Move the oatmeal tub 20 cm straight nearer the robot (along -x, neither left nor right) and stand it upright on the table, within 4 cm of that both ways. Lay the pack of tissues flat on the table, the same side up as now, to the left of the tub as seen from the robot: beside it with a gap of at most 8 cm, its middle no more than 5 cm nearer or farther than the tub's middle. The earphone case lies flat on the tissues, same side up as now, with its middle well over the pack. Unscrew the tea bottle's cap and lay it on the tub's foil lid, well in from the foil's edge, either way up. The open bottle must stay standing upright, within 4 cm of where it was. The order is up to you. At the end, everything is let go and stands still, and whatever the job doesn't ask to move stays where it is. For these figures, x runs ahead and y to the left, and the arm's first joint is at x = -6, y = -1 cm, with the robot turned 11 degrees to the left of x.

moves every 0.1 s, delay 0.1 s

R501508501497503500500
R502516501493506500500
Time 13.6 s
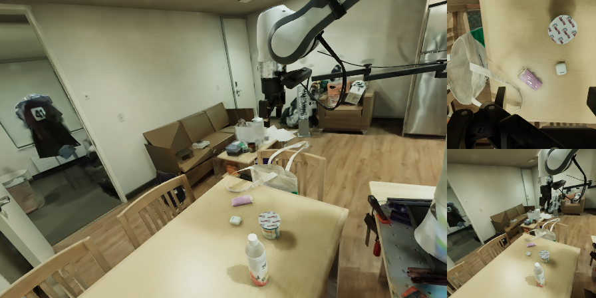C523 R539558419496599514433508426087e627466331

R503529502487511500500
R504539504483515500500
R505545506480518500500
R504546507479519500500
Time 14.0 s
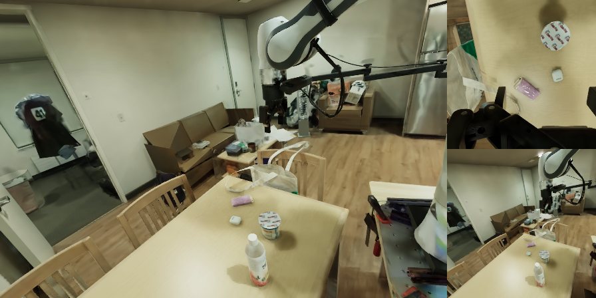C523 R539566419496600503426499432087e623466335

R504546507478519499500
R503545507478519499500
R502544507478518499500
R502544507478518500500
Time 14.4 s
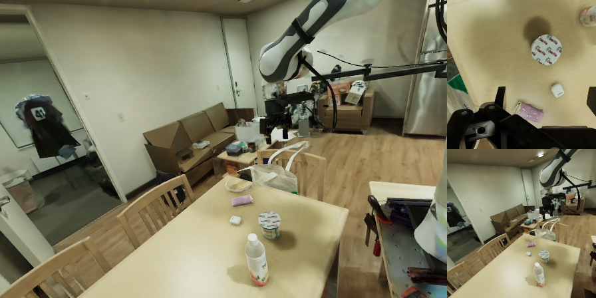C523 R541581420494598483415486449087e614468344

R501544507478518500500
R501544507478517500500
R501544508477517501500
R501544508477517501500
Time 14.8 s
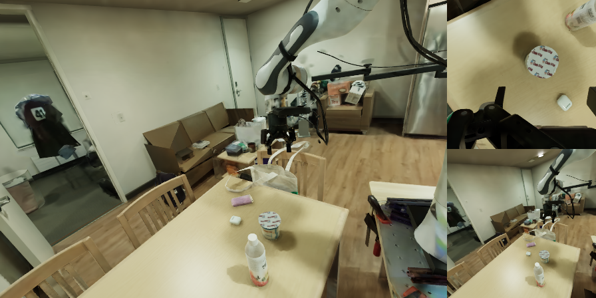C523 R542595420489593465407478470087e605472356

R501545508477517501500
R501545508478516501500
R500545508478516502500
R499545508478516502500
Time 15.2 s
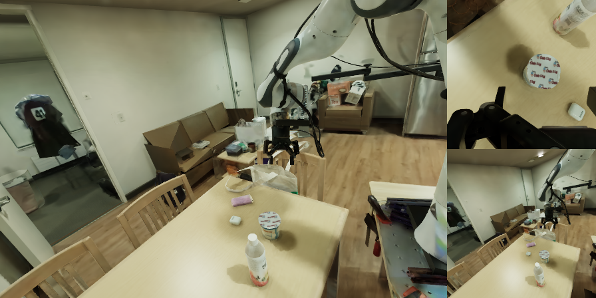C523 R543610421480582447404474496087e596481370

R498544508478517502500
R498544507478517502500
R497544507477517502500
R496544506477518502500
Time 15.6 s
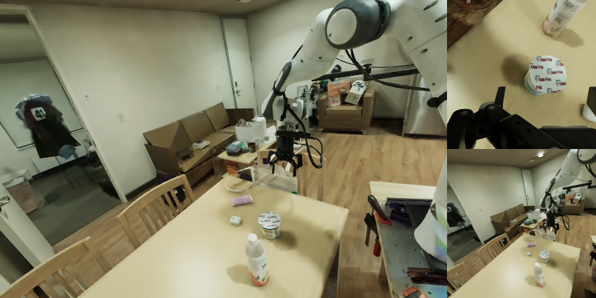C523 R544622422470572437405474515087e592492381

R495545506477518502500
R494545506477519501500
R493544506476519501500
R492543506476519501500
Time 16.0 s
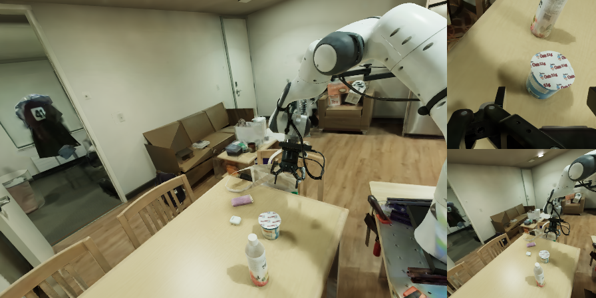C523 R545637422458557430410478536087e591506393

R492543505476519501500
R492541505477518501500
R492530505482514501500
R491525504484512502500
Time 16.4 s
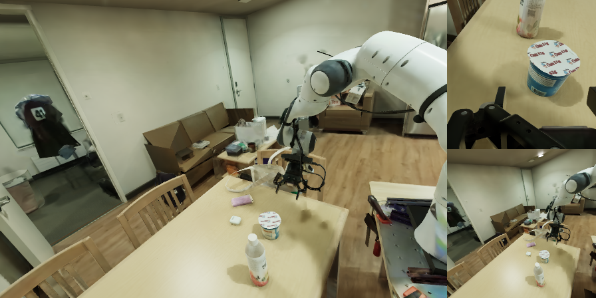C523 R544650422445543428418487555087e593522403

R490519504486511501500
R489515503486510501500
R491513502487509501500
R493508503490507501500
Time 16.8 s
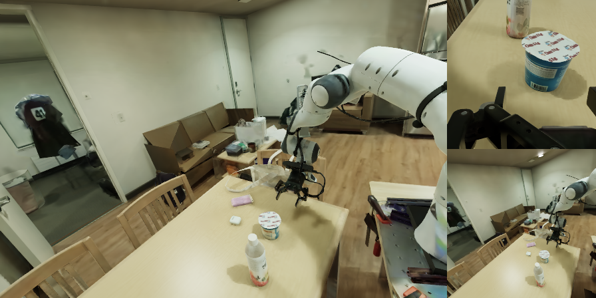C523 R543658421437533430424494565087e596533407

R492505502492506501500
R491502501493505501500
R490500499493505501500
R490499497493505501500
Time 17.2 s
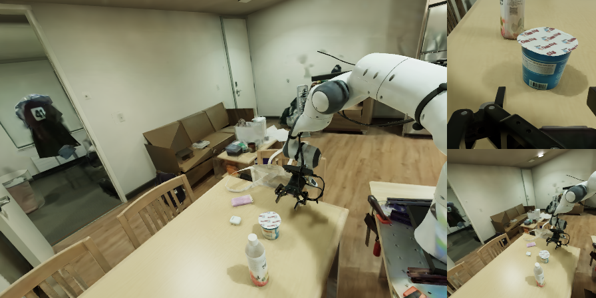C523 R541661421435531431426496568087e597537408

R491500497494505501500
R492500497494504501500
R495499499495504500500
R496498501495503500500
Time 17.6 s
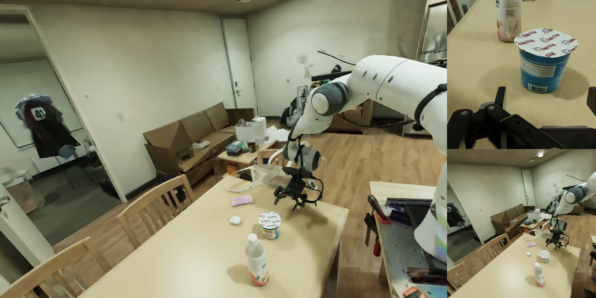C523 R539662419433528431428498569087e596539408

R497496503496503500500
R498496503496503500500
R498496503497503500500
R498496503497503500500
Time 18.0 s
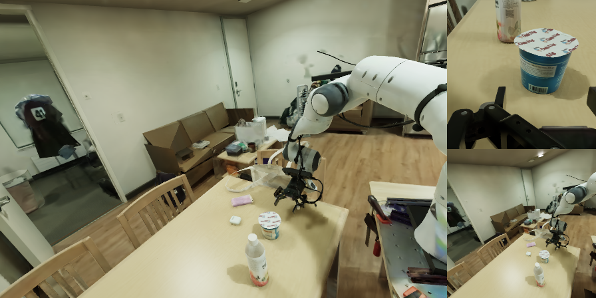C523 R539663419433528431428499570087e597539408

R498496502497502501500
R499497501
hold
hold
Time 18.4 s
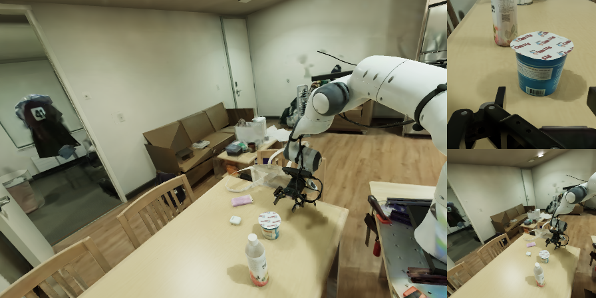C523 R539661420431526432430500571087e598539408

hold
hold
hold
hold
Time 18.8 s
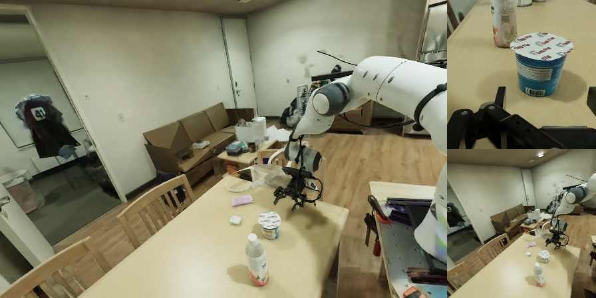C523 R538661419431525432430500571087e598540408

hold
R493503494
R485507489
R474511480
R467516474
R470518475502500497500
R472518474502500497500
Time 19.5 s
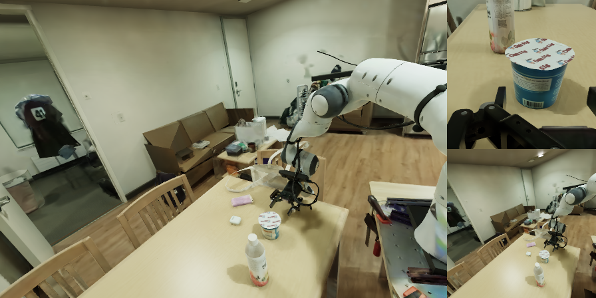C523 R531663415431522431430500571087e596542408

R478515476502500497500
R482512478502501497500
R487511481502501497500
R491509485503501497500
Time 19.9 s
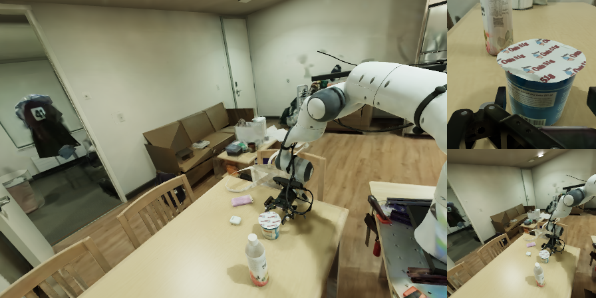C523 R522666408431522431429501571087e591544406

R493508487503501497500
R495507488503501498500
R496507488503501498500
R496507488503500498500
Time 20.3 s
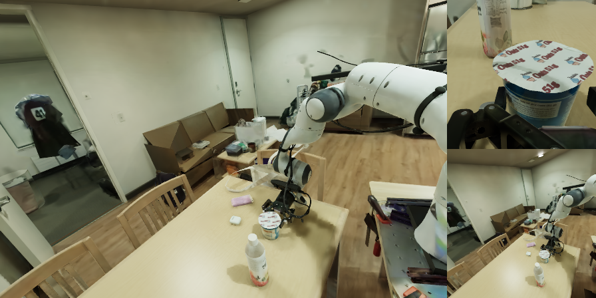C523 R520667405431523431429501571087e590544406

R496508488503500498500
R495508488503500498500
R497508490504500498500
R499507492504500498500
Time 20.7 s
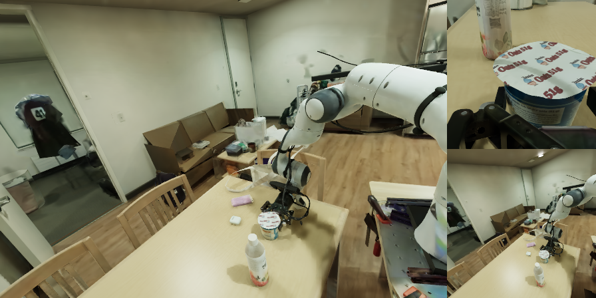C523 R518668403431522431429501571087e589544405

R501506494504500498500
R502505495503501498500
R503505495503501498500
R503503495503500499500
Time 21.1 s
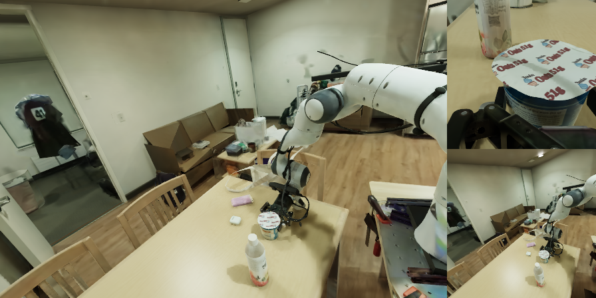C523 R517669403431523431430502571087e588544405

R502500496
R501498498
R500496500
R500496501
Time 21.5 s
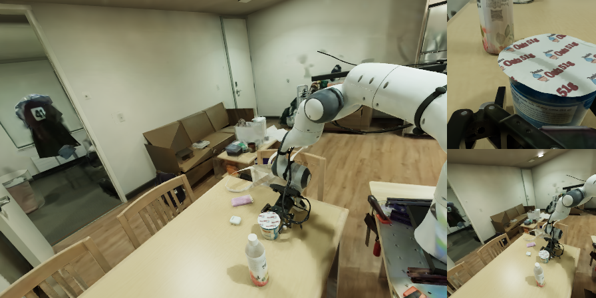C523 R518670401431525432430501571087e588544405

R501497501
hold
hold
R501502500
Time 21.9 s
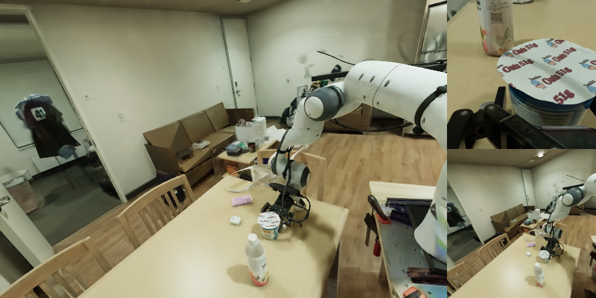C523 R518669402431526432430500571087e588542405

R501502500
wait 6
R500501501500500500460
R500501501500500500460
R500501500500500500460
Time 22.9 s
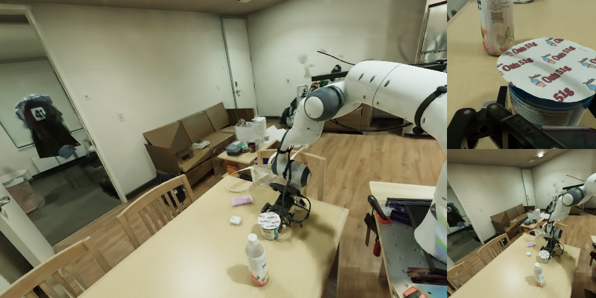C523 R518669401431526432430500571082e588542405

R500501500500500500460
R500497500500500500460
R500492500500500500460
R500489500
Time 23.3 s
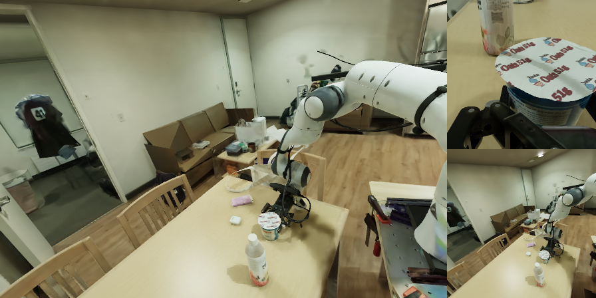C523 R518669402431526432430500571079e588542405

R500485500
R500485500
R500486499
R500488499
R500490498
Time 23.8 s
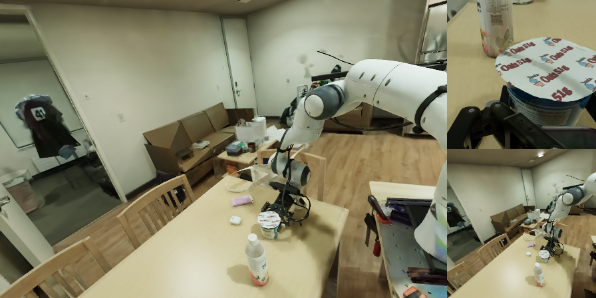C523 R518668402431526432430500571079e588541404

R500491498
R500492498
R500492499
R500494500
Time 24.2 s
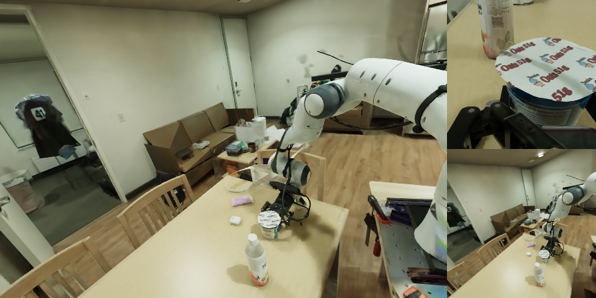C523 R518667402431526432430500571079e588540404

R500496500
hold
hold
hold
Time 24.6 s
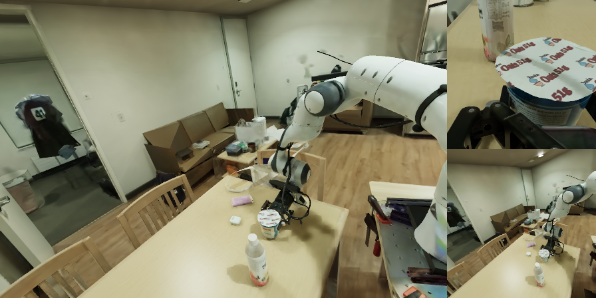C523 R518665402431526432429500571079e588538404

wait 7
R507499494
R516497487
R527495478
R535491471
R536488471
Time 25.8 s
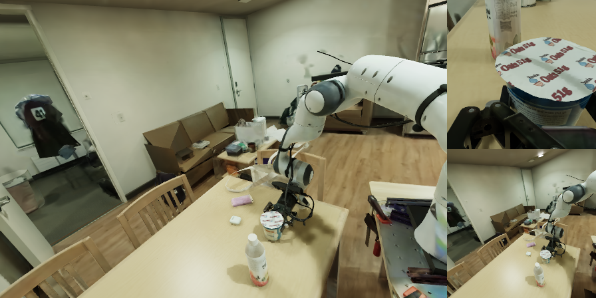C523 R522666398432525432430502571079e589537404

R538486470
R539486469
R537487470
R538488469
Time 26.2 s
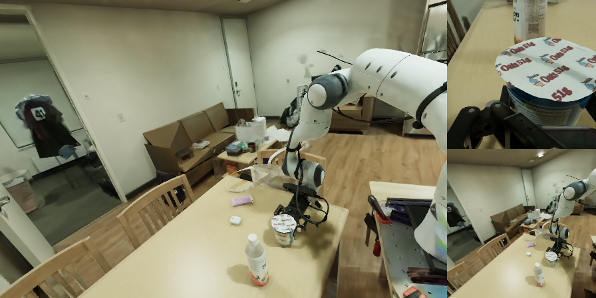C523 R532664389431524432430502572079e591533405

R538490468
R536491470
R535495472
R532498475
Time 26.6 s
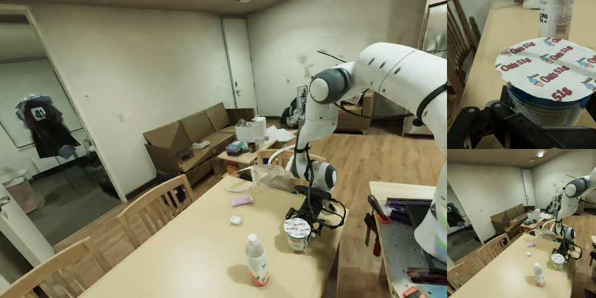C523 R542663381431525432431502572079e594529405

R529500478502498501490
R525501482502498501490
R520500486502498501490
R514504491502498501490
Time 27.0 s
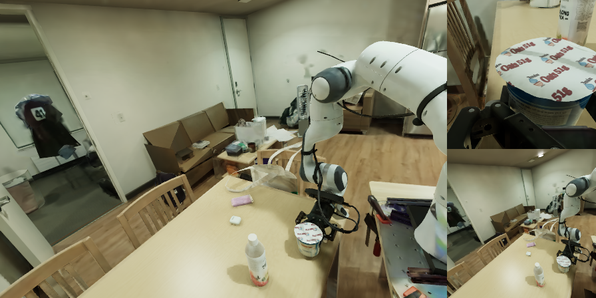C523 R549664374430525433431502573079e595528406

R510506494502498501490
R507508497502497501490
R506510497502497502490
R506512497502497502490
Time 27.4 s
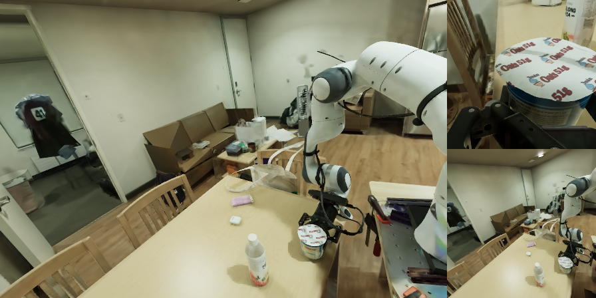C523 R552665373430526433431503573079e596529406

R506514498502497502490
R505514499502498502490
R504511501502498502490
R503508502501498502490
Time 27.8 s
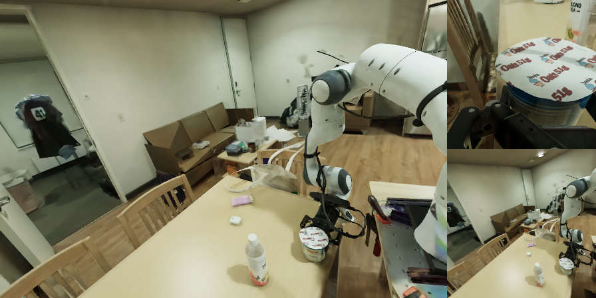C523 R553667371431526433431502572079e596530406

R502506503501498502490
R502505504502498502490
R502505503501498502490
R502504502
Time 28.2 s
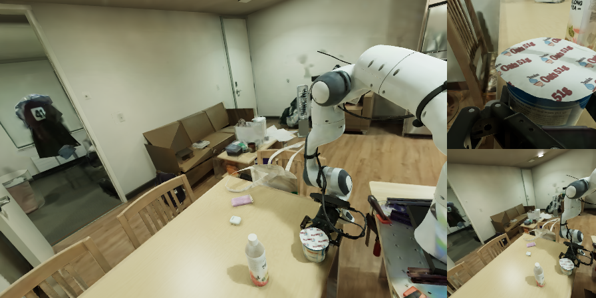C523 R553668372431526433431502572079e596531406

R501503501
hold
hold
hold
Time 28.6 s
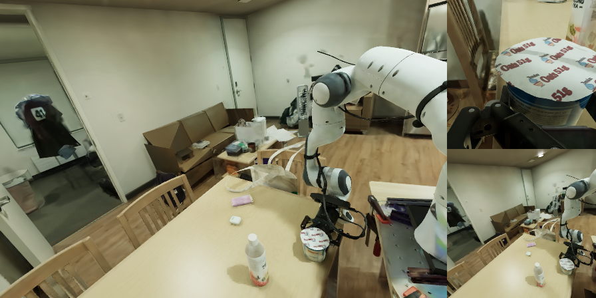C523 R553669372431526432430500571079e597532407

hold
hold
R499500499500500500514
R499500499500500500508
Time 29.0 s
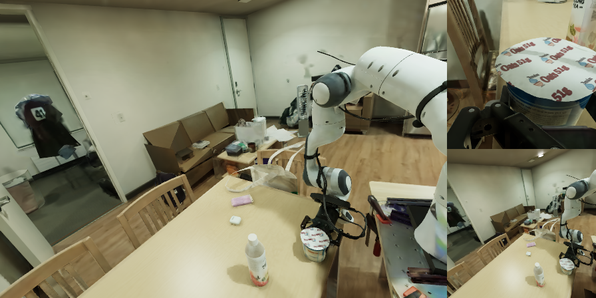C523 R553669372431526432430500571079e597532407

R499500499500500500508
hold
R508496509
R517492518
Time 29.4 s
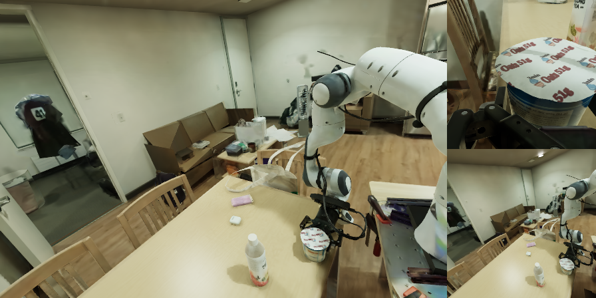C523 R553670372432525432429500571087e597533407

R527487528502500498500
R534482534504500497500
R535477536505500495500
R521461530510498492500
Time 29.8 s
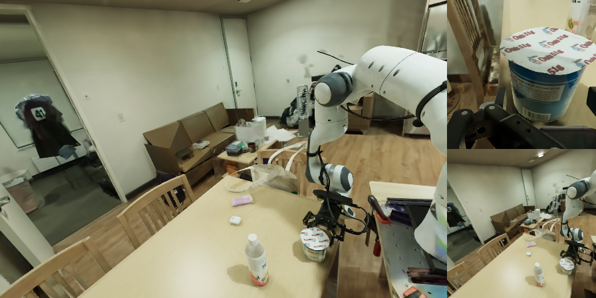C523 R560670378432529432429499570087e599530407

R507446522514496488500
R486437504517494485500
R472434489520493481500
R461436476522493480500
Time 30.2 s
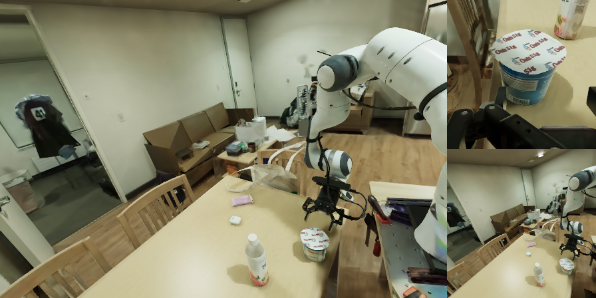C523 R562660387436541435427495568087e599516402

R456439469523494480500
R456443466523495481500
R459446467523496482500
R460449469523498483500
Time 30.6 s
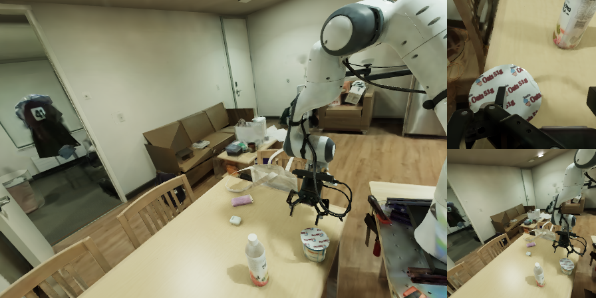C523 R546647381452565441420494559087e590493381

R461451471523498484500
R464456473521499486500
R467460475519499487500
R475467479516499489500
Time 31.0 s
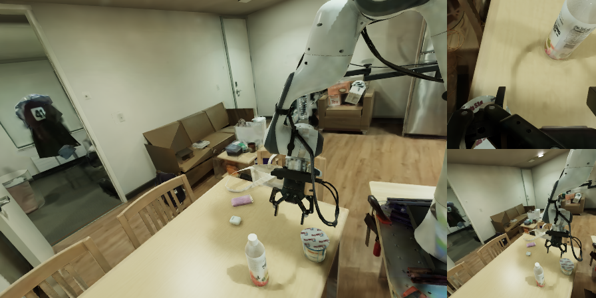C523 R531636374466583456416494554087e589479360

R476470481516499489500
R475472482516499489500
R476475483515499490500
R472475481515499491500
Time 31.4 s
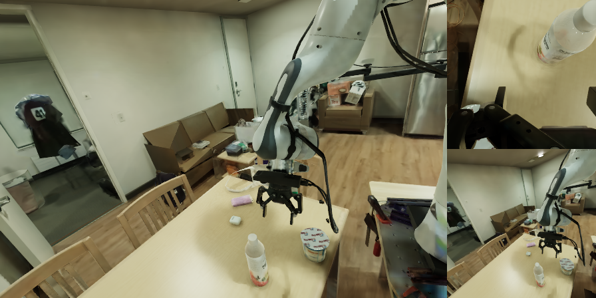C523 R522629369478592469413496549087e591475349

R468475481515499491500
R468476483514499492500
R468479485513499492500
R471482487512500493500
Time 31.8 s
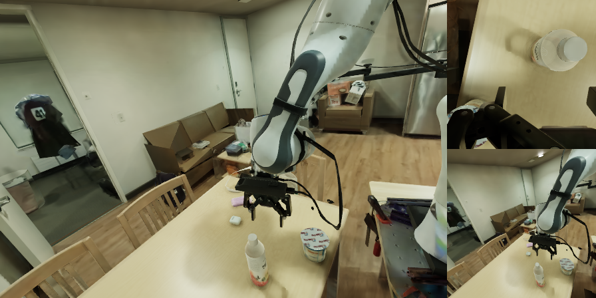C523 R512623363488598482411497545087e591474343

R475486489510500494500
R480489490508501494500
R484493492506501494500
R490496496504501495500
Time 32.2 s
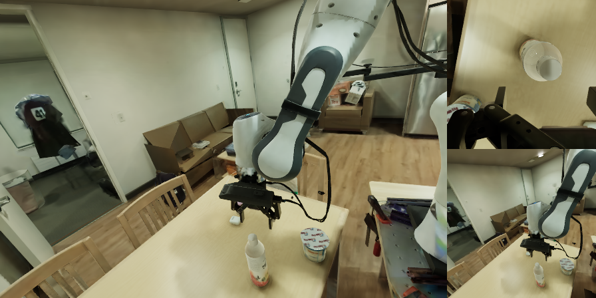C523 R504619359493600494410496543087e589474340

R493501497503501495500
R495504498502501496500
R496506498502501496500
R496507497502501496500
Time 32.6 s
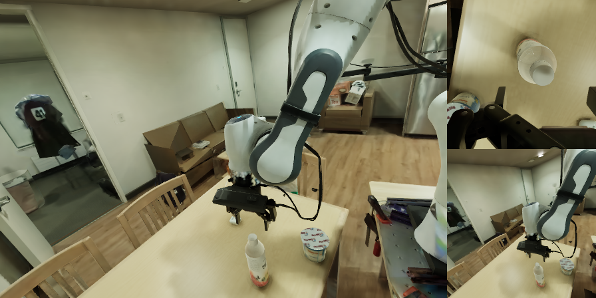C523 R501619359495600497409497542087e587475340

R496507496503501496500
R495506496503501496500
R497503496502501496500
R498501497501501497500
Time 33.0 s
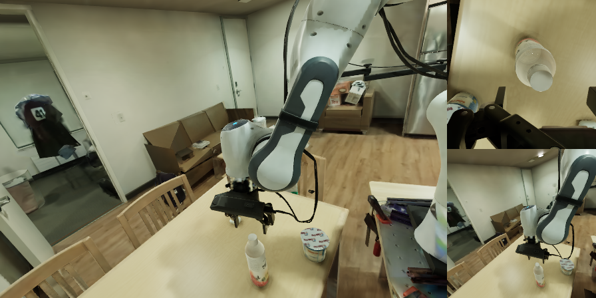C523 R500622358497600499409498542087e584476339

hold
R501498499
R502497499
R503497499
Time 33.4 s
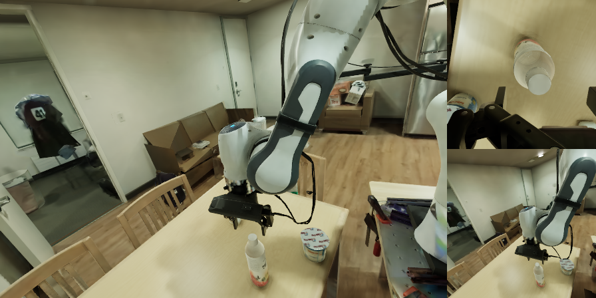C523 R499623358498600500409498542087e583477339

R502497498
R501497499
R501498499
R501498500
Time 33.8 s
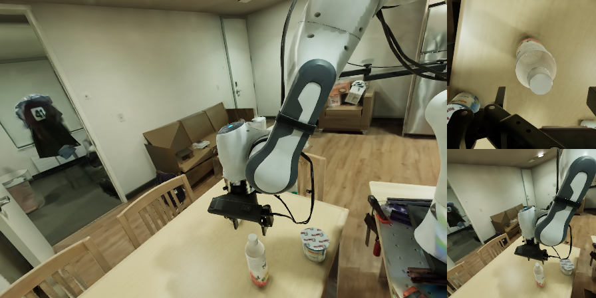C523 R499622357500600500410500543087e583477339

R501498500
R501498500
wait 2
R501506500500500500468
R501512500500500500468
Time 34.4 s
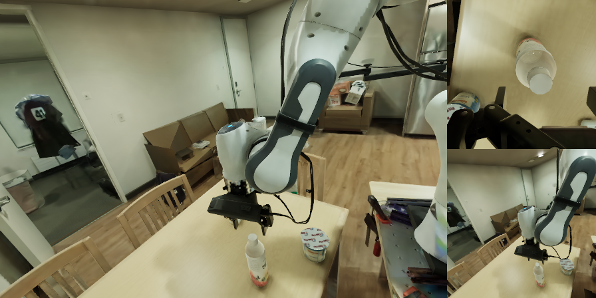C523 R499622357500600500410500543086e583477339

R502517500500500500472
R501521500500500500482
R500522500500500501491
R498521501
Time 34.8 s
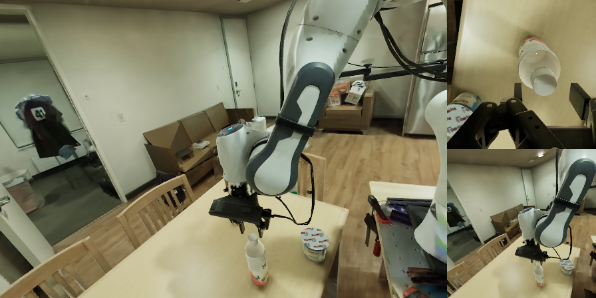C523 R501625357502600500410502543056e581478339

R496519501
R496518501
R496518500
R495515500
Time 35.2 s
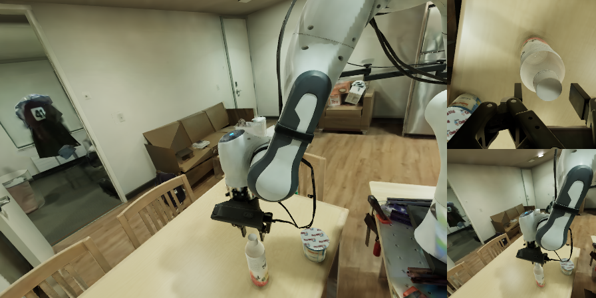C523 R501628357502600500410502543056e580479339

R495513500
R495510500
R494508500
R494507500
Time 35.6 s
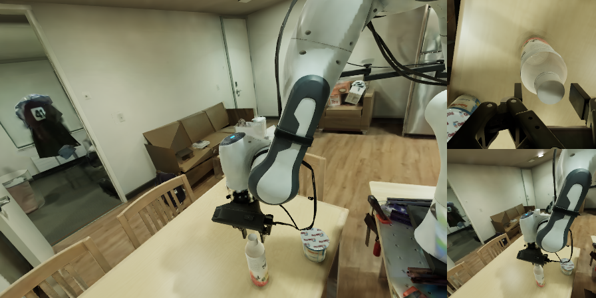C523 R501630357502600500410502543056e578480339

R494507500
R496507500
R497506499
R499504499
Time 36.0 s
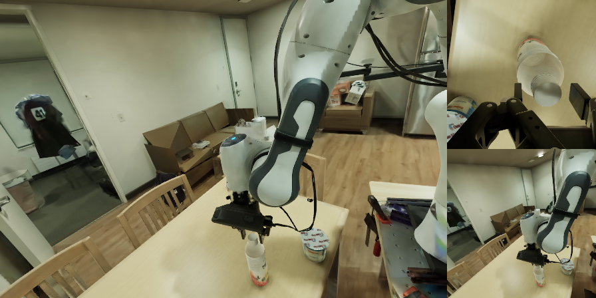C523 R500631358500600501410500543056e577481339

R499501499
R499499499
R499498499
R499498500
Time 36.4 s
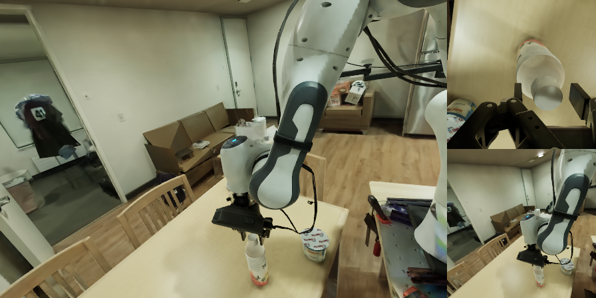C523 R500632358499600500410499543056e577481339

hold
hold
hold
hold
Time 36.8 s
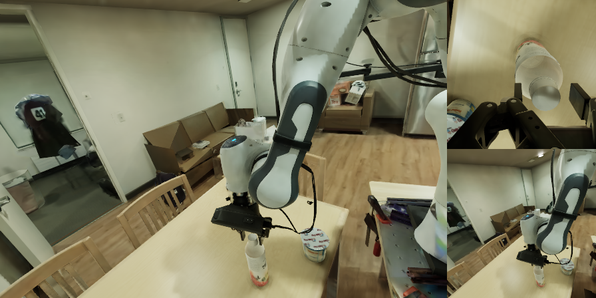C523 R499632358499600500410499543056e577481340

hold
hold
hold
R502499498500500499460
R503499498500500499460
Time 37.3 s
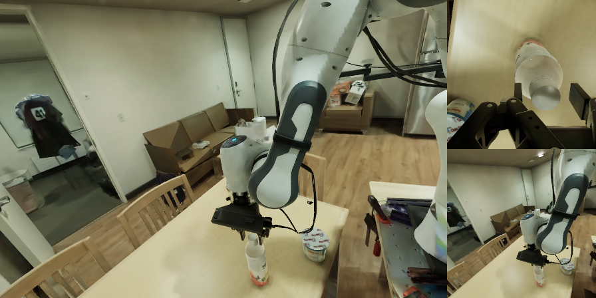C523 R499632358499600500410499543054e577481340

R503499498500500499460
R503499498500500499460
R503499499500500499466
R504499499500500499469
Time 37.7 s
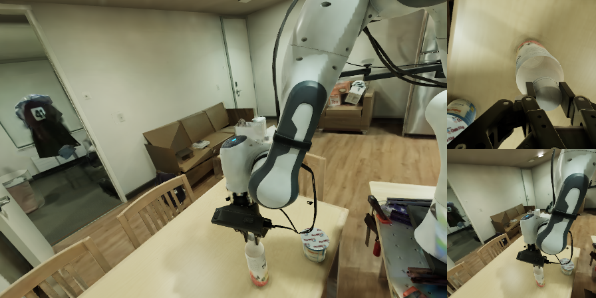C523 R499632357499600500410499543031e577481340

R504502499500500499469
R504505499500500499469
R504505499500478499490
R504505499500456499490
R504505499500439499490
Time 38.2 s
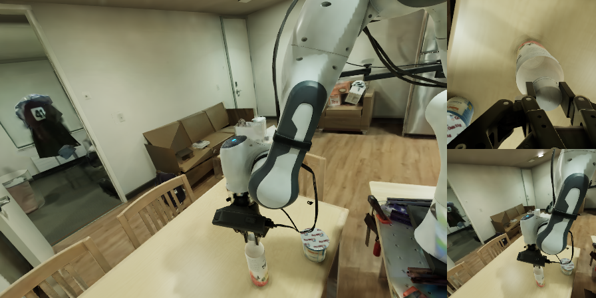C523 R499632357499600500404499527031e577481341

R505505500501431500490
R505505500501428500490
R505505500501426500490
R504505501500425500490
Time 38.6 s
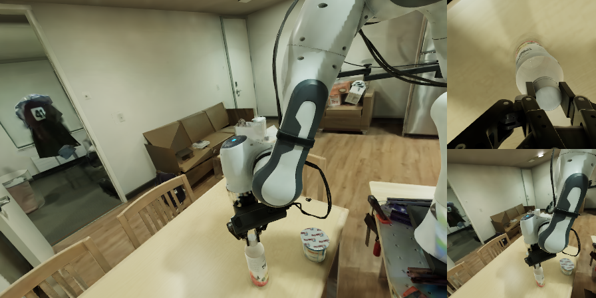C523 R500632357499600499406499466031e578481344

R503505501500425500490
R502498501500447500490
R502492501501469500490
R502475500501486499490
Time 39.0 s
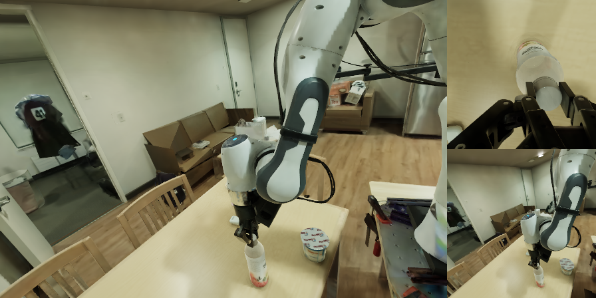C523 R500631357499600499446498416031e579481348

R501459500501493499490
R501462501502496500490
R501471502
R503485502
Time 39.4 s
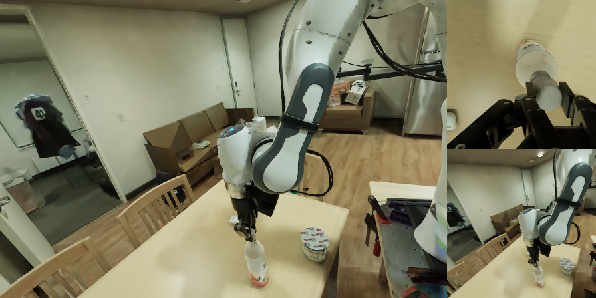C523 R499623357500600499454499411031e583478347

R505496500
R506500500
R505500500
R503499500
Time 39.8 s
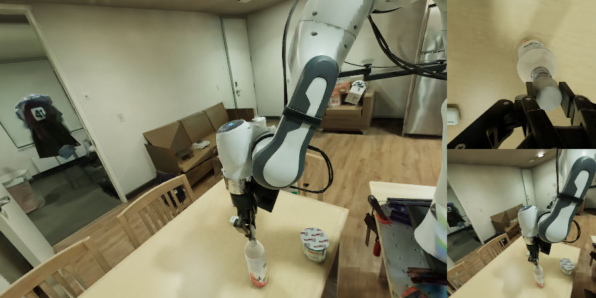C523 R500621357500600500455500411031e585477346

R500498500
R499497500
R499498500
hold
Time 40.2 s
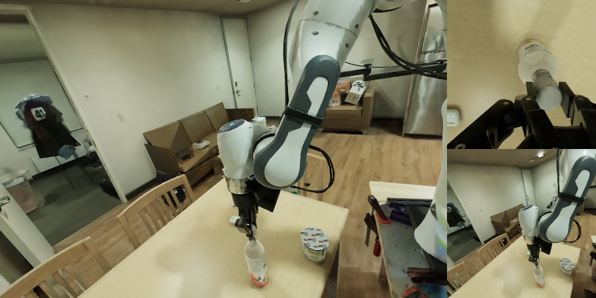C523 R501621357500600500455500411031e586477346

hold
hold
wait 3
R511498504
R524496508
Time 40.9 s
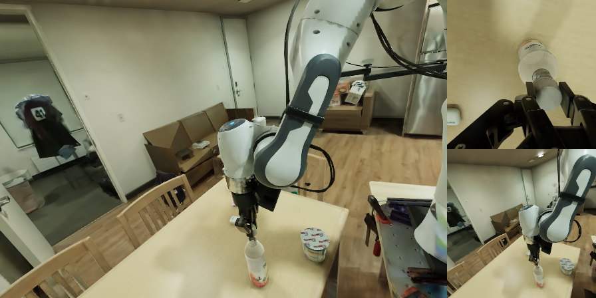C523 R501621357500600500455500411031e587476345

R537498512
R545500514
R549502514
R540502510
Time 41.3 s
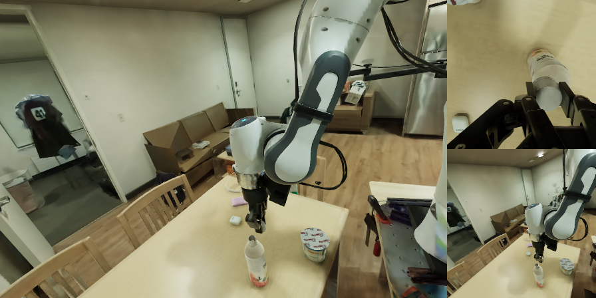C523 R510622361500600499454499411031e591474345

R538506510
R538509510
R541513512
R534511512
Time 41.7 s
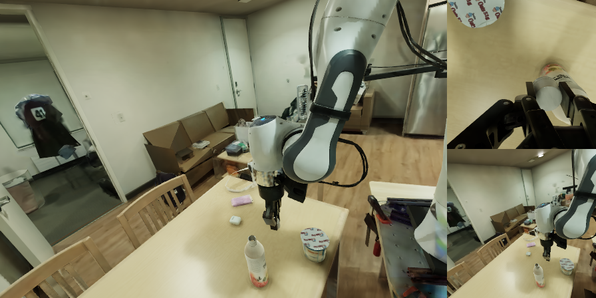C523 R522624363500600499454499411031e595472344

R534514513
R533516513
R536520514
R530517512
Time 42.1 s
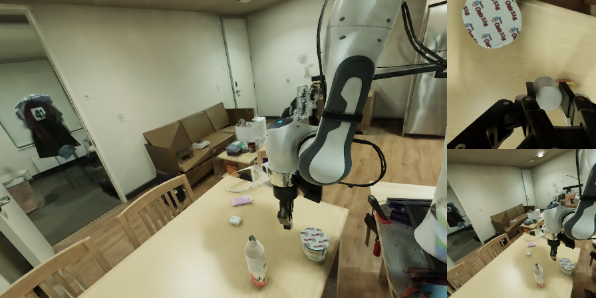C523 R534630367500600499454499411031e596472346

R529522513
R529526513
R531531514
R526528511
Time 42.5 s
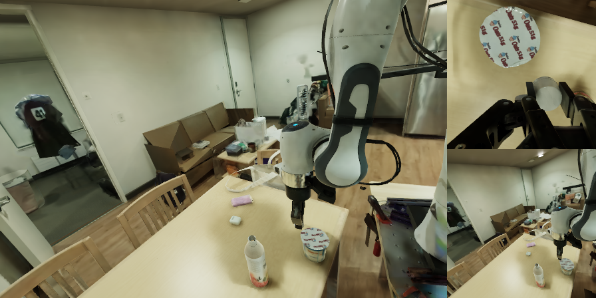C523 R543635370499600500454500411031e596473348

R524532510
R520534508
R518534508
R516533507
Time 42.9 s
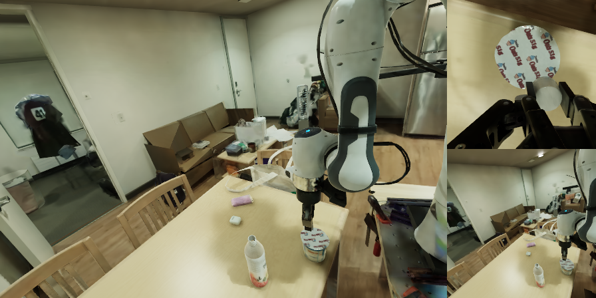C523 R551642372499600500454499411031e591476354

R512528506
R507525506
R503522505
R500520506
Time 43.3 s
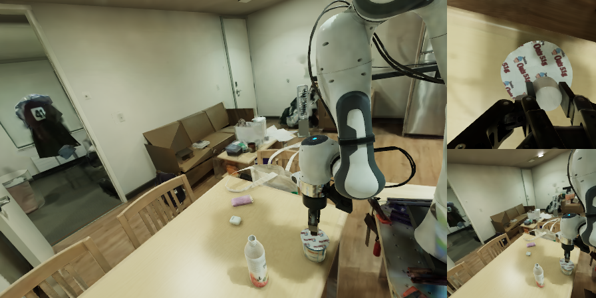C523 R556649373499600499453499412031e584481358

R498519507
R497519508
R496518508
R496518508
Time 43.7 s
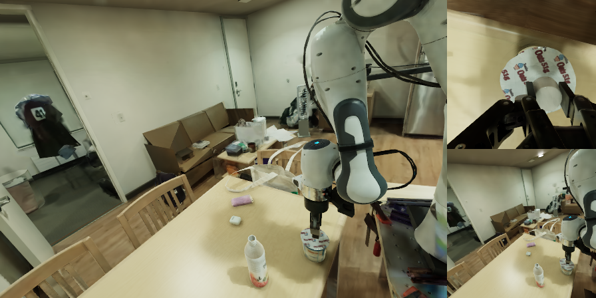C523 R557652372499600499453499412031e580484360

R496517508
R497514508
R497512508
R497509508
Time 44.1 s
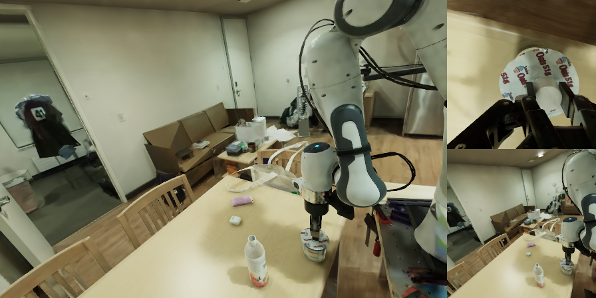C523 R557655372499600499453498412031e578486361

R496508508
R496507508
R496507508
R497507506
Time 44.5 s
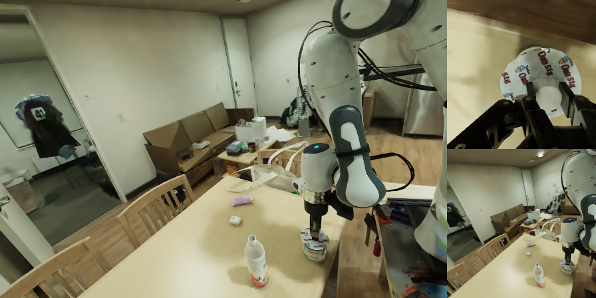C523 R557655373499600499453499412031e577487361

R498505504
R499504502
R500501500
hold
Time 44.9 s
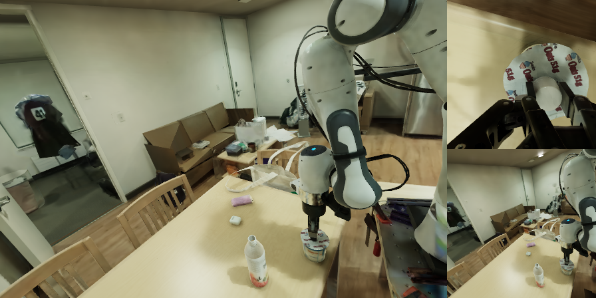C523 R556657375500600500455500411031e575489361

R501498499
R501498499
R501498499
R501498499
R501498499
R501498499
R501498499
R501498499
R501499499499501500536
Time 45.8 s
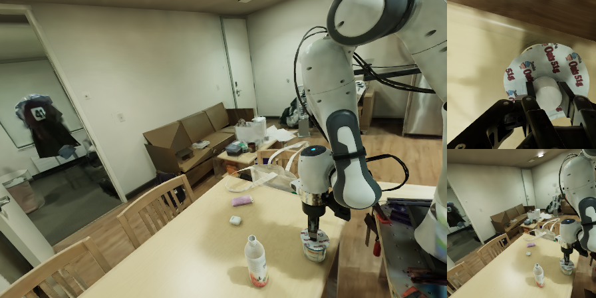C523 R556657375500600500455500411031e575489361

R501499499499501500536
R501499499499500500536
R501499499500500500527
R500485499500500500518
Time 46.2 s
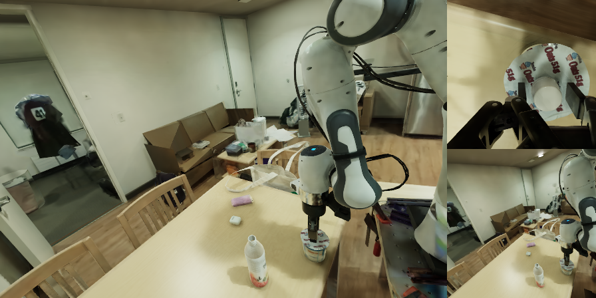C523 R556657375500600500454500411053e576488361

R500472499500500500509
R492466510500497499500
R485465521500495499500
R479467532500493499500
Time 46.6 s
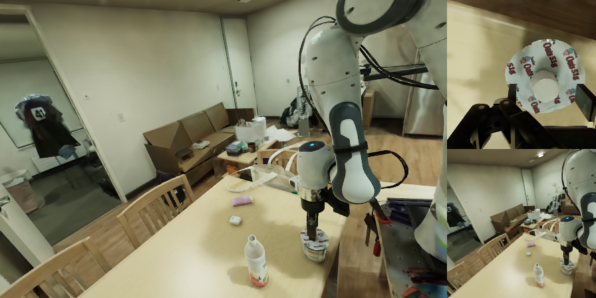C523 R555652376500600500455500411067e580485360

R483477528501494499500
R480487532501493499500
R477496532500492498500
R471501536500490498500
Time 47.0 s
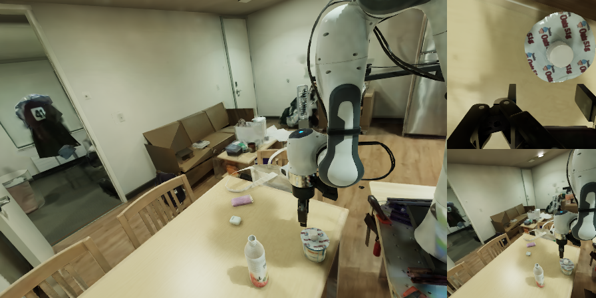C523 R550644385501600501459502409067e590479361

R473503531500492499500
R472508533499491499500
R471512533499491498500
R468515537499490498500
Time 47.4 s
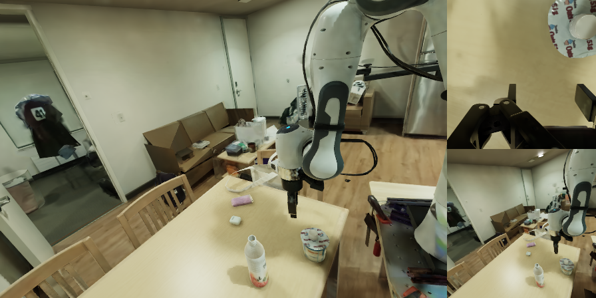C523 R544642396502600503465503406067e590480364

R471515531499492499500
R469517531498492499500
R468518532498491498500
R465519536498490498500
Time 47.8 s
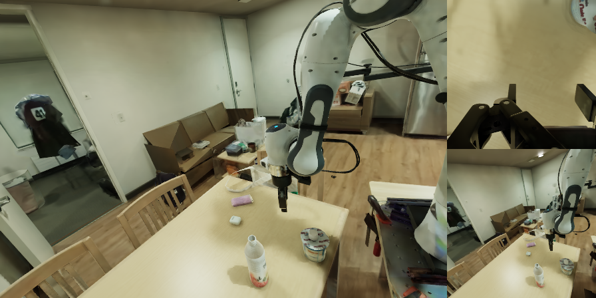C523 R537643406504600504471505405067e588484368

R469518530498492499500
R468520530498492499500
R468522531498491499500
R465523534498490499500
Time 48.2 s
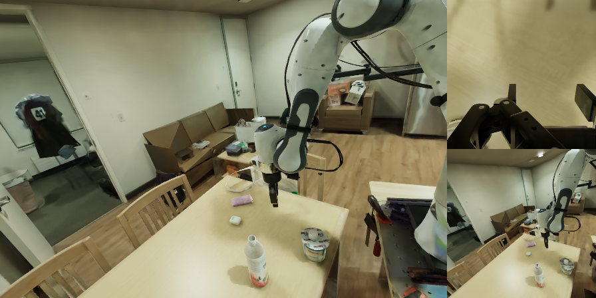C523 R531644415505600505476506403067e585488372

R469521528498492499500
R468523529498492499500
R467524530498491499500
R464525534498490499500
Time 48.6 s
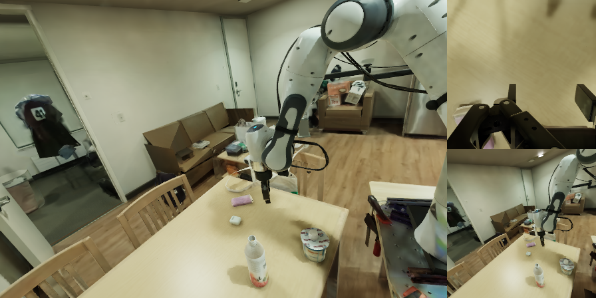C523 R525646425506600506482507402067e583494377

R468524528498492499500
R468526529498492499500
R467528530498491499500
R464529533498490499500
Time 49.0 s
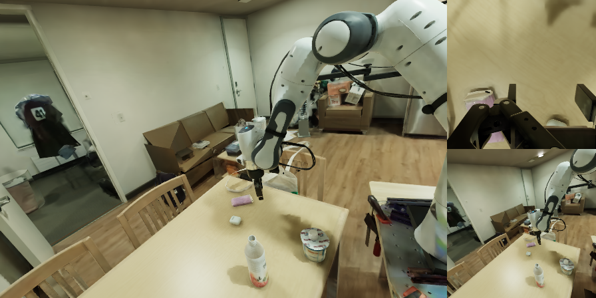C523 R518649436507600507488508401067e579501382

R468528526498491499500
R467530527498491499500
R466531528497491499500
R463533532497490499500
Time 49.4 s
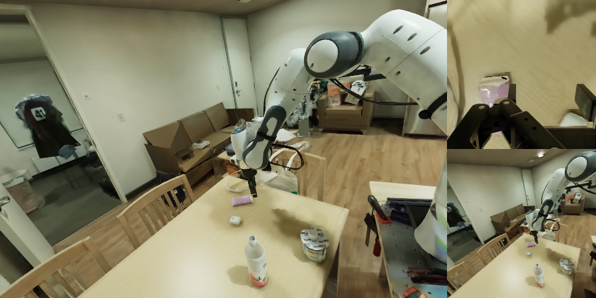C523 R512651445508599508494509401067e577509385

R467531526497492500500
R467534526498492500500
R468536524498492500500
R469536522497492500500
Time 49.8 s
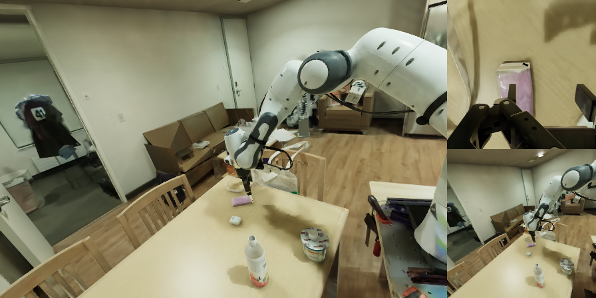C523 R505654455509599509500509400067e574519389

R470535519497492500500
R473533514497493500500
R477534508498494500500
R480533503498495501500
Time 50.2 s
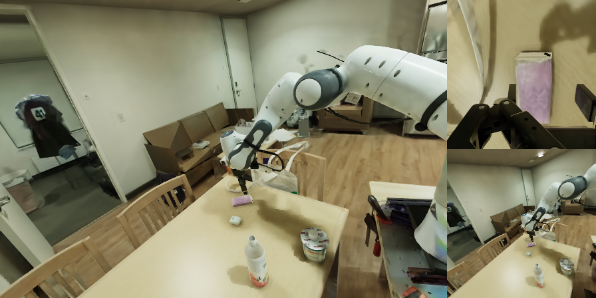C523 R501658463510599509505509401067e572529391

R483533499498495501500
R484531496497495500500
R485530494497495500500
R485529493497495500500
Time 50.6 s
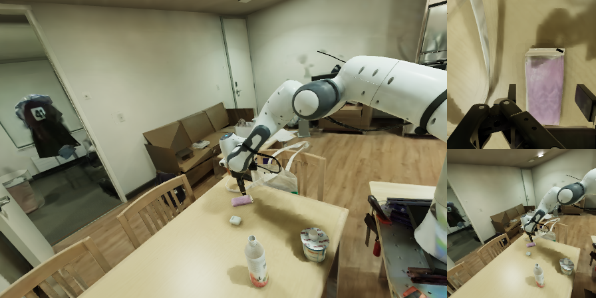C523 R499662466510599510506509401067e571537392

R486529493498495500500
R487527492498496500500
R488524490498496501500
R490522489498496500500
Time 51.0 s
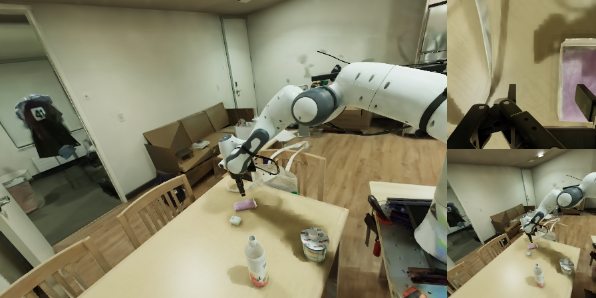C523 R497664467510599510507509401067e570540392

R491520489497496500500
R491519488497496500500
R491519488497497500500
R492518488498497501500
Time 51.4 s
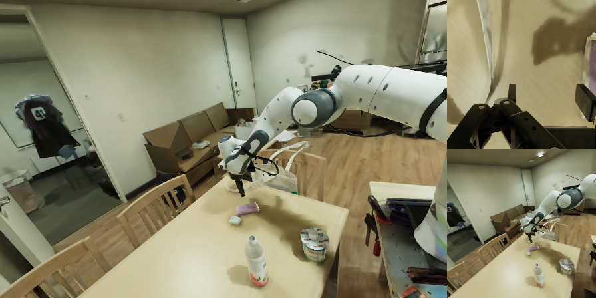C523 R497665467510599510509509401067e570542392

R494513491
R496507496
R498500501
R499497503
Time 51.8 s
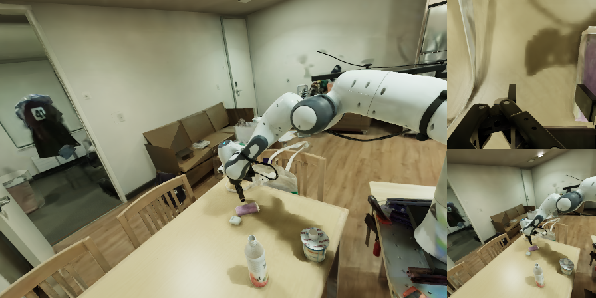C523 R495670464510599508511507401067e568546391

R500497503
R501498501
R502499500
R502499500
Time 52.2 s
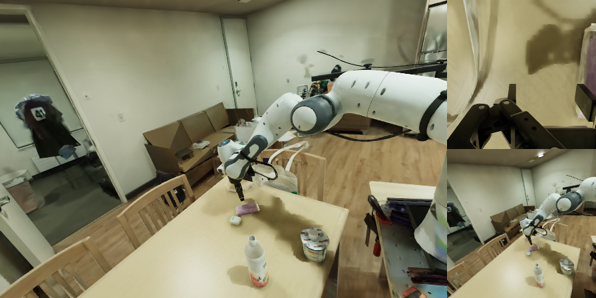C523 R494669464509599508511507401067e569546391

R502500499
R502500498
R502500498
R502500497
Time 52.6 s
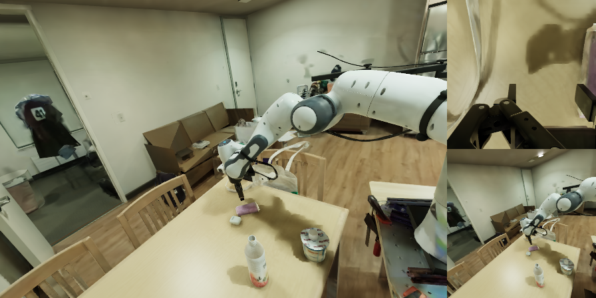C523 R494669465508599508511508401067e569546392

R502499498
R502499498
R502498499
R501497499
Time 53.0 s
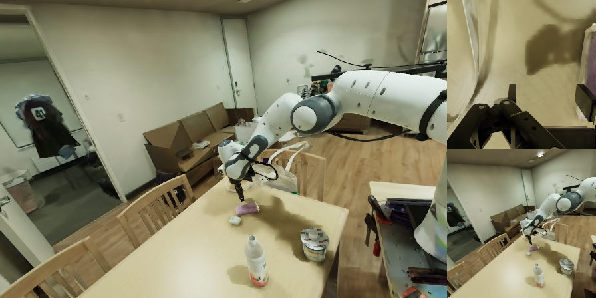C523 R495670464508599508511507401067e569546392

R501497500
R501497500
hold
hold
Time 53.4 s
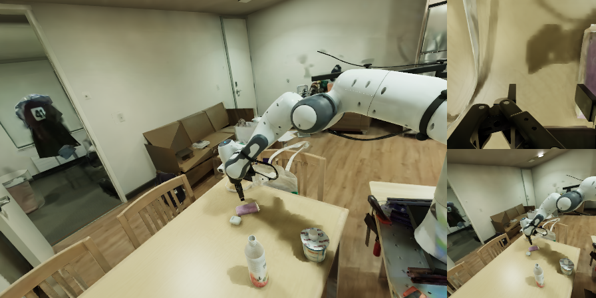C523 R495669464508599508511507401067e569545392

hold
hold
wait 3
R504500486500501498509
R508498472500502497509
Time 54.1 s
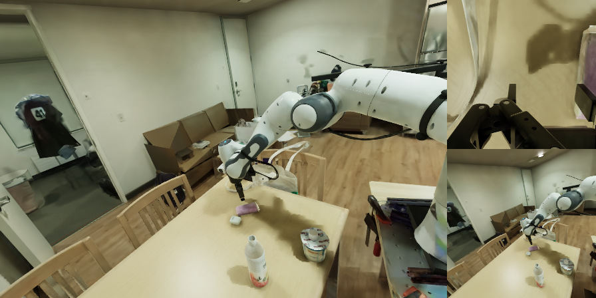C523 R495669464509599508511507401069e569543391

R510497464500502496507
R512496458500502495500
R514495459501502494500
R513495468502502495500
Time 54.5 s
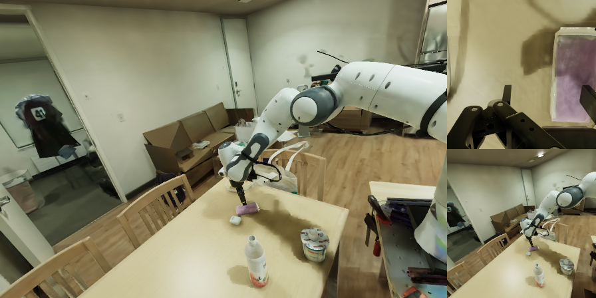C523 R497670453512599505510504401076e568538390

R511501479502502495500
R508506488503502496500
R505512496503501498500
R502515500503501499500
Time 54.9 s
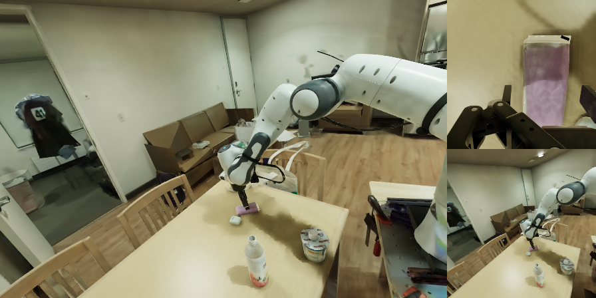C523 R500671447515599504509503400076e567534388

R499515503503501499500
R497515504503501499500
R495516504503500500500
R493517505503500500500
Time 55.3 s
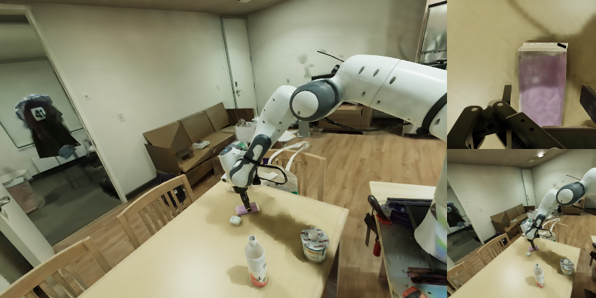C523 R502673446516599504509502400076e567534388

R492517506504500500500
R492517507504500500500
R491514508504500500500
R490511508504501500500
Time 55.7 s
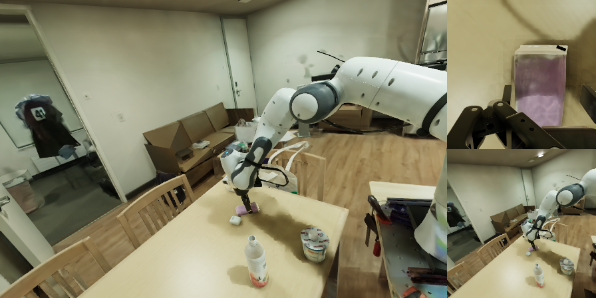C523 R503676445516599504509502400076e567536388

R490509509504501500500
R489507509504501500500
R489507509504500500500
R490507508504500500500
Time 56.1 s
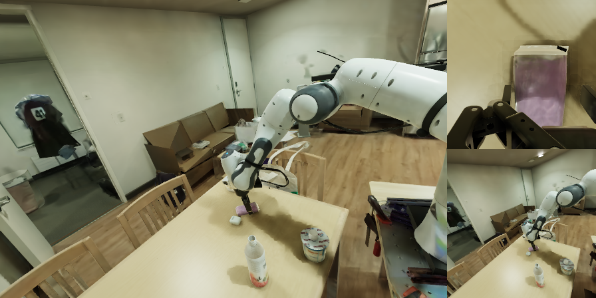C523 R503677445516599504509503400076e566537388

R490506508503500500500
R491503508
R493500508
R496497506
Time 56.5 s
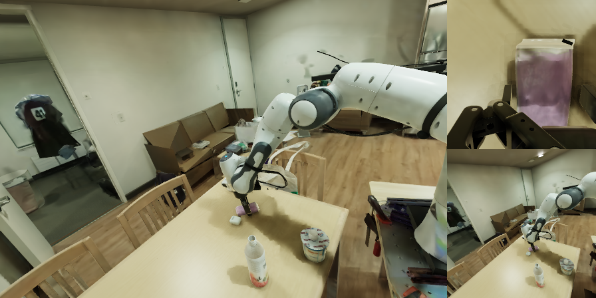C523 R501679446516598506509505401076e565540388

R500496503
R502497500
R503498498
R503498497
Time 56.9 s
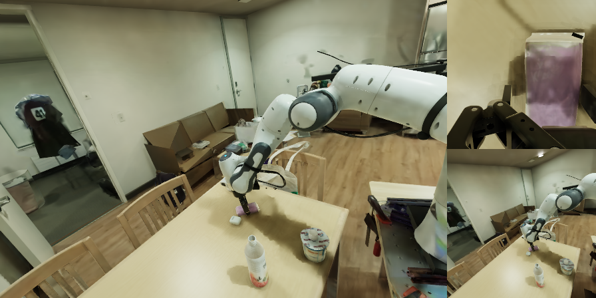C523 R499679447515599508509506401076e565541388

R503498497
R503498498
R502498498
R501498498
R501498498
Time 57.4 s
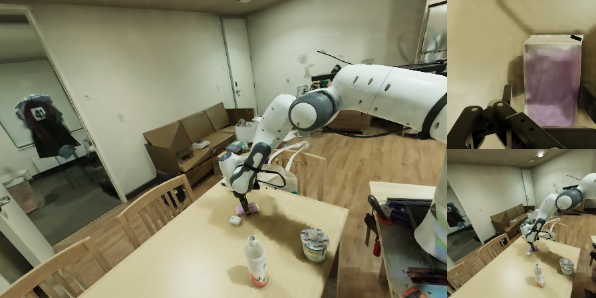C523 R500679447516598507509506401076e565541388

R501498499
R501498499
R501498499
R501498499
R501498498
R501499498
R501499498
R501500498
R501500498
hold
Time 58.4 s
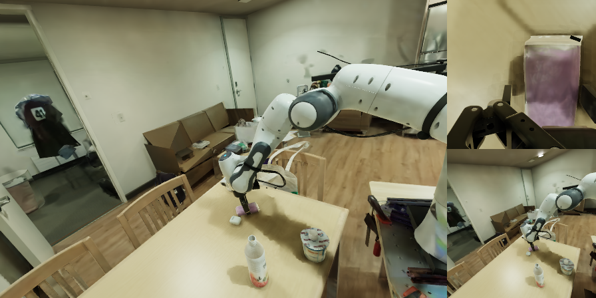C523 R500679447516598507509506401076e565541388

hold
hold
hold
hold
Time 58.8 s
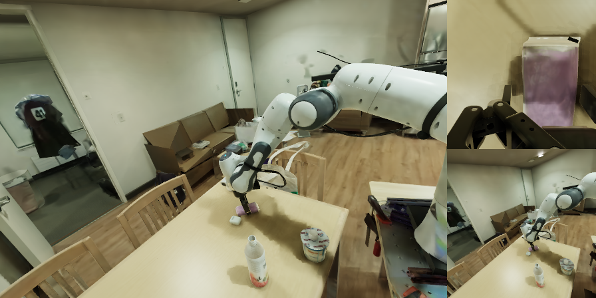C523 R500679447516598507509505401076e565540388

hold
R499501500500500500460
R499501500500500500460
R499501500500500500460
R500501501500500500460
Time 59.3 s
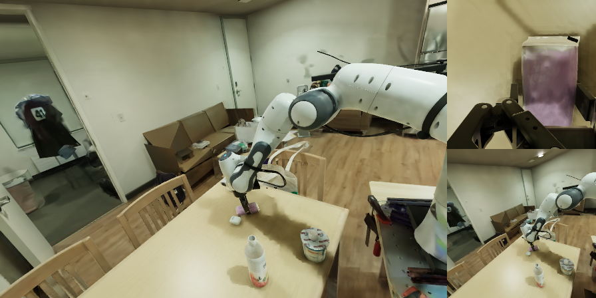C523 R500679447516598507509505401058e565540388

R500501501500500500460
R500501501500500500460
R500501501500500500460
R500501500500500500460
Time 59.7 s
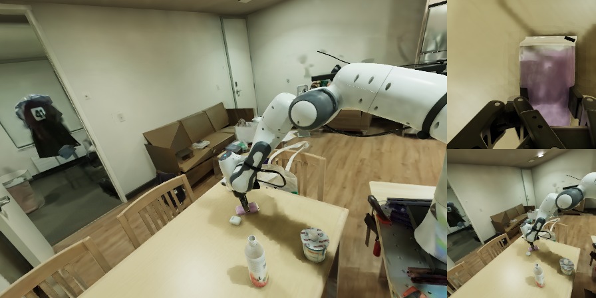C523 R500678447516598507509505401044e565540388

R500496500
R500491500
R500487500
R500483500
R501483499
R502483498
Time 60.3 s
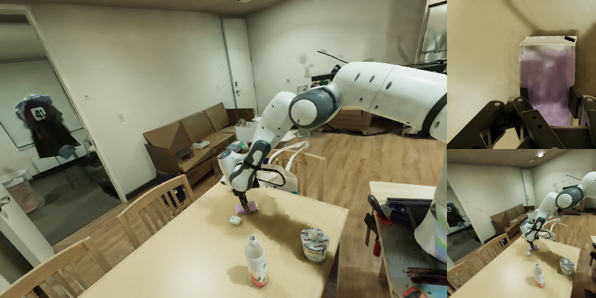C523 R500676447516598507509506401044e566539388

R503487497
R503491496
R503494496
R502496496
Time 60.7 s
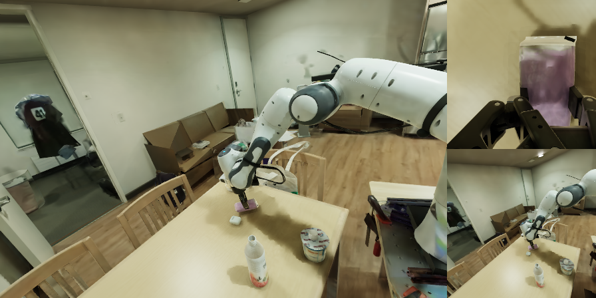C523 R500674448516598507509506401044e566536388

R502497497
R501497498
R500497499
R500498499
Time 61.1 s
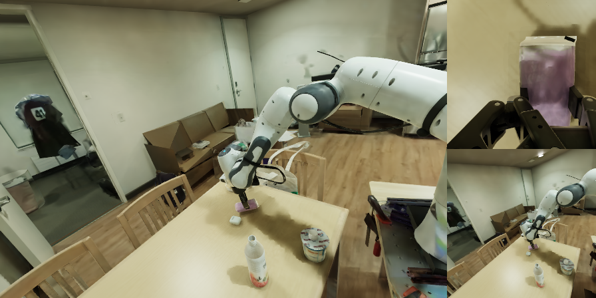C523 R500673447516598507509506401044e566535388

hold
hold
hold
hold
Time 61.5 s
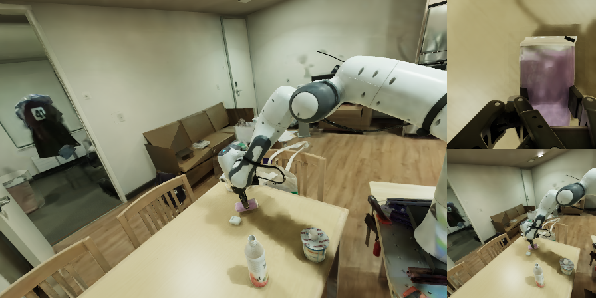C523 R500672447516598507509505401044e566534388

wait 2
R510498494500497500490
R520495487500493500490
R529489478500490501490
R533484473501488501490
R537479469502486501490
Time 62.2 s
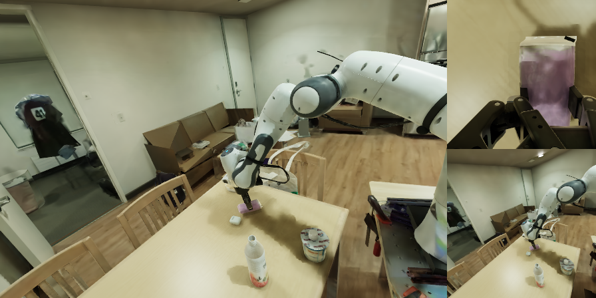C523 R505672443517598506514503401044e567530388

R529481475502489501490
R527479472502489501490
R525478471502488501490
R525477467503486502490
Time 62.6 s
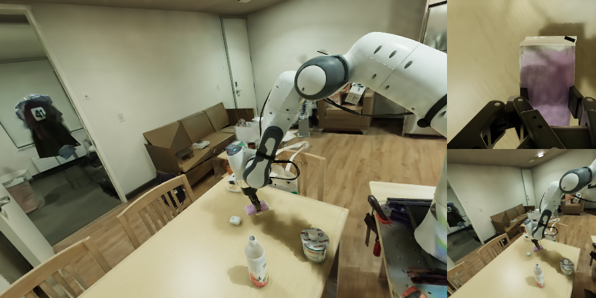C523 R514668433516598507525503403044e571517385

R520480475503489502490
R518479472503488502490
R515478470503488502490
R514477466503486502490
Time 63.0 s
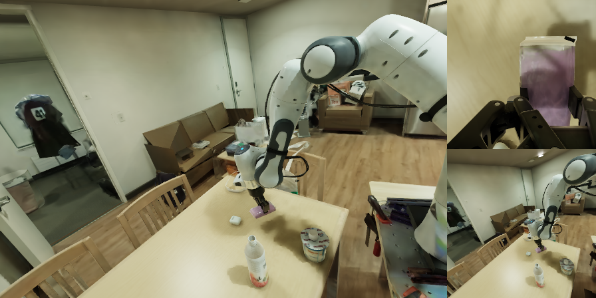C523 R519664424515599508534502406044e573509382

R510480474503489502490
R509480473503489502490
R508480472503488502490
R507479467503487502490
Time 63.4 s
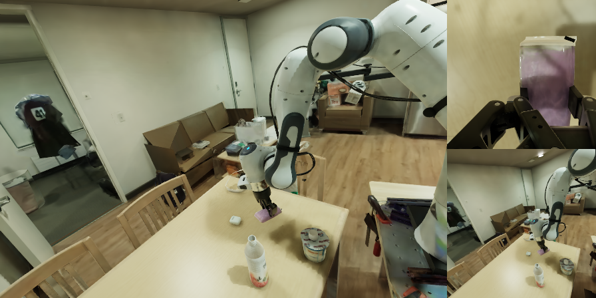C523 R524659412514599509545502411044e575500377

R504482475503490502490
R503482473504490502490
R501482471504489503490
R501482465504488503490
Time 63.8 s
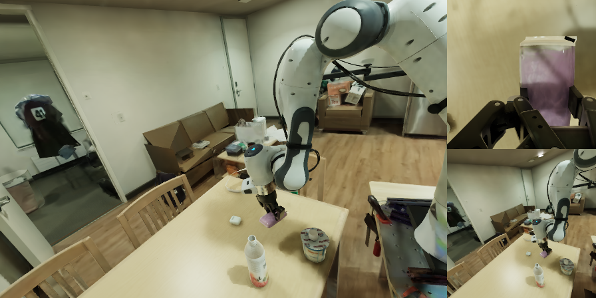C523 R527656402514598510554501416044e576495372

R499484473503491504490
R498485471503491504490
R497485470503491504490
R496486465503490504490
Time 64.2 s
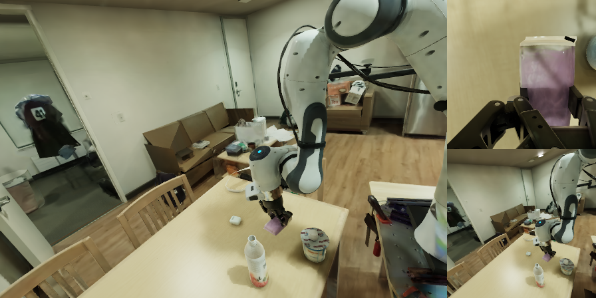C523 R529653391512598512563502422044e577491366

R494488473502492504490
R493490470502492504490
R493491469502491504490
R493493463502490504490
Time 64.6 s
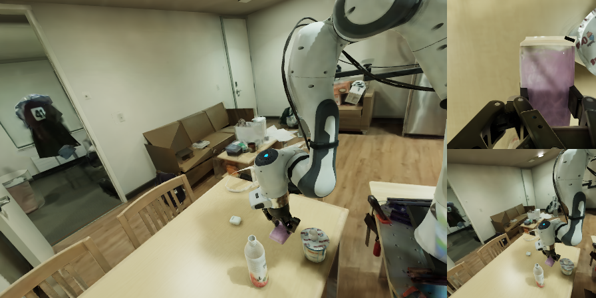C523 R531651378511598513571502430044e577487360

R492494472502492504490
R491498470502495504490
R490501469502498504490
R490505464502499505490
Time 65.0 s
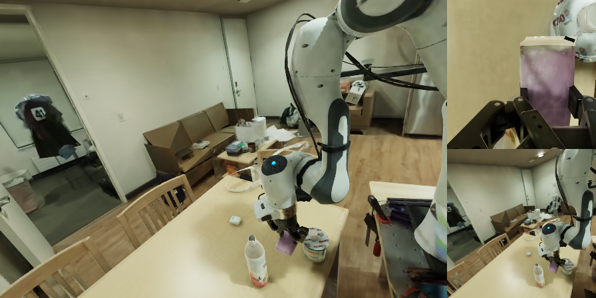C523 R532651368510598514576501435044e576486355

R489504472502500505490
R489513473501500504490
R489521475501501504490
R489530473500501504490
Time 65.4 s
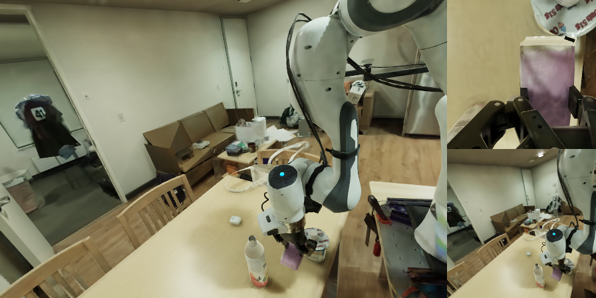C523 R533653357509598516577503436044e573487350

R488528479500501504490
R486536485500501503490
R482539492501500504490
R481542496501500504490
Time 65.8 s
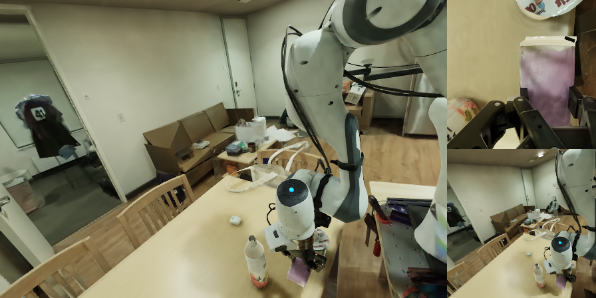C523 R535659349509598516577503436044e567491345

R481541497500500503490
R481536498500500503490
R481531501500500503490
R481526503501500504490
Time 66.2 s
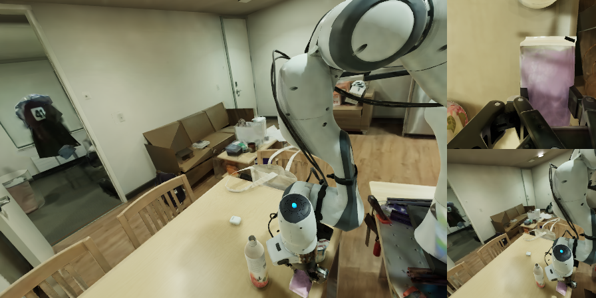C523 R536668347510598516577503436044e559499342

R481523504501500504490
R482521504501500504490
R482519503500499503490
R483519504500499503490
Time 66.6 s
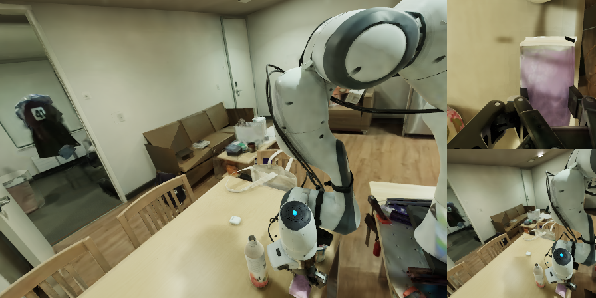C523 R535673347509598516576503436044e556503340

R483518504500499503490
R484517504500500503490
R484514503500500503490
R484511503500499503490
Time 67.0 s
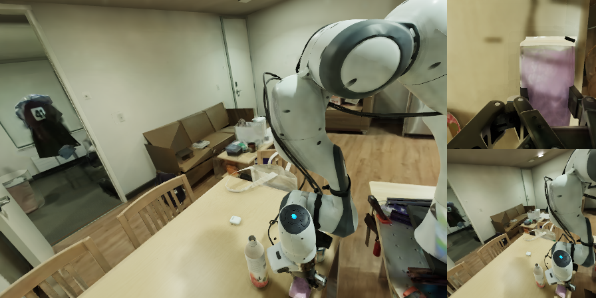C523 R535676347510598516576503435044e554506339

R484509503500499504490
R484507503500499504490
R485507504501499503490
R487507503
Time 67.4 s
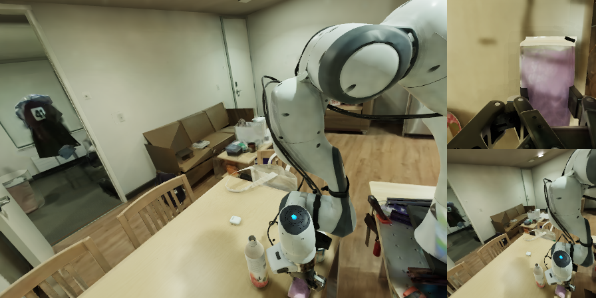C523 R534676347508598516576504436044e553508339

R491506501
R496504501
hold
hold
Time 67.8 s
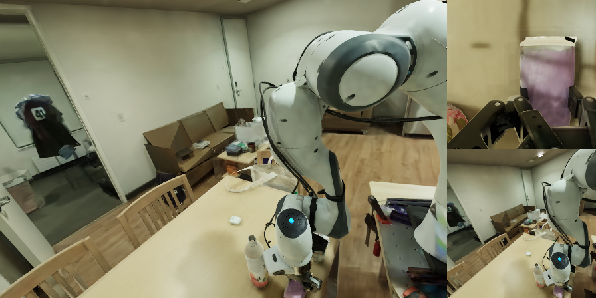C523 R531678347507598516577506436044e552510337

R501498501
R501498500
R501498500
R501498500
R501498500
R501498500
R501498500
R501498500
R501498500500500500529
R501498500500500500529
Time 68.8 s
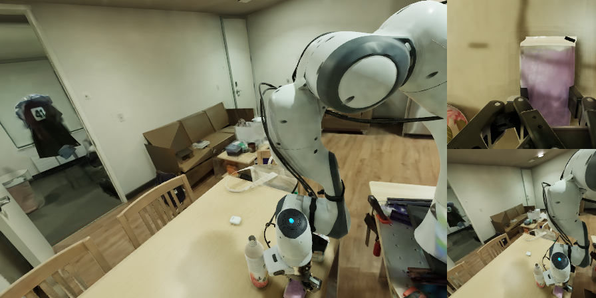C523 R531678348507598516577506436044e552510337

R501498500500500500529
R501498500500500500522
R501486500500500500513
R501473500
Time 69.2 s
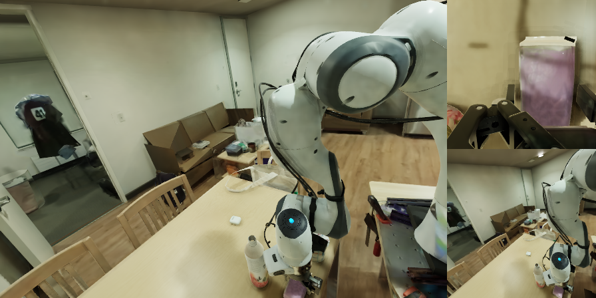C523 R531678348506598516577506436072e552509338

R505459515499499500500
R510449531498497500500
R508454543498497500500
R504461549498497499500
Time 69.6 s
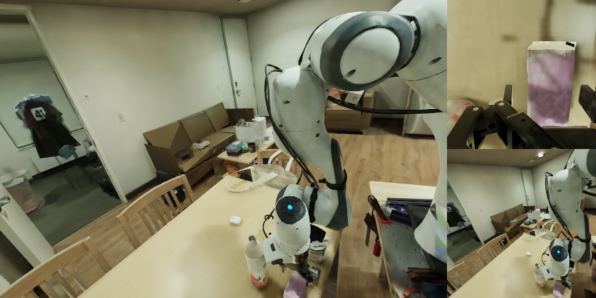C523 R530670352505599515577506437074e557502343

R499471547498496499500
R491480541498496499500
R484486537498495499500
R479489536498495498500
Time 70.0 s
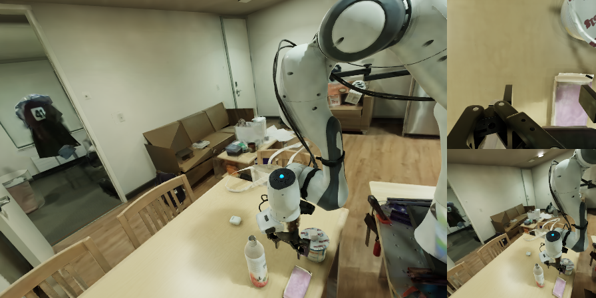C523 R529660368503599512579505439074e567495357

R472493536498495498500
R467495537498495499500
R465497537497495499500
R464501536497495499500
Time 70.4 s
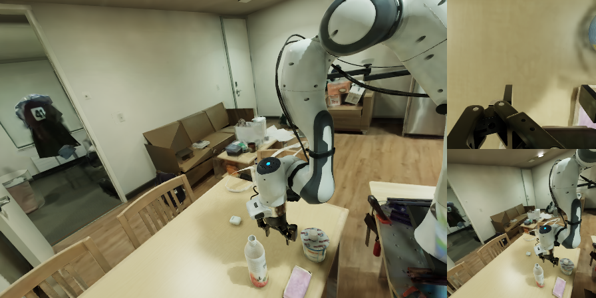C523 R522657378503599511581504441074e572494365

R463505535496496499500
R462509534496496499500
R461512533495496500500
R460513533495496500500
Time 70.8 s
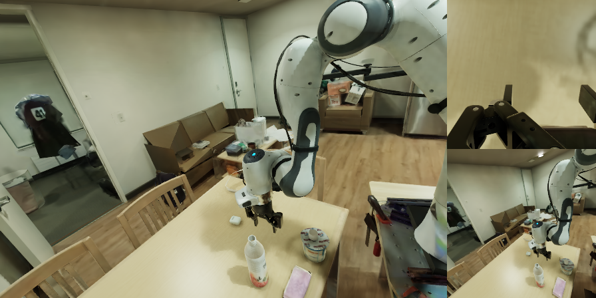C523 R513654390502599510583504444074e575496372

R460514533495496500500
R460515534495496499500
R461516534495496499500
R461517534494496500500
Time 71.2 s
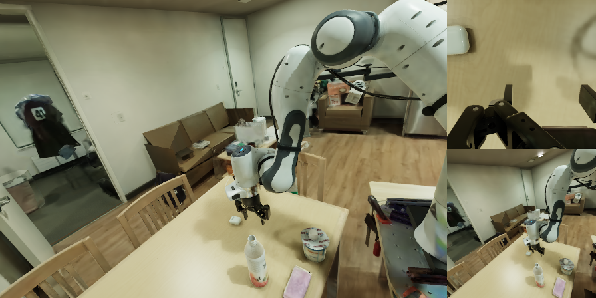C523 R503655403502600509585503447074e575503379

R461519535494496500500
R462520535494497500500
R463521536494497500500
R464523534493497500500
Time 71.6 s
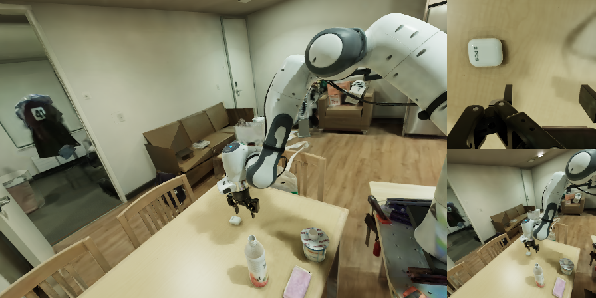C523 R496656414501600507587502450074e574510384

R467524530493497501500
R470525525494497501500
R474524520494498501500
R478522514494498500500
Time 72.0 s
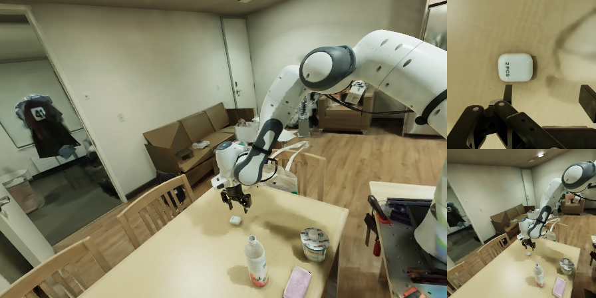C523 R489659425501600505588502452074e573519389

R482523507494499500500
R485523503495499500500
R488523500495499500500
R490522498495499500500
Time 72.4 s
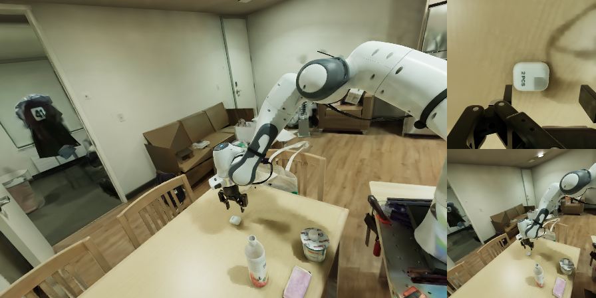C523 R485662430501600504588501453074e572525390

R491521497495499500500
R491520497496499500500
R492520497496499500500
R493517495496499500500
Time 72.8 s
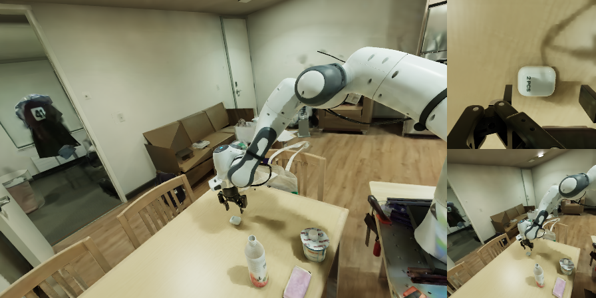C523 R484665431500600503589502454074e571529391

R494515494496500500500
R494513493496500499500
R495511492496500499500
R495511492496500499500
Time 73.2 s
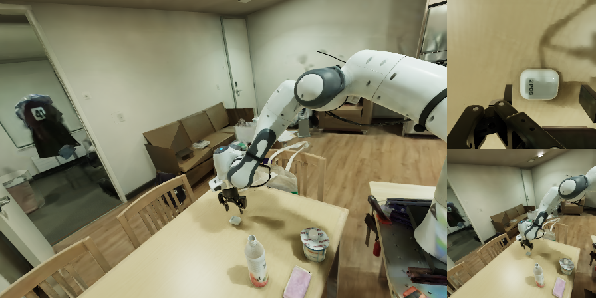C523 R484666432500600503589502454074e571531391

R495511491496499500500
R496510493497499500500
R497508495
R498504498
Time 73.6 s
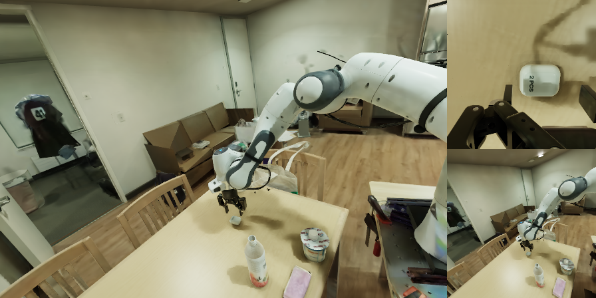C523 R483668430500600500589500454074e570533391

hold
hold
R501498501
R501498500
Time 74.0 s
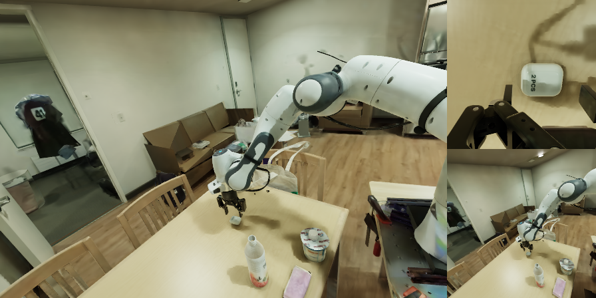C523 R482669430500600500589500454074e570535391

R502499500
R502499499
R502499499
R502499499
R502499499
R502499499
R502506499
R502512499
R502517499
R502520500
R500519502
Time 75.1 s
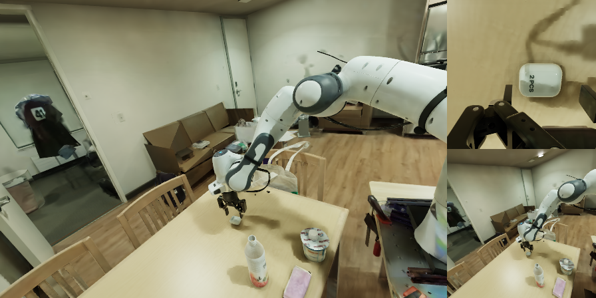C523 R483671428501600499589499454074e570536392

R498518504
R496516506
R494515507
R494515507
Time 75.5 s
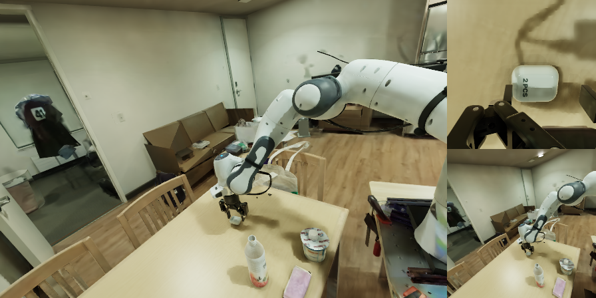C523 R484675427502600498589497454074e570538392

R494513507503500502500
R494511508503500502500
R493508508503500502500
R493507508503500502500
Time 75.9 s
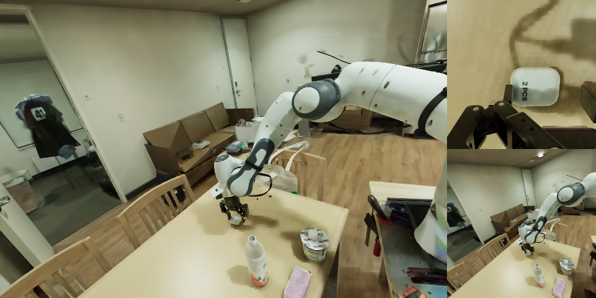C523 R484677427502600497589497454074e569539392

R493506508503500502500
R494506507503500502500
R495506506
R496505504
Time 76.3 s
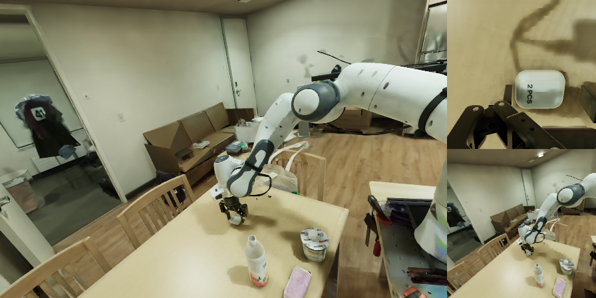C523 R483677429501600499589499454074e569540391

R498503502
hold
hold
hold
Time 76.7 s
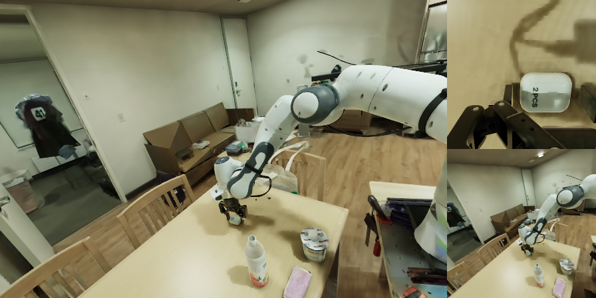C523 R482679429500600500589500454074e568542391

hold
hold
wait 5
R501499499499500500460
R501499499499500500460
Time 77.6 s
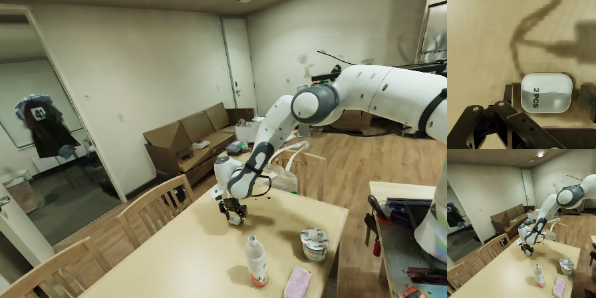C523 R482678429500600500589500454072e568542391

R501499499499500500460
R501499499499500500460
R501499499499500500460
R501499499499500500460
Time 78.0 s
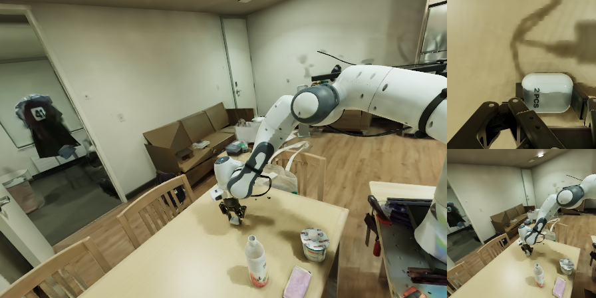C523 R482678430500600500589500454053e568542391

R501494499499500500460
R501489499
R501485498
R501482498
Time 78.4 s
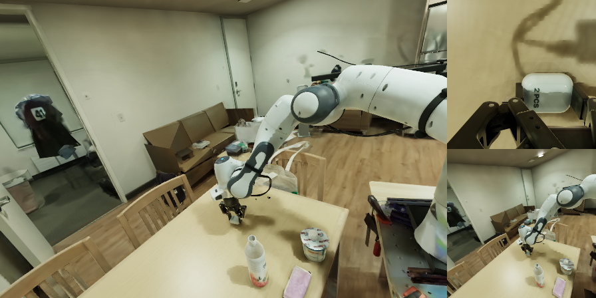C523 R482678430500600500589500454053e568541391

R502481496
R504482495
R505486494
R506490494
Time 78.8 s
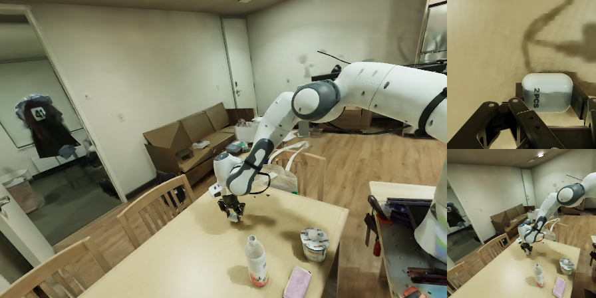C523 R481674431499600501589502454053e569539391

R506493493
R506494493
R505494494
R504494495
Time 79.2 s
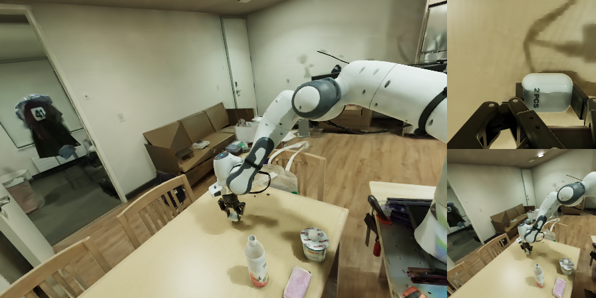C523 R482674430499600501589501454053e569538391

R503495497
R502497498
hold
hold
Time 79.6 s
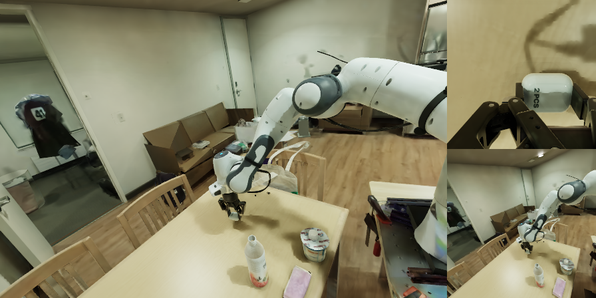C523 R483672429500600500589500454053e570536391

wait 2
R499501501
R499501501
R499501501
R499501501
R499501501
R499501501
R505498490500501500490
R511496480
R518492468501503500490
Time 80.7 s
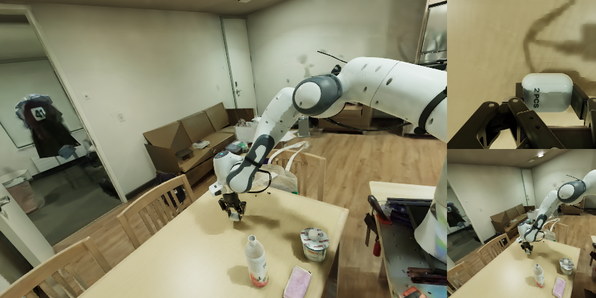C523 R483672428501600499589499454053e570535391

R523487461501503500490
R528484459502504500490
R524485471503503500490
R527484473504502500490
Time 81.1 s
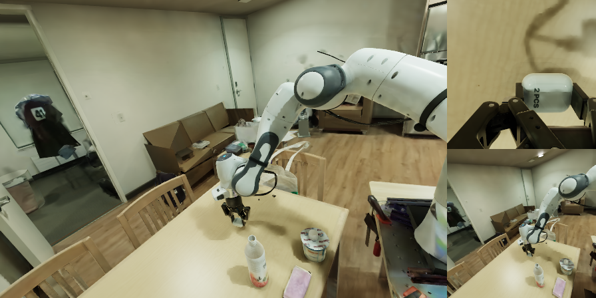C523 R488671417501600497587498451053e571528390

R528484472504502501490
R529484467504503501490
R523486474504502501490
R524486473504502500490
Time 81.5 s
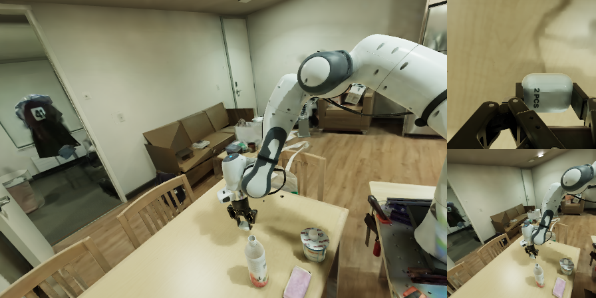C523 R495668407501600497586497449053e572520388

R524485471504502501490
R526484467504503501490
R520486475504502501490
R521485474504502501490
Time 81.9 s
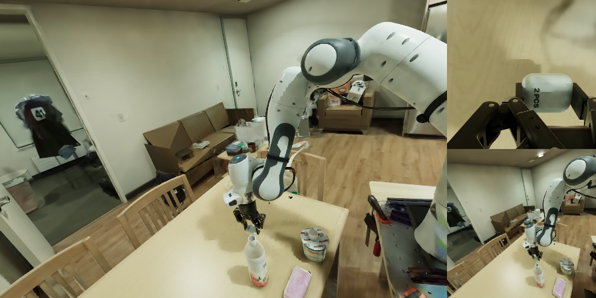C523 R502666398502600497585497447053e573513385

R522485473504502502490
R525485469503503502490
R519487476503502502490
R519486475503502502490
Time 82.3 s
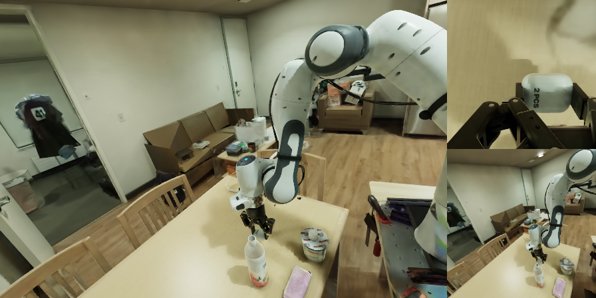C523 R509664389502600497583497444053e573506381

R520486473504502502490
R523486468504502502490
R517487475503501502490
R517487473503501502490
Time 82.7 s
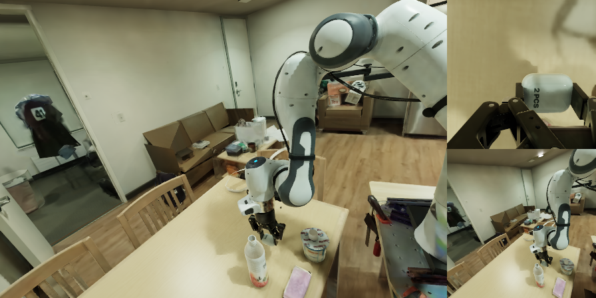C523 R517663380503600497582496442053e573502376

R517488473503502503490
R520489468503503503490
R514490475502502503490
R512491471502502503490
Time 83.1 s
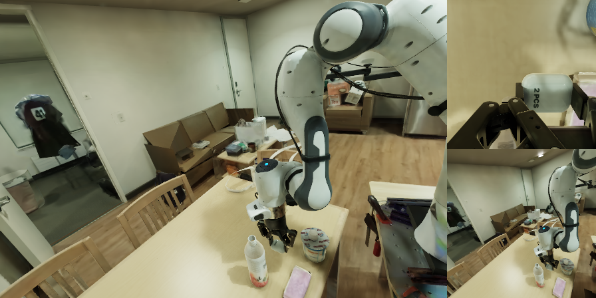C523 R524662370503600498580497440053e572498370

R510493469502502503490
R512495464502502503490
R508495471502501502490
R502501471502501502490
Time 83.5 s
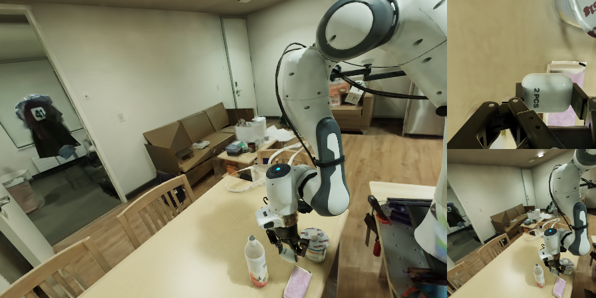C523 R530662361503600498578497438053e569496362

R496506474502501503490
R494510475502501503490
R493513476501501503490
R493513481
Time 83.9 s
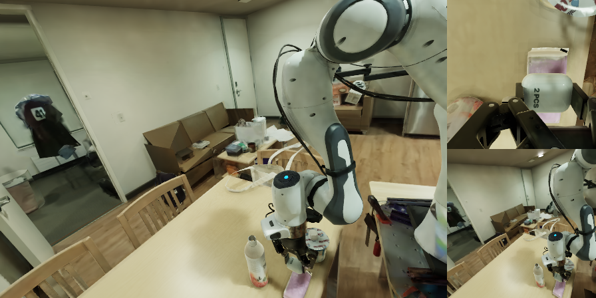C523 R532664352503600500577498436053e564496353

R492515489
R491515496
R490516500
R488516501
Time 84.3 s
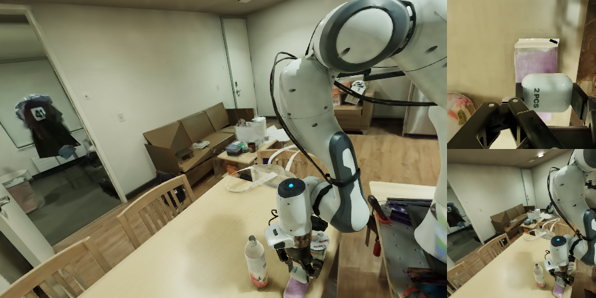C523 R533667348503600499576498435053e561499348

R486516501
R485516500
R485516500
R485514500
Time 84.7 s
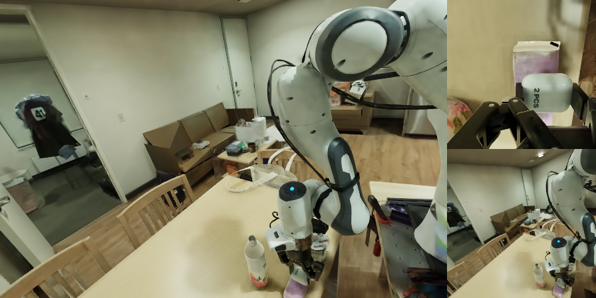C523 R533670348503600499576498435053e558502348

R485511500
R486508500
R486506501
R486505501
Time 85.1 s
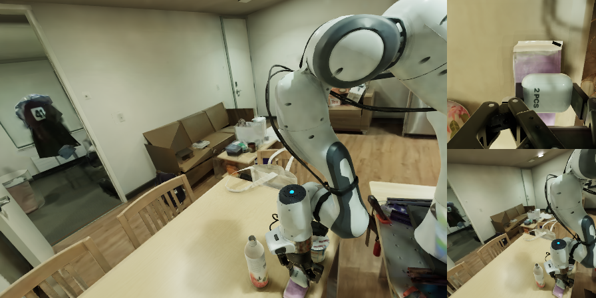C523 R533672348503600499576497435053e557504347

R486505501
R489505500
R493504500
R497503500
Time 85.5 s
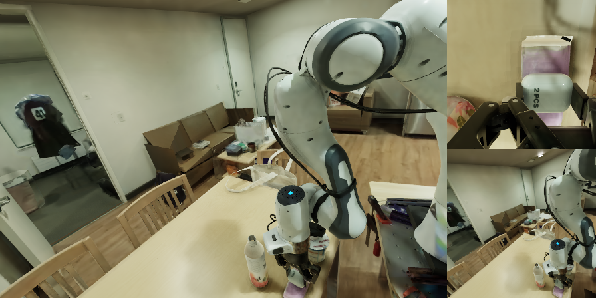C523 R530672348501600500576499436053e556505346

hold
hold
R501498500
R501498500
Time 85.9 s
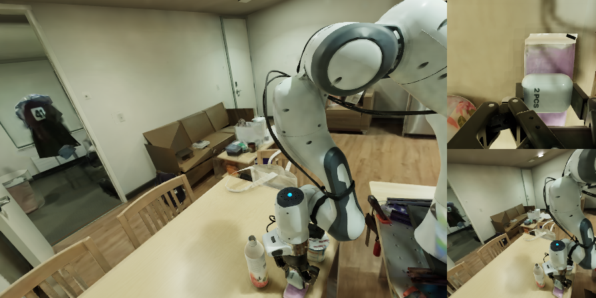C523 R529673348500600500577500436053e555506346

R501498500
R501498500
R501498500
R501498500
R501498500
R501498500
R501498500500501500534
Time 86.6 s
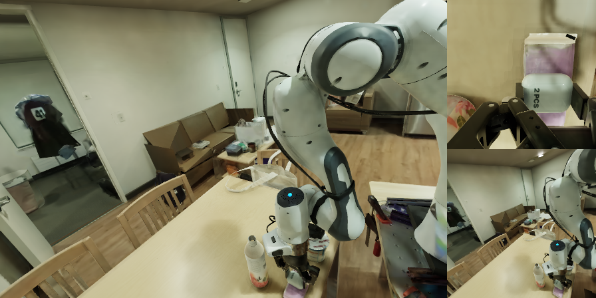C523 R529673348500600500577500436053e555506346

R501498500500501500534
R501498500500501500534
R501498500500500500527
R501486500500500500518
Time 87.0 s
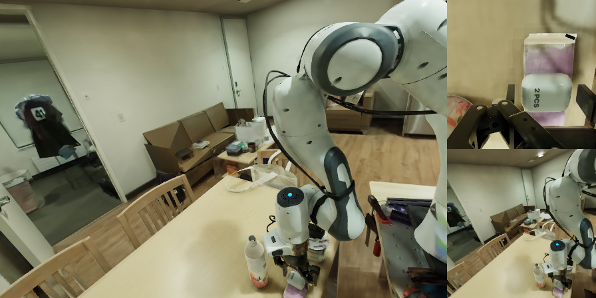C523 R529673348500600500576500435074e555505346

R501473500500500500509
R502451500
R504433499
R506419500
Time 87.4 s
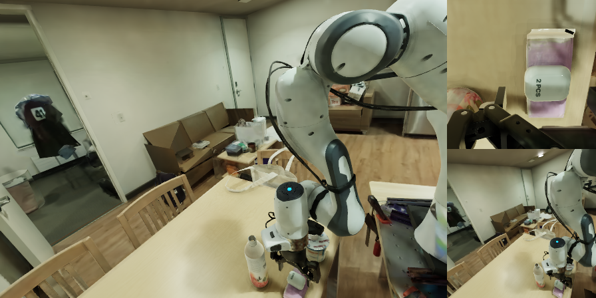C523 R528665347499600499575500434087e563498349

R508410503501498498500
R511432505502498498500
R515457505502497497500
R516482501502497497500
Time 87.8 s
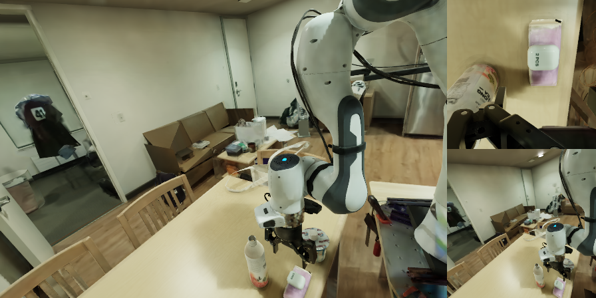C523 R527644349497600500575502434087e579483354

R512496495500498497500
R507501493499498497500
R503501495499498498500
R501500497
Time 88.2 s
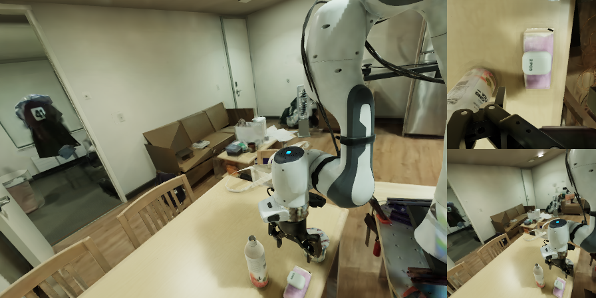C523 R529643348499600500576501435087e583480353

hold
hold
hold
hold
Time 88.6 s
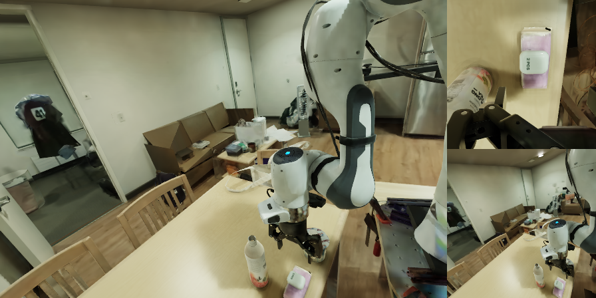C523 R530643348500600499577500436087e583480353

hold
hold
hold
hold
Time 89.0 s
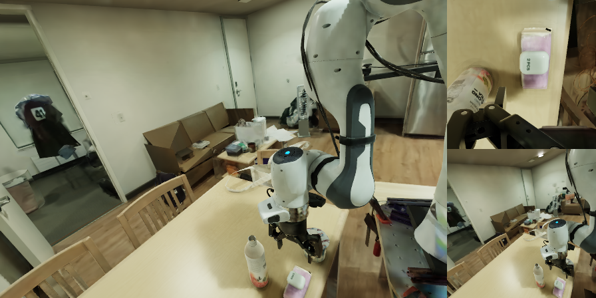C523 R530643348500600499577500436087e583480353

hold
hold
hold
hold
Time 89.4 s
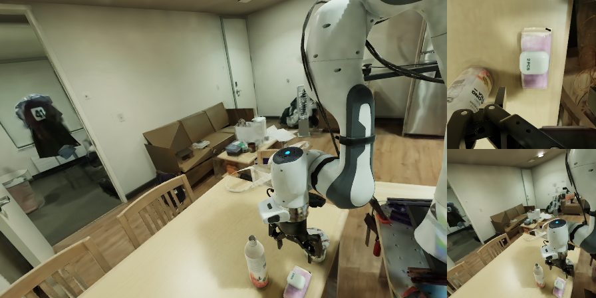C523 R530643348500600499577500436087e583480353

hold
hold
hold
hold
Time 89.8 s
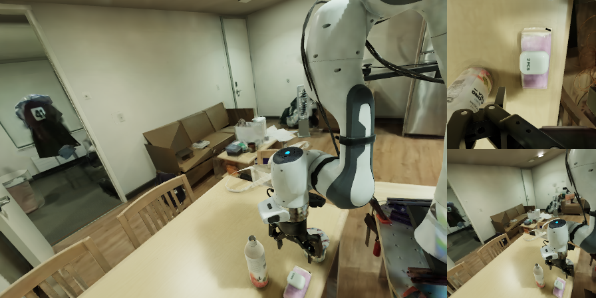C523 R530643348500600499577500436087e583480353

done
